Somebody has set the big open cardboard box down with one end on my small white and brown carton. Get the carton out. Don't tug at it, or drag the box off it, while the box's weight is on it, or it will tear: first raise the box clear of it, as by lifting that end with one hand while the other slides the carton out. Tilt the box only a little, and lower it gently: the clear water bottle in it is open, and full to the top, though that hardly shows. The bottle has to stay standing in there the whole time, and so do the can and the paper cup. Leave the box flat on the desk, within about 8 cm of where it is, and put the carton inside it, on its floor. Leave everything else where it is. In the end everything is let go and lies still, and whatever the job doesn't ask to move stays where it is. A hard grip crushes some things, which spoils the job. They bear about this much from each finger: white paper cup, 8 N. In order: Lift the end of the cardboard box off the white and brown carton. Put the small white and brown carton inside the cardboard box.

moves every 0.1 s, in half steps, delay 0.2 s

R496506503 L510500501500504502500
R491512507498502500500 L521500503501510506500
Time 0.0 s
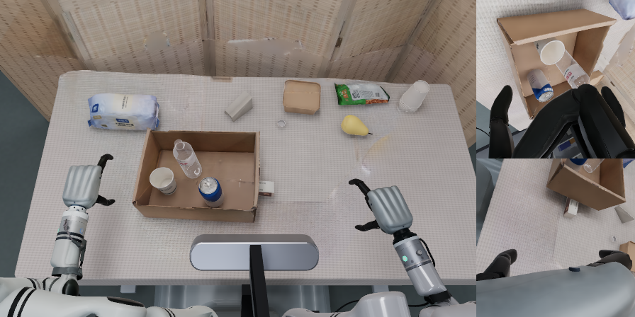C565 R582737327443578524485461591101e632666258 L422741346556574538497456590103e394668266

R484522514494504499495 L545502506503520510491
R478526517494504499495 L560502508504528514491
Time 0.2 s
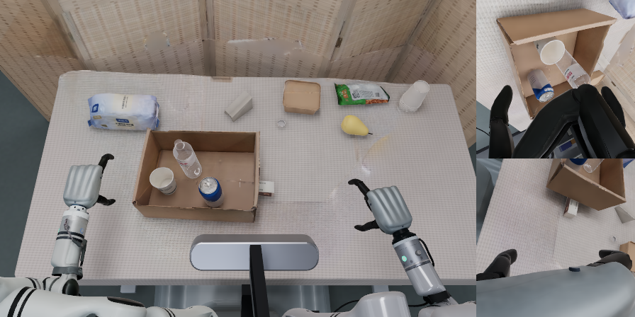C565 R582738327443579525486462591101e632667258 L424741346556574536500456590103e394668266

R470536520492506499493 L570504509504532516489
R467542525490508499495 L570504509504532518493
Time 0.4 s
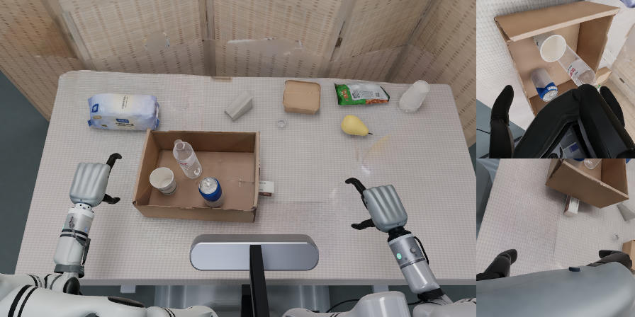C565 R579742330445580524488464593097e632671260 L432741347555577531514455588094e395668269

R476528517492504503500 L547502506503520510500
R476530517492504501496 L547502508503520510493
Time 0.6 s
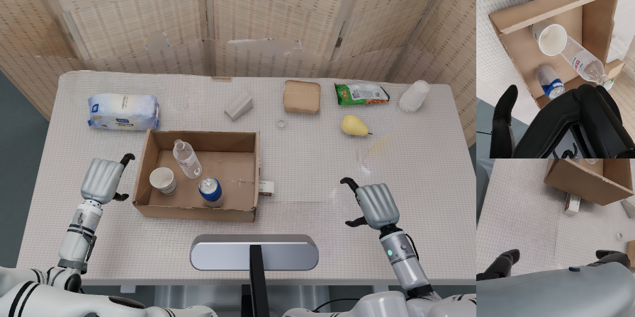C565 R576745332446581523489467594093e632674262 L437741348554580527524454586089e395668271

R469542526492508497495 L560506510504528514493
R470530518492504501500 L549504506503522510500
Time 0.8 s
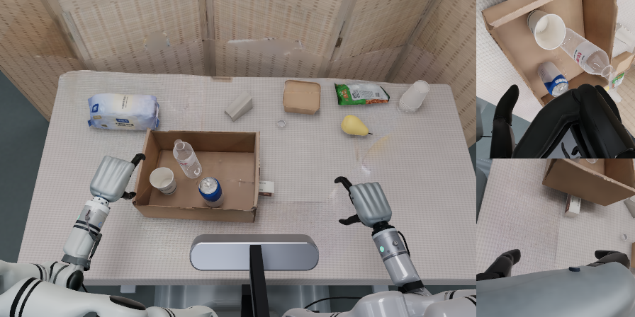C565 R575748334447582522491469595090e631678264 L441741349553581525531454583085e396668273

R474530518492504503495 L545504506501520510493
R471540526492508499495 L560506510502526514493
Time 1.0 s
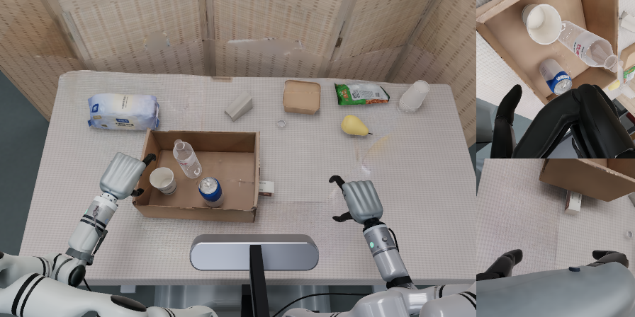C565 R571751336447582520492472596088e630682267 L447741350552583521540454579082e397668276

R474532518492506499500 L550502510504522512500
R474530520492506501496 L548504510506522511493
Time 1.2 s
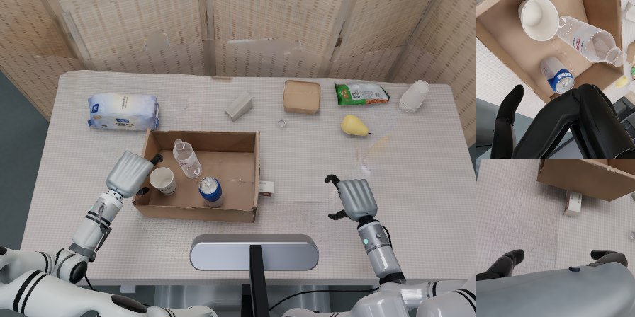C565 R568756338449584519495475597083e629686269 L453742351550585517549456575075e398668279

R469540526492508499495 L560508512506528513493
R474530520492506501500 L552504509503522510500
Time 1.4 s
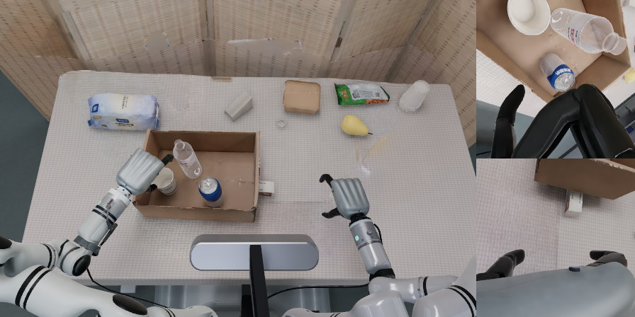C565 R566759340449584518497477597081e627691273 L457742352547587515556457571070e399667282

R477530521492506501496 L550504510504520512493
R471540528492506497500 L562508514504526516492
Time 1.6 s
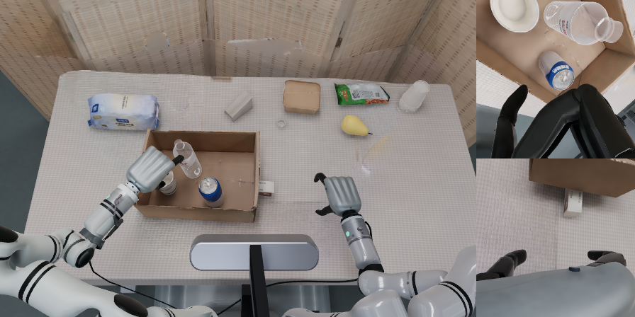C565 R563762342449584516499480598078e624695276 L464743353545588512564458565067e401667285

R472530518494504499500 L554504511503522510500
R476528519494506499495 L550506512503522510494
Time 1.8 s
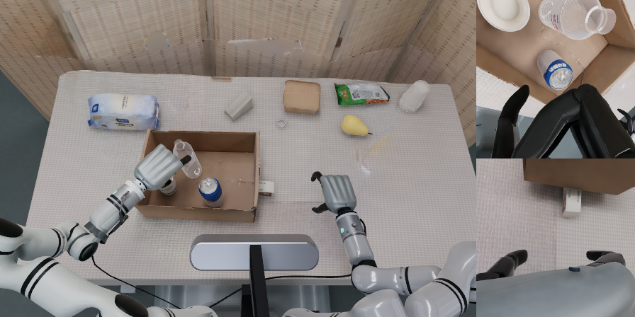C565 R560766345451586515501483599074e622698279 L469744354541591509571462559060e403667288

R473538526492508497495 L560512514504526514493
R474532520492506499500 L552508511504522512500
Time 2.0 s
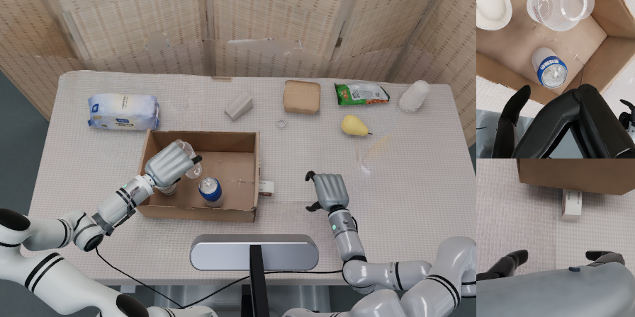C565 R558769347452586514503485599071e618701282 L474744355539592507576463553056e406667292

R477530521492506499495 L552508511504522512493
R471536526492508499495 L561512516506526513493
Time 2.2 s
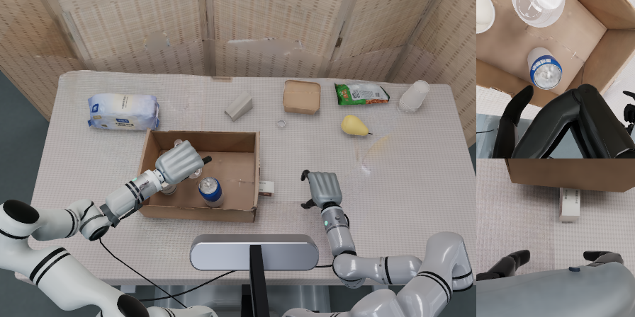C565 R555773349452587512504488599069e615704285 L480745357536593505582466546053e409666296

R470530520494506501500 L554510513506522511500
R476530519494504499500 L552514513504522512500
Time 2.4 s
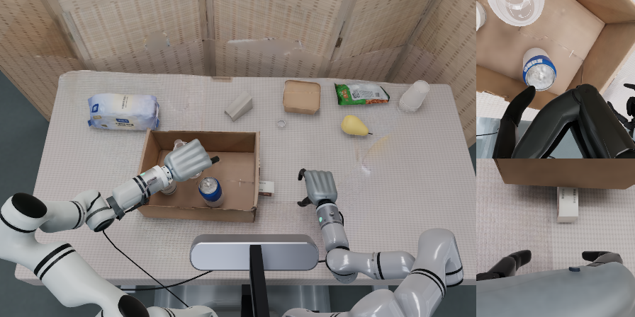C565 R552776352453587511507491599064e611707287 L487746358532595504587469537045e412666299

R475532524492506497500 L559518516502524514500
R472528518492504499500 L555514517506522513500
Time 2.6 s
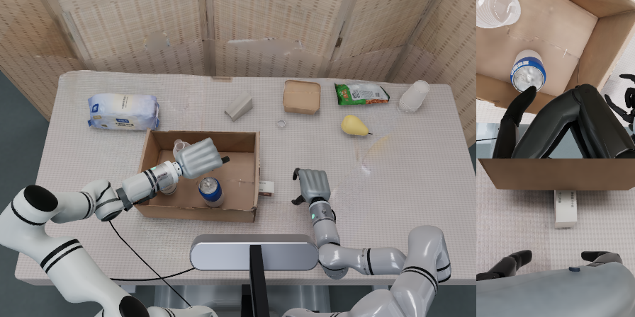C565 R550779354454588510509493599064e607709290 L491747360529596502591472531045e416666303

R480520513494504501500 L544514514506518511500
R487516512 L538514511503516510500
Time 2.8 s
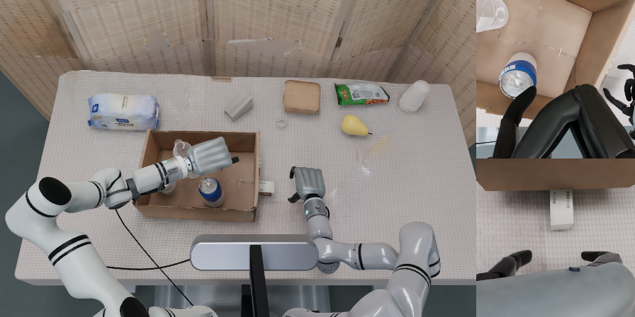C565 R547782356454588508511496599064e603710292 L498748362525597502594476523045e421667307

R487514508498502498500 L534512510503514508500
R491510505 L525510507501512506500
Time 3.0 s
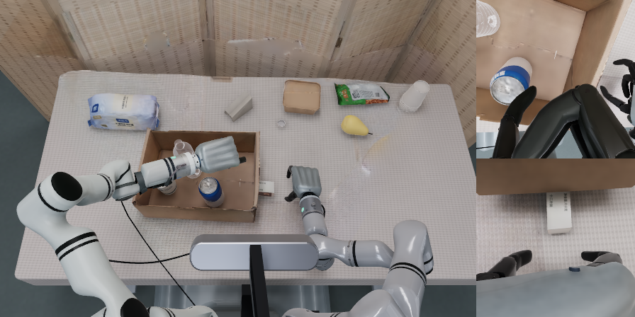C565 R546784357454589508512497599064e601711293 L502750363521598501596479517045e425667309

R493508505 L519508506501510504500
R495506505498502500500 L515506504503506504500
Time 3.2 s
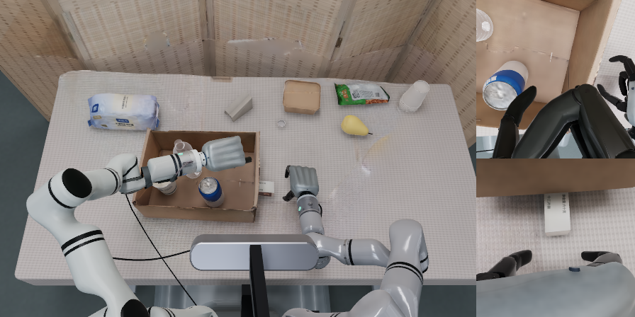C565 R544785357455589508512498599064e600712293 L505751364520598500597480513045e428667311

R492504503 L512506502503504504500
R495504505 L512506502501506504500
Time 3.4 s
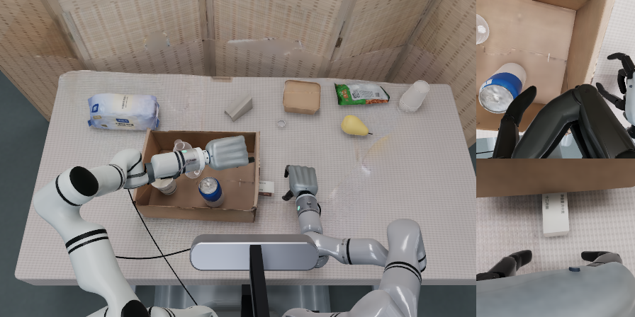C565 R544786358455589507513499599064e599713294 L506751364519598501598481511045e430668312

R494506503 L513506504501506504500
R492506503498500498500 L513506504503506504500
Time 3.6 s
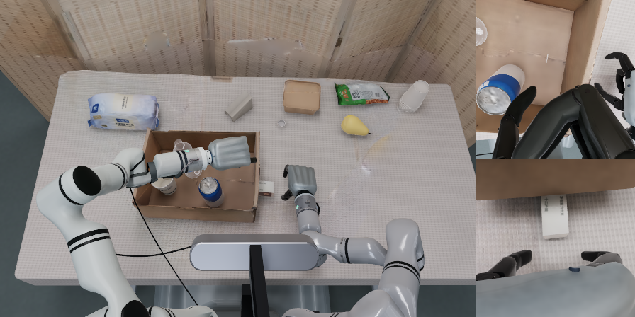C565 R544786358455589507514499599064e598713294 L507752365517598501598483509045e432668313

R494504503 L510506503
R496502503 L506504499
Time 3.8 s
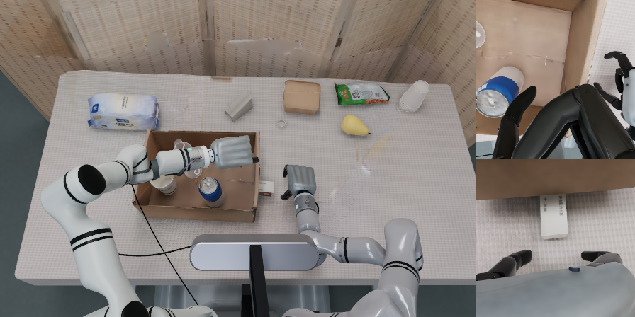C565 R543787359455589507514499599064e597713294 L509752365516599501598484507045e433668313

hold
hold
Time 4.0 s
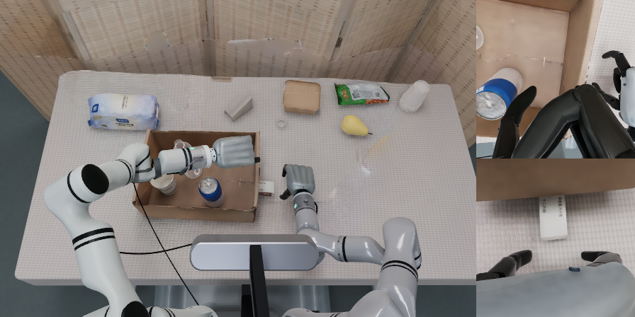C565 R543787359455589507514499599064e597713294 L510752366516599501598484507045e434669314

hold
hold
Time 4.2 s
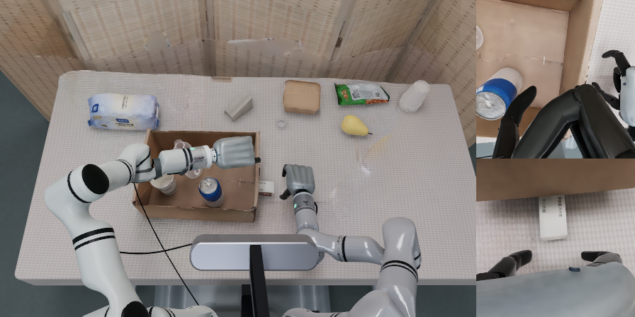C565 R543787359455589507514500599064e597713295 L510752365516599501598484507045e434669314

R494502499 L510502499
R488504500 L522504497
R478508503 L542508496
R470510504 L554512495
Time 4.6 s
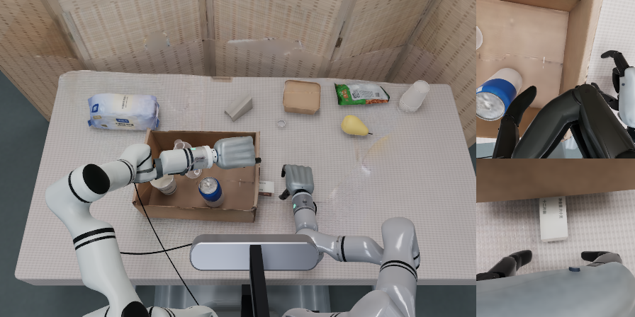C565 R541787359455589506513500599064e595714295 L511753365515599502599485506045e435669314

R466514502 L548524494
R468518502 L534534498
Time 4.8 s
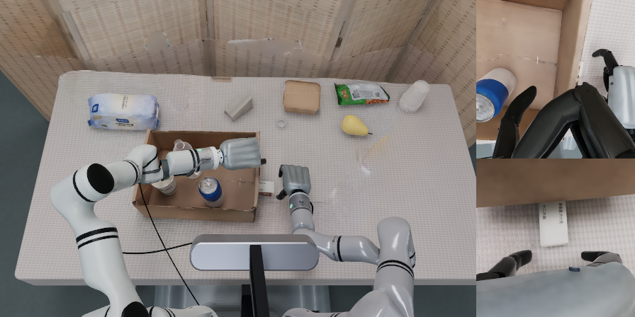C565 R538788359455589506513500599064e593715295 L517754365515599502599484506045e437671315

R482510502 L516522500
R486512502 L508520501
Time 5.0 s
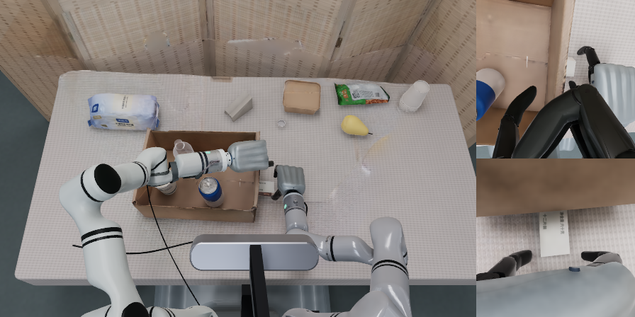C565 R535790359456589506514500599063e590716295 L520758364516599501599484506045e439673316

R486516504e477498511 L506524503
R484514500e478496513 L506524497
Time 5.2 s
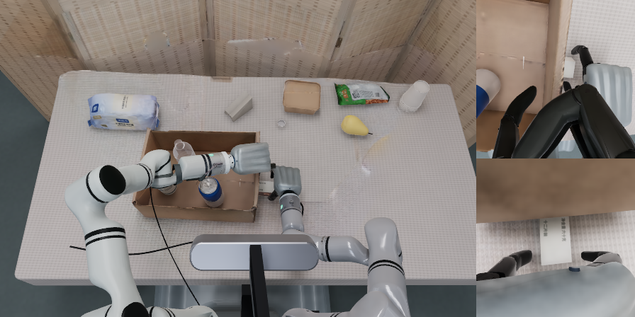C565 R534791360456589507514500599063e587717296 L521760364516599502599484506045e440676316

R494510499 L502520500
R498510500 L500520502
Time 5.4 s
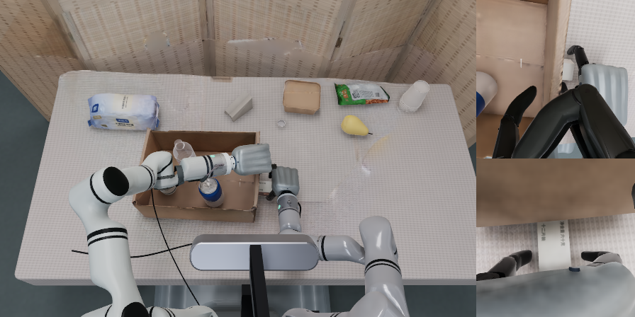C565 R532793360455589506513500599063e585717297 L522762364516599501599484506045e441678316

R496508501 L500518500
R496504501 L500510498500500500460
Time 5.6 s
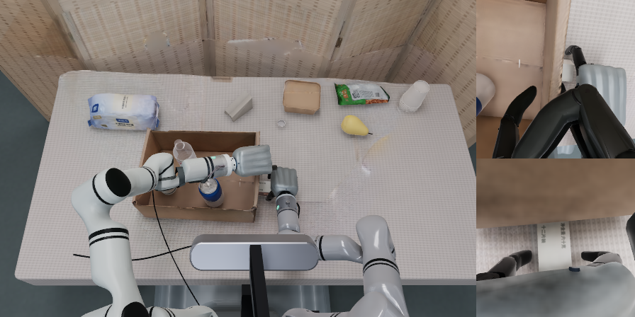C565 R532794360455589507514500599063e584717297 L522764365516599502599484506045e442680316

Re497494506 L498502500500500500460
Re497494506 L500498500500500500490
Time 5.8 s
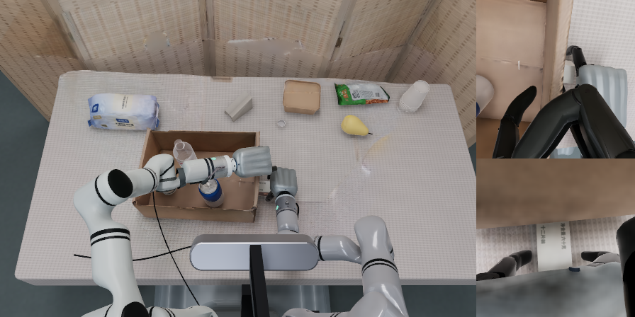C565 R531794360455589506514500599063e583717297 L522766364515599502599485506013e442681316

R504500499 L502498500498500498491
R504498501 L502498500498500498491
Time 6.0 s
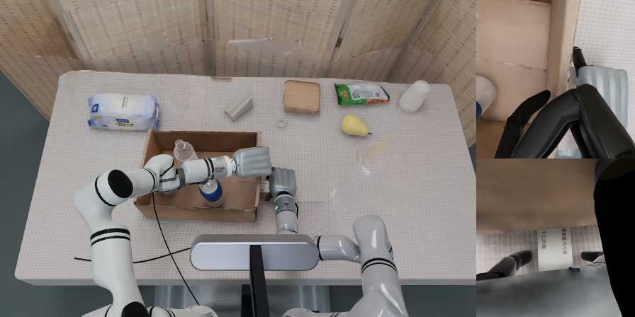C565 R531795360455589506513500599063e583717297 L522766364515599502599485506013e442681316

L502496500500500498491
L500496500
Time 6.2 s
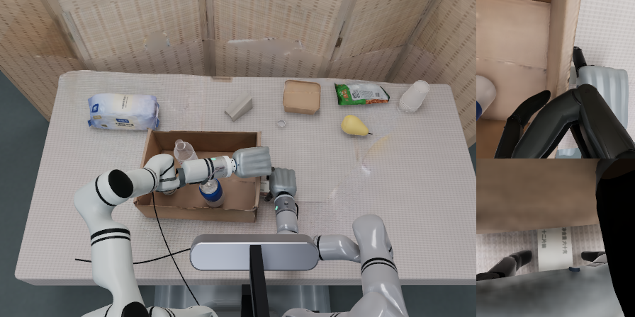C565 R531794360455589506513500599063e583717298 L522766364515599501599485506013e442681316

L500494500
L498490500499500496491
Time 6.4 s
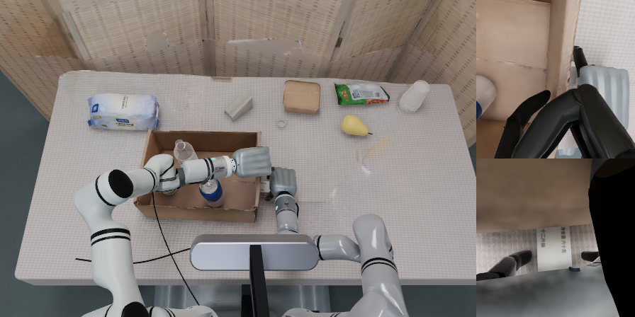C565 R531794360455589506513500599063e583717298 L522766364515599501599485506013e442681316

L496488501
R500500500500500500479 L496486501499500496491
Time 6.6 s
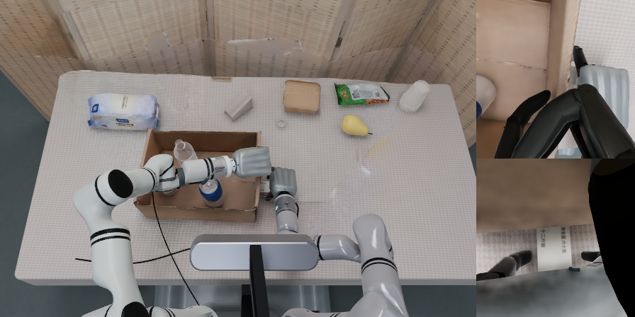C565 R531794360455589507514500599063e583717298 L521765364516599501599484506013e442681316

R500500500500500500479e494488513 L496488501
R500500500500500500460e492486513 L498490500499500496491
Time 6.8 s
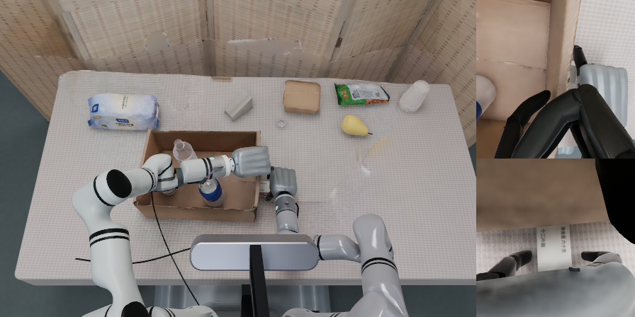C565 R531794360455589507514500599049e583716298 L521764364517599501598483506013e441680316

R500500500500500500461 L498492500
R500500500500500500473 L498494502
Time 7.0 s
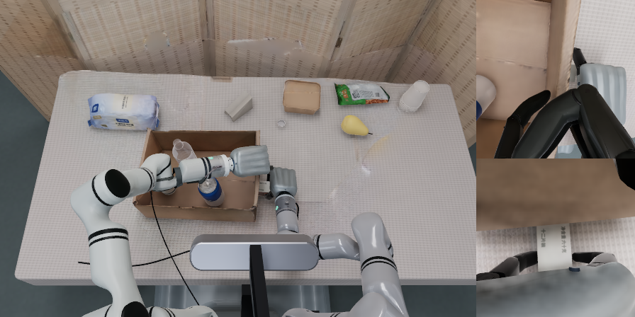C565 R531794360455589506514500599031e583716299 L521763364518598501598482506013e441680316

R500500500500500500473 L500496502
R500500500500500502473 L500496502
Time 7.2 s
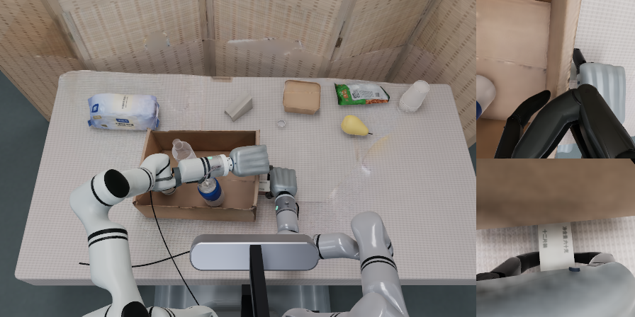C565 R531794360455589507514500599031e582715299 L521763364518598501598482506013e440680316

hold
hold
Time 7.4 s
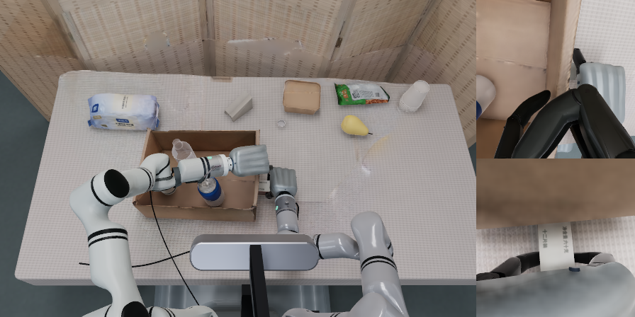C565 R531794360455589507514500599031e582715299 L521763364519598501598481506013e440680316

hold
hold
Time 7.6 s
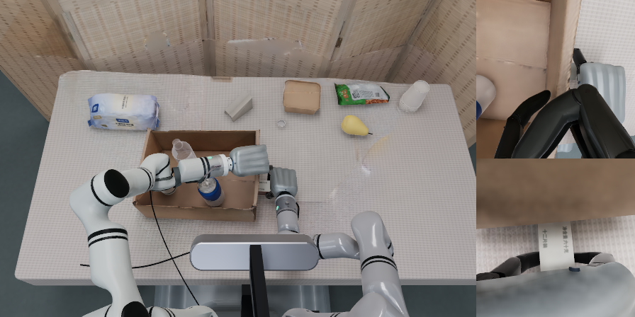C565 R531794360455589507514500599031e583715299 L520763364519598500598481506013e440680316

hold
R514500498
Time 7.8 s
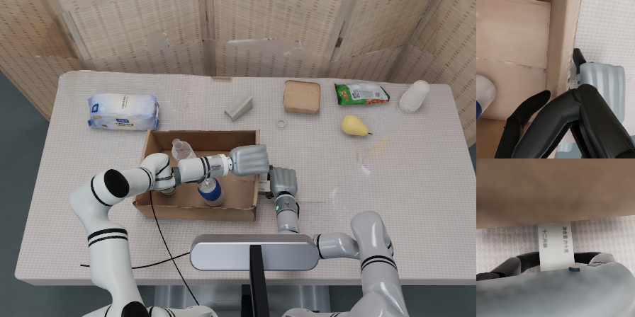C565 R531794360455589507514500599031e583715299 L520763364519598500598481506013e440680316

R530500498
R556498497
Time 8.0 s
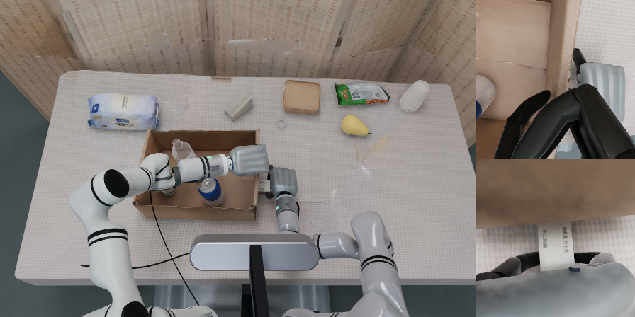C565 R532794360454589506513500599031e584715299 L520763364519598500598481507013e440680316

R568498495
R552500497
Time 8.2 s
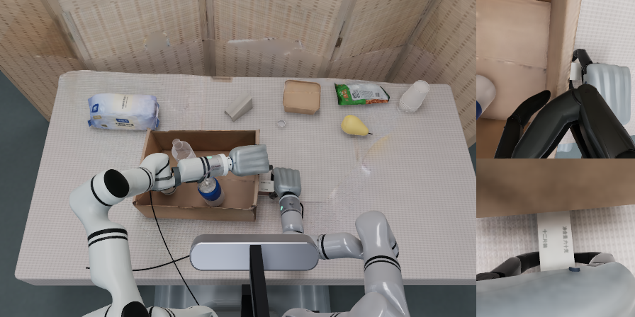C565 R537794359454589506513500599031e588713299 L520763364519598500598481507013e440680316

R548500496
R558498494
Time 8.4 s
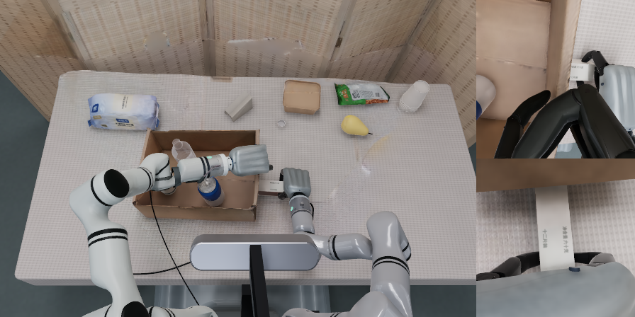C565 R544794359455589507514499599031e593712298 L520763364519598500598481506013e440680316

R554498497
R547488504 L502502500
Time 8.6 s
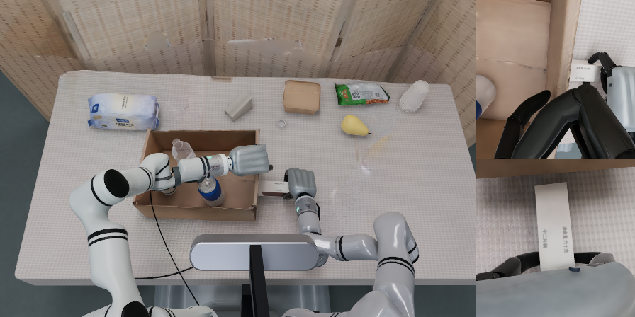C565 R549794359454589507514500599031e596710297 L520763364519598501598481506013e440680316

R549478508 L504506499
R546462524 L506514499501500504491
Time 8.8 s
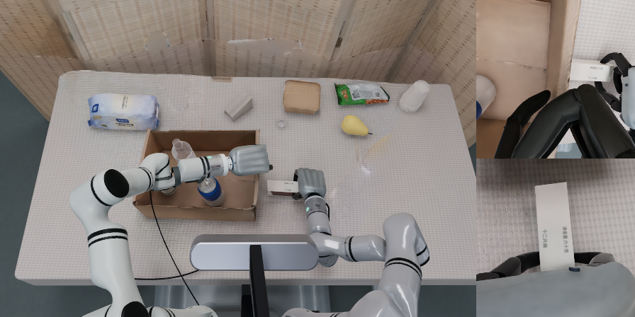C565 R553793358454589506513500599031e601708296 L520763364519598501598481506013e440680316

R518454530 L508518497501500506491
R501448536 L510524497499500508491
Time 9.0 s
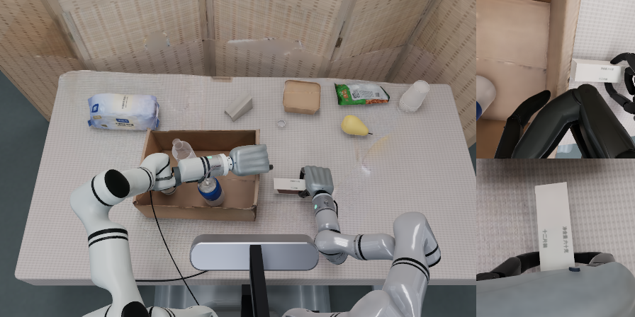C565 R560789361455589507514500599031e604703296 L521764365518598501598482506013e441680316

R505448538 L512528496499500508491
R503448536498500500490 L512530496499500508491
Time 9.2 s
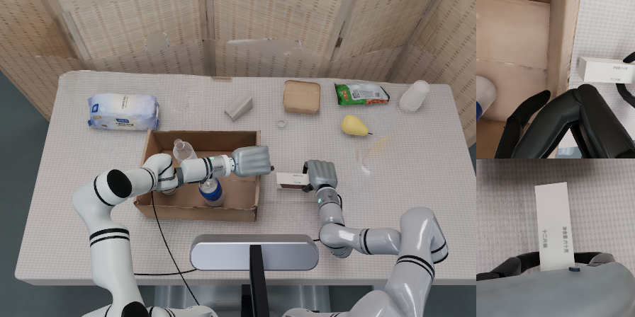C565 R560784365455589507514500599031e605699298 L522766365515599502599485506013e442681316

R503448536 L512530496499500508491
R503446538 L510528497499498508491
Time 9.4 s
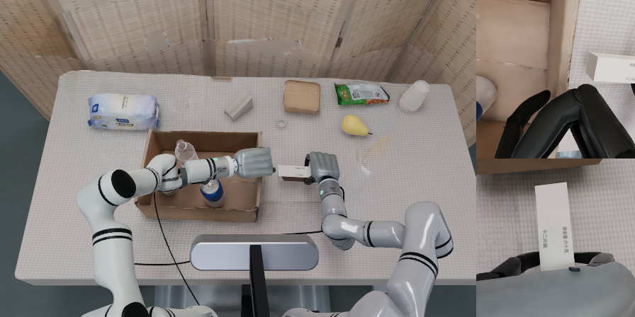C565 R560777369455589506514500599031e606692300 L523769364511599502599489506013e445682317

R503450536 L508526497499498508491
R501470520 L506516497
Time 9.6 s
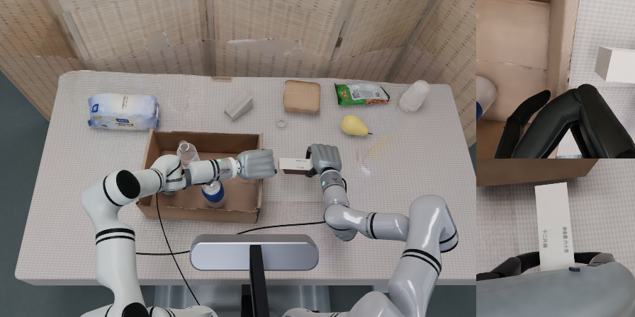C565 R561773372455589506514500599031e606688301 L524771364509600502599491506013e446683317

R500476516 L503514496499500504491
R502474518 L503514496
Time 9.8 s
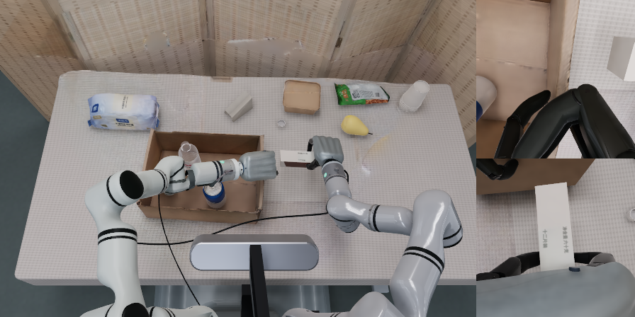C565 R561769375455589506514500599031e606685302 L524772364507600502600493506013e447683317

R503466524 L503514496
R504478516 L502512498498500502491
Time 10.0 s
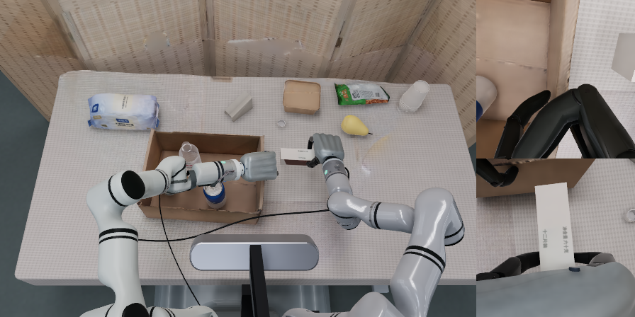C565 R561766377455589505513501599031e606683303 L525773364506600502600494506013e448684317

R502484514 L502510498
R502486512 L501510496499500504491
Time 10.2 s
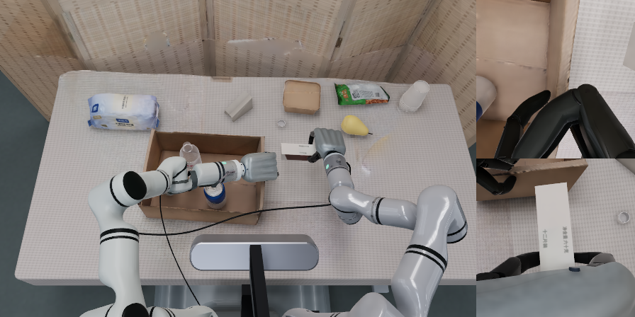C565 R561764378455589506513501599031e606680303 L525774364506600502600494506013e448684317

R502484512 L501510496
R501486510 L501508496
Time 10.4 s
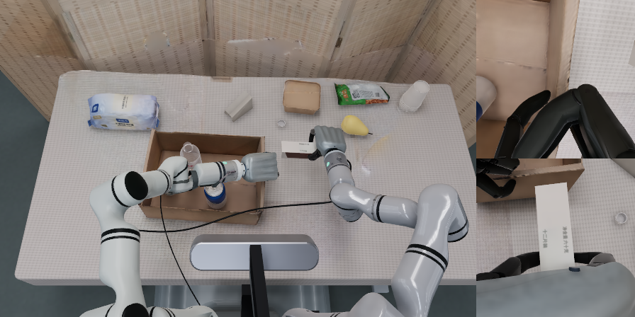C565 R561762379455589505513501599031e606679303 L525775364505600502600495506013e449684317

R503488510 L501508496
R503494506 L501510496
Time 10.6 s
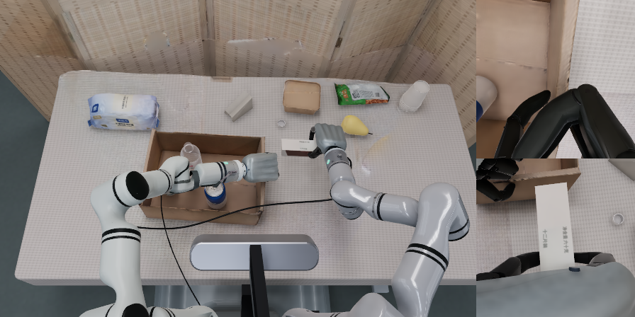C565 R561761380455589505513501599031e606678303 L525775364504600502600496506013e449684317

R503498504 L501512496500498502491
L499512496
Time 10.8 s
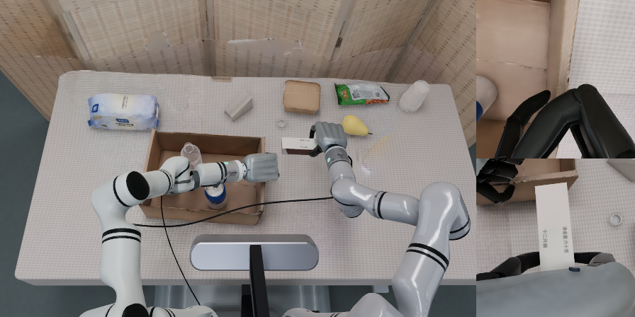C565 R562760381455589506513501599031e606677303 L525776364504600502600496506013e449684317

L499512496
L499510496
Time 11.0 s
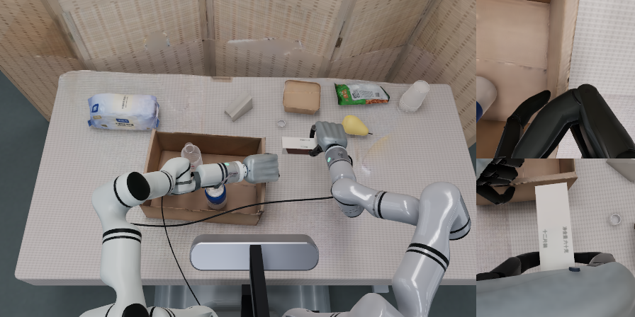C565 R562760381455589506513501599031e606677303 L526776364503600504600497506013e450685317

L497506496
L497506496
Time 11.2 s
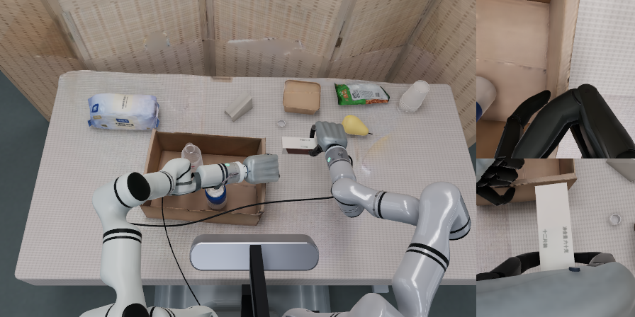C565 R562760381455589506513501599031e606677303 L526777364503600503600497506013e450685317

L497506496
L497506496
L498506498
L498506498
L497506496
L497506496498500502530
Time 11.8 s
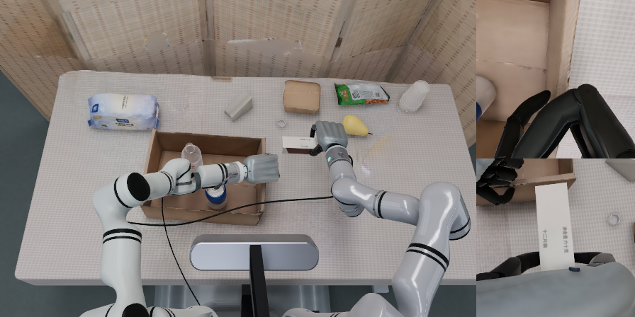C565 R562760381455589506514500599031e606677303 L526777364504600503600496506013e449686317

L498506498498500502530
L498506498500502502518
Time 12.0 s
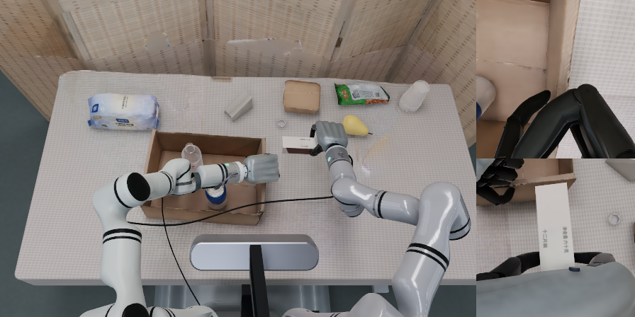C565 R562760381455589506514500599031e606677303 L526777364504600502600496507017e450686317

L498502500502502502505
hold
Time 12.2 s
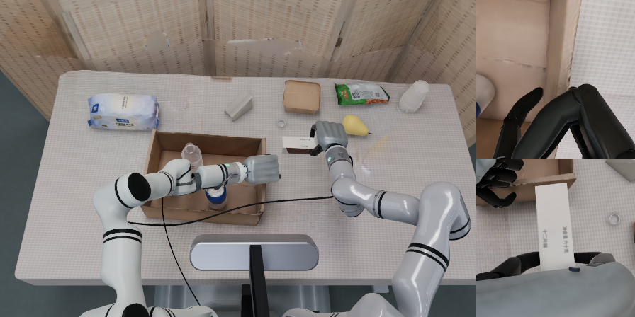C565 R562760381455589506514500599031e606677303 L526777364503600502600497506032e450686317

hold
hold
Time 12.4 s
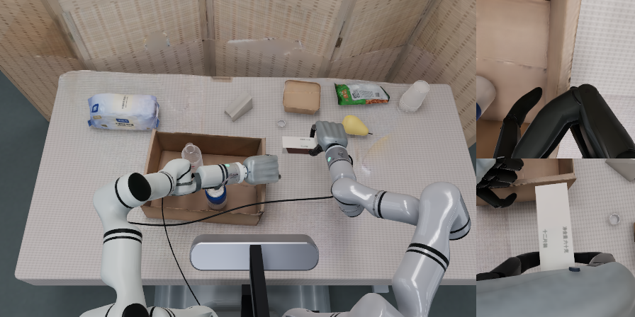C565 R562760381455589506514500599031e606677303 L526778364503600502600497506033e450686317

R492496501499496496490 L500482502
R486490504499492492490 L500466502
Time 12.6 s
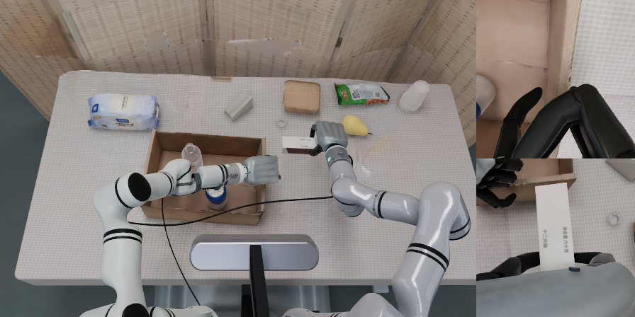C565 R562760381455589506514500599031e605677303 L526778364503600502600497506033e450685317

R477482507500488488490 L496444503500498498500
R475480511502484484490 L490432499
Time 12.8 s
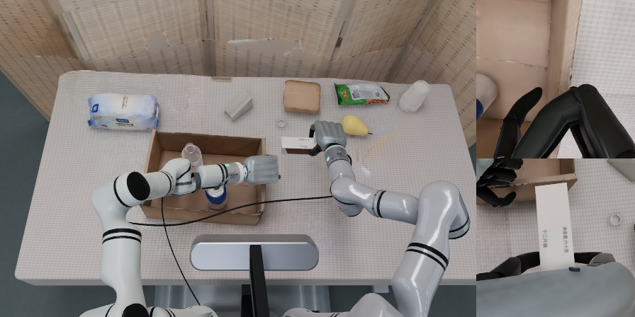C565 R560759381457590504510501599031e604676304 L525775364503600502600497506033e449682317

R475482509502484486490 L488432502500498498500
R471484508500486486490 L469446496499492496500
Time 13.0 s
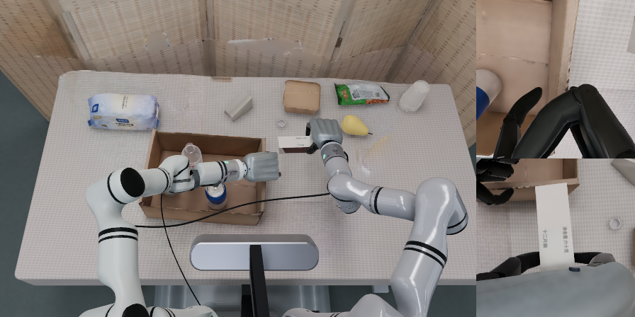C565 R557757382463593502504500600031e602674306 L524768363503600502600497507033e447677317

R463486509500484484490 L449458493499488492500
R455484510502482484490 L438464488497486492500
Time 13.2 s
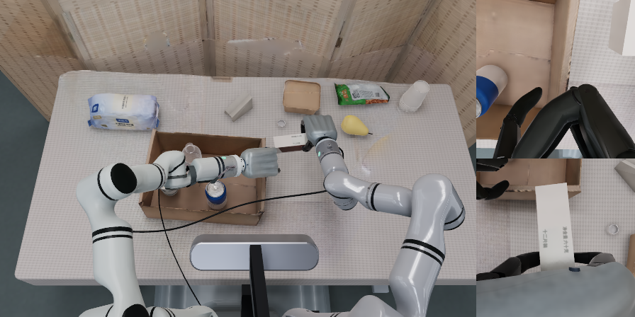C565 R555756383468595500499500600031e599671307 L522762363505600503600495508033e442672316

R476492505503490490490 L463474495499492494500
R464500501501490490490 L461482493499490492500
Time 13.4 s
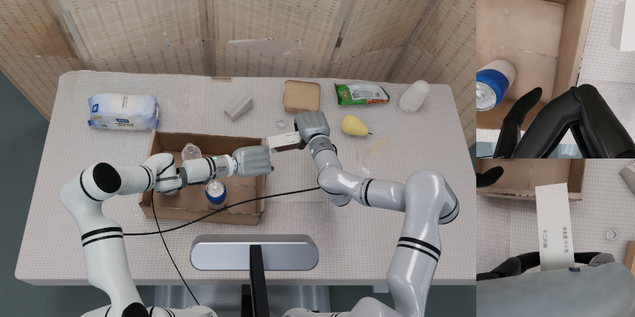C565 R550754384474597499492499600031e596670309 L515759362507600502599493513033e437670315

R448504503500486486490 L442484488499486492500
R430502503502484486490 L427484485497484492500
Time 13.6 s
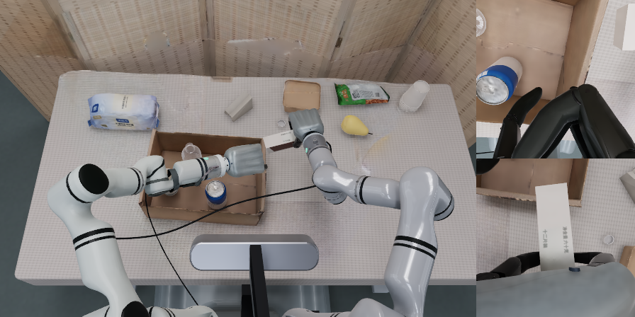C565 R547754385478597499489499599031e592669310 L512756361509600503598490515033e431669312

R460504501501490490490 L457486492497490494500
R458510500501492492490 L457486494499490492500
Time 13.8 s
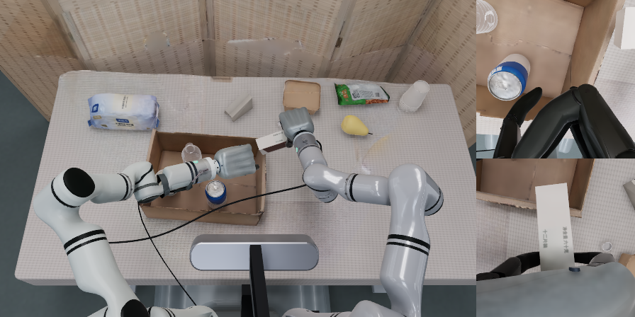C565 R539754385483599498483499598031e587669312 L505755360511599502597488521033e426668310

R448516501503494492490 L442482490499486490500
R427522496501490492490 L428484487499484492500
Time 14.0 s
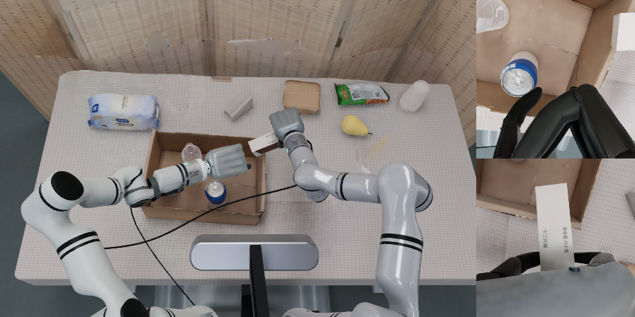C565 R536755385486599498481499598031e583670313 L501754359514599502596486524033e422667307

R458514500501494494490 L452490490499490494500
R461518497501496496490 L452490490499490494500
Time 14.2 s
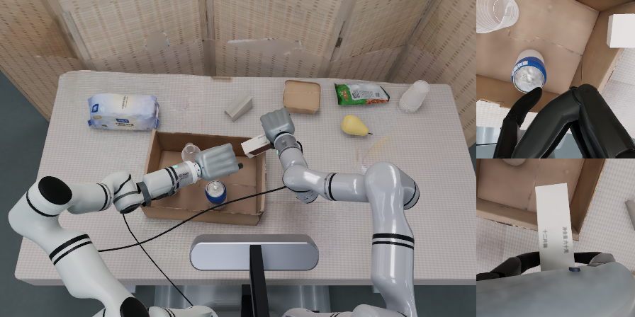C565 R528757385489599498476500597031e577671314 L494752358517598503594483530033e418666304

R453530496501496494490 L444484487499488492500
R438536490501492494490 L432486489499486494500
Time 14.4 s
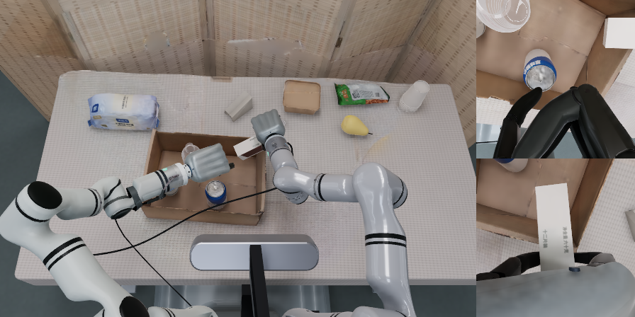C565 R525759385491600499476499597031e573674315 L490751357520598503593481533033e414665301

R454546488501494494490 L438488488499488494500
R466554484 L442488488499488492500
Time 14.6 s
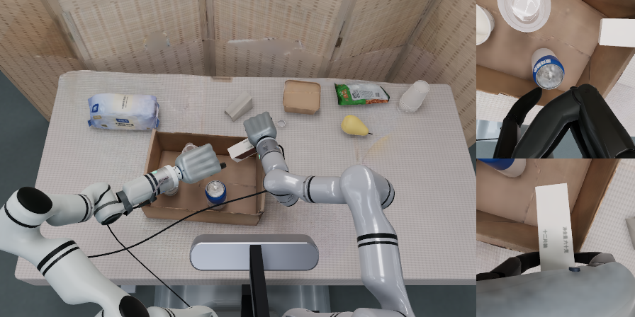C565 R518763383492600498473500596031e567677315 L483749356522598503590479538033e411664298

R476548485 L454490490499490494500
R482548486 L459490491499492496500
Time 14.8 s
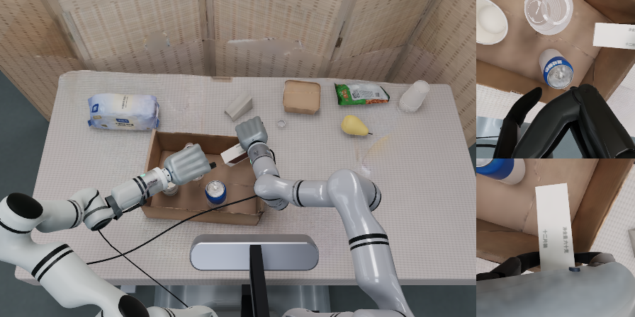C565 R514769382494600498472500596031e563682314 L477748355525597504588476541033e409663295

R488556485 L459488491499492496500
R492546485 L467494494500492498500
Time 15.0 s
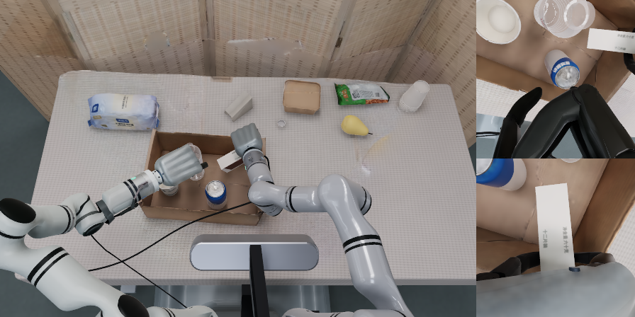C565 R512773380494600498472500596031e560687313 L473747354526596504586475544033e407662292

R497534492 L471494494499494496500
R500530500 L467492492499494494500
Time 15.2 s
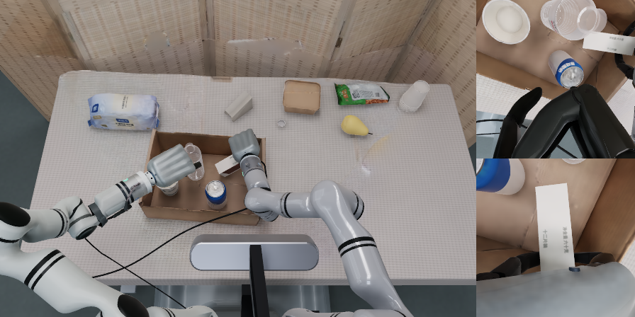C565 R510780378494600498471501596031e558691312 L469746354527596505585474547033e406661291

R499538496 L463494495500492498500
R502534500 L471494494500494498500
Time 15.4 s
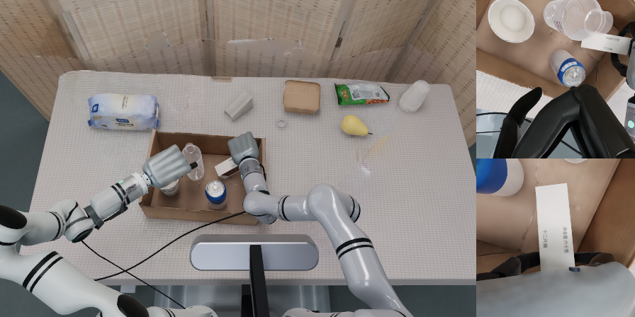C565 R510782378494600499472500596031e557694311 L466745353529595505583472549033e405661289

R504532501 L477494495500496498500
R502534498 L477496497500496498500
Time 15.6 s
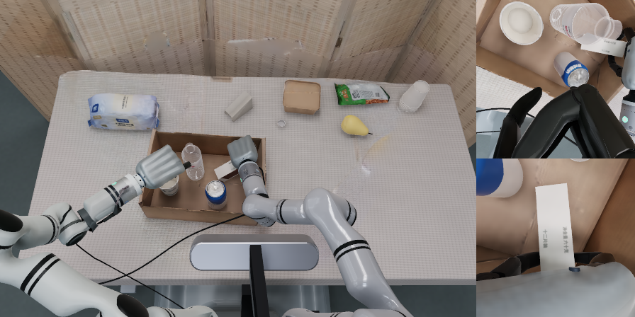C565 R510786378494600499472499596031e556698310 L463744352530595506581471551033e404660287

R497526494 L486498498
R497522492 L488500498
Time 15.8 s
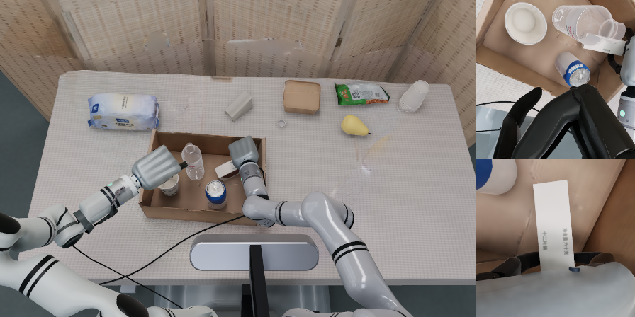C565 R511788379494600500472499596031e555699309 L461744352531595506580471552033e404660287

R499522496 L487498496500498500500
R499522496 L486498498500496500500
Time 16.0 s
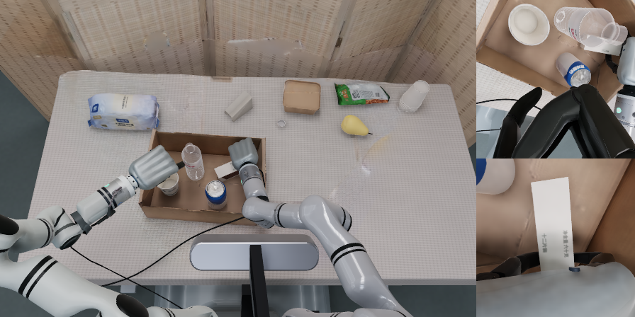C565 R510790378494600499472499596031e555701308 L460744352531595506580470552033e403660286

R499514494 L486498498
R499506494 L486496498500496498500
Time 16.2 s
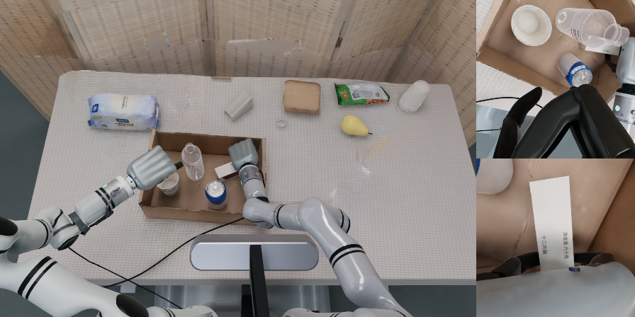C565 R510792379494600499472499596031e554702307 L459744351531595506580471553033e403659286

R499504496e492492501 L486498498
R500504498e492492501 L488498498
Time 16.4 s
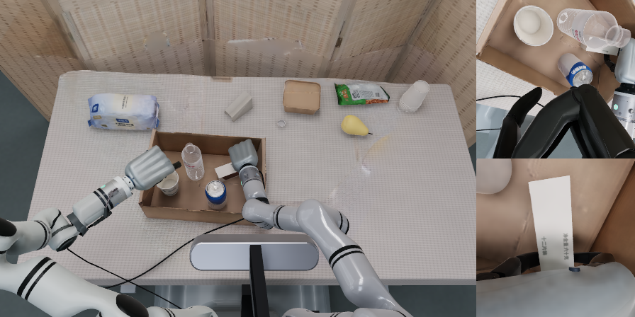C565 R510793378494600499472499596031e554703307 L457743351532595507579470554033e403659285

L488498498500498498500
L492500497
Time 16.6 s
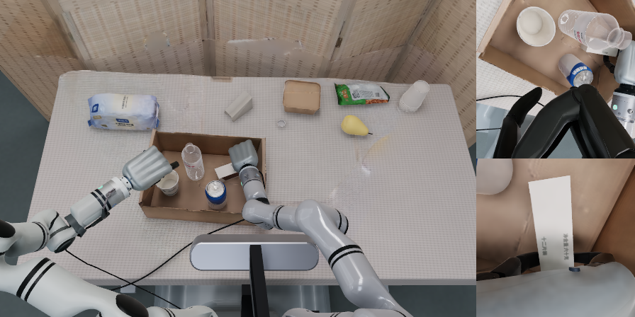C565 R510793378494600499472499596031e553702307 L456743351532594507578469555033e402659284

L496502499
hold
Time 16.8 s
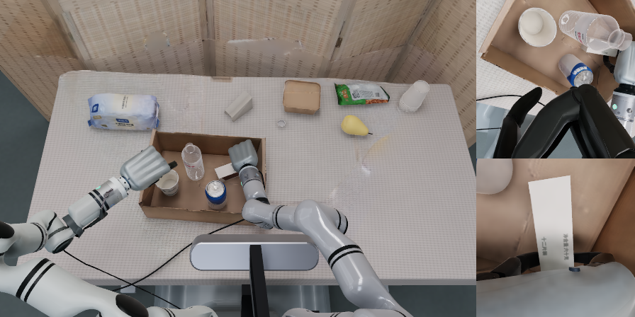C565 R510793378494600499472500596031e553702307 L455743351533594507577469555033e402659284

hold
hold
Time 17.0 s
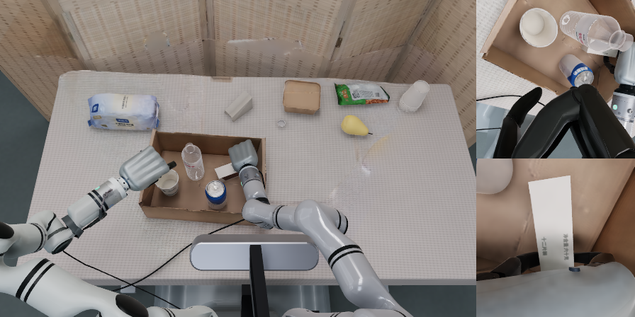C565 R510793378494600499472500596031e553702307 L455743351533594507578469555033e402659284

hold
hold
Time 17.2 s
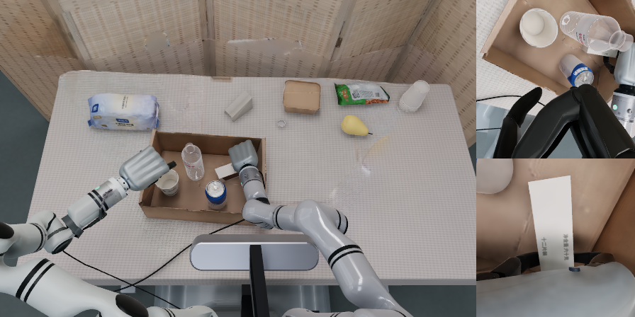C565 R510793378494600499472500596031e553702307 L455743351533594507578469555033e402659284

R500498500500498500530
R500498500500498500530
R500498502500500498520
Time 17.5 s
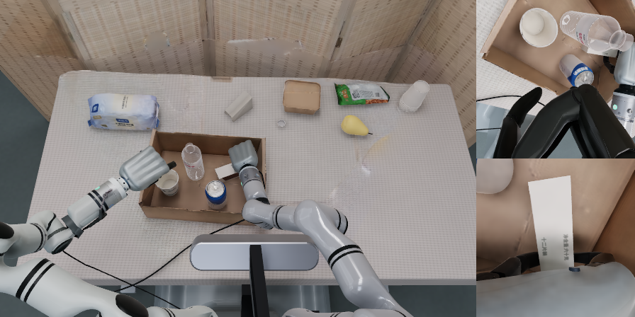C565 R510793378494600498471500596032e553702307 L455743351533594507578469555033e402659284

R502498502502500500506
hold
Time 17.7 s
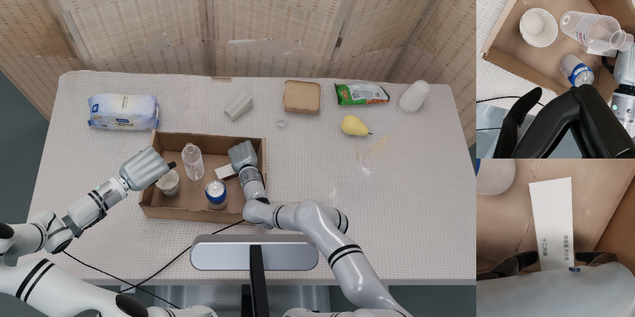C565 R510793378495600498471500596050e553702307 L455743351533594507578469555033e402659284

hold
hold
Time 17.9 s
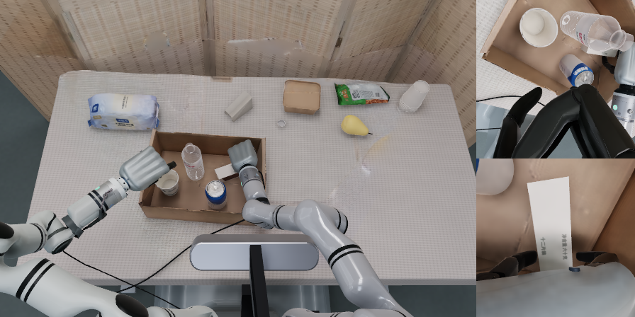C565 R510793378494600499471499596050e553702307 L455743351533594507578469555033e402659284

R500486502
R500472502
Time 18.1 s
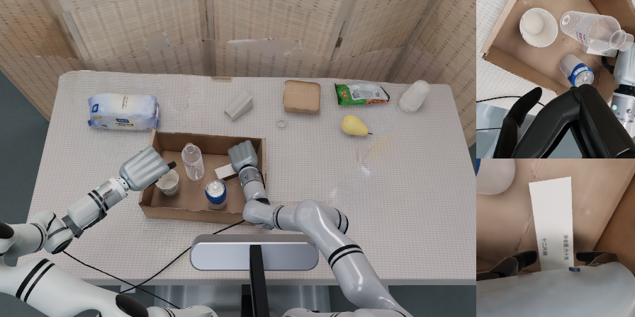C565 R510793378495600499470500596050e553702307 L455743351533594507578469555033e402659284

R500442500
R499420494
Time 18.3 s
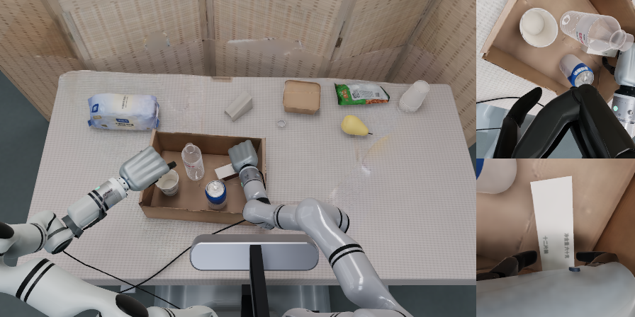C565 R510791378495600499470500596050e554699309 L455743351533594507578469555033e402659284

R503402496
R509396491
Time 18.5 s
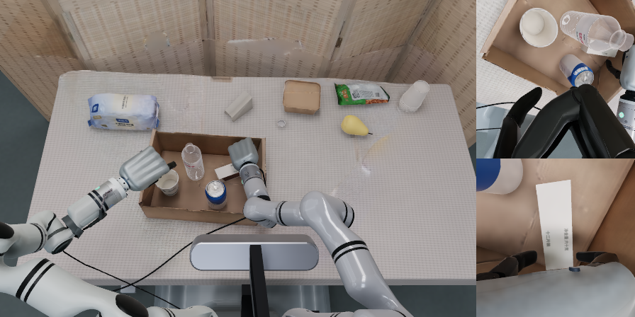C565 R511780377495600499470500595050e557690312 L455743351533594507578469555033e402659284

R525398493
R539402493
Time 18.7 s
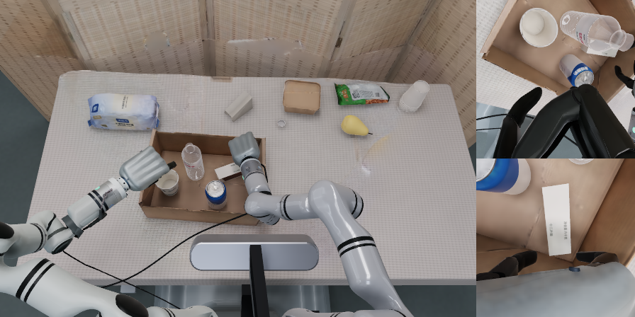C565 R511772376495600499470500595050e560683314 L455743351533594507578469555033e402659284

R550414493
R552426495
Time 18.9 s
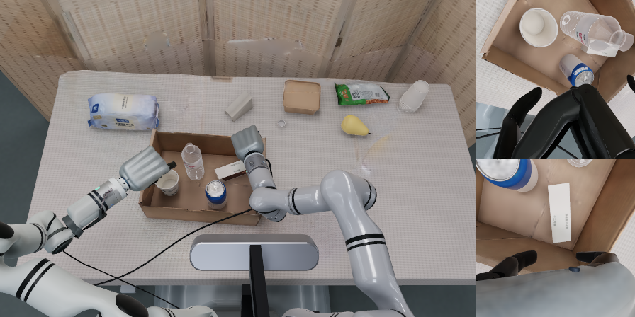C565 R515761376495600499470499595050e565674315 L455743351533594507578469555033e402659284

R540450495
R524466497
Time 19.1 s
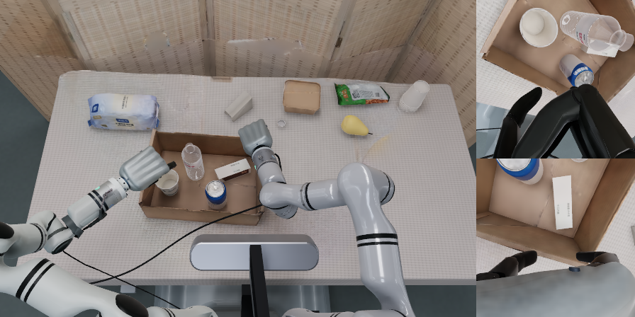C565 R522752375495600499471499596050e571665314 L455743351533594507578469555033e402659284

R507488495
R502496500
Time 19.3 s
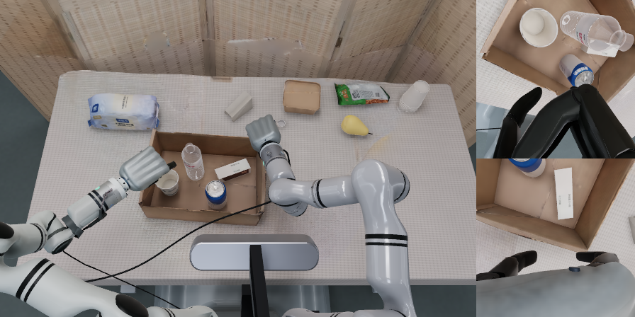C565 R524749375495600499470499596050e573663314 L455743351533594507578469555033e402659284

hold
hold
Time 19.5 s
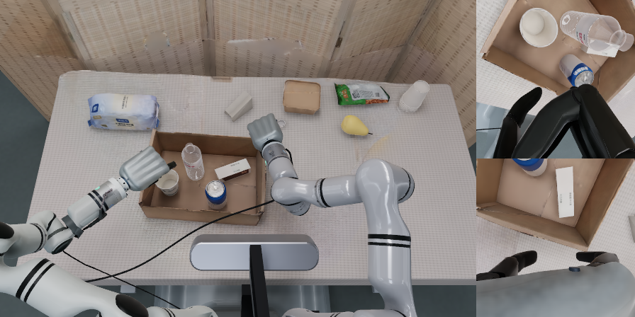C565 R524749375495600499471499596050e574662313 L455743351533594507578469555033e402659284

hold
hold
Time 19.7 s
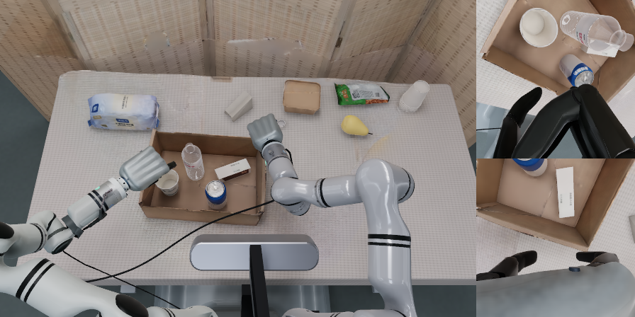C565 R524749375495600499471499596050e574662313 L455743351533594507578469555033e402659284

hold
hold
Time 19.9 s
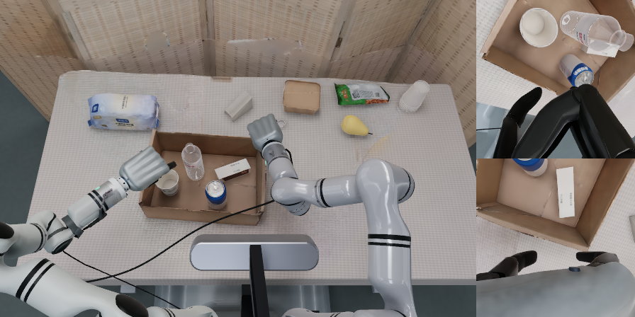C565 R524749375495600499471499596050e574662313 L455743351533594507578469555033e402659284

hold
hold
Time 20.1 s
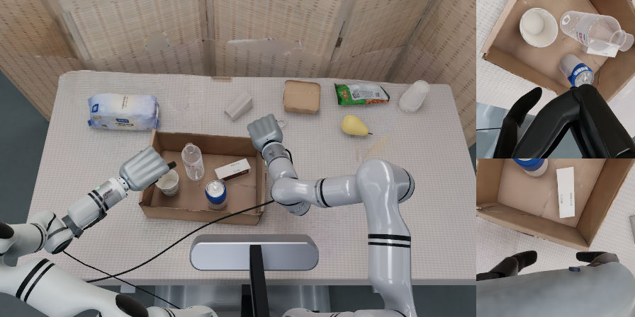C565 R524749375495600499471499596050e574662313 L455743351533594507578469555033e402659284

hold
hold
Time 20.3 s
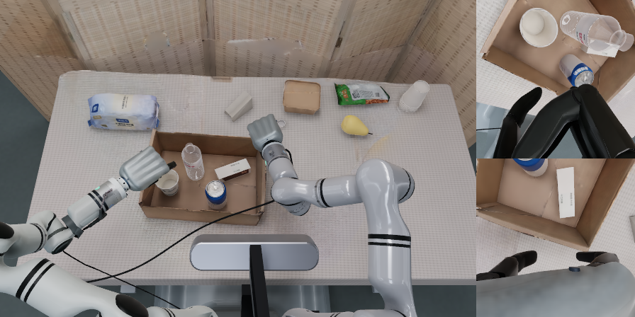C565 R524749375495600499471499596050e574662313 L455743351533594507578469555033e402659284

hold
hold
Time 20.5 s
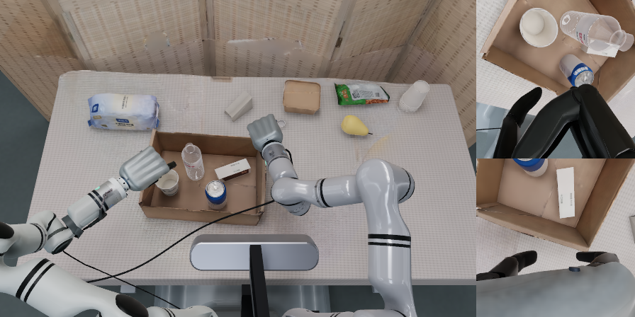C565 R524749375495600499471499596050e574662313 L455743351533594507578469555033e402659284

done
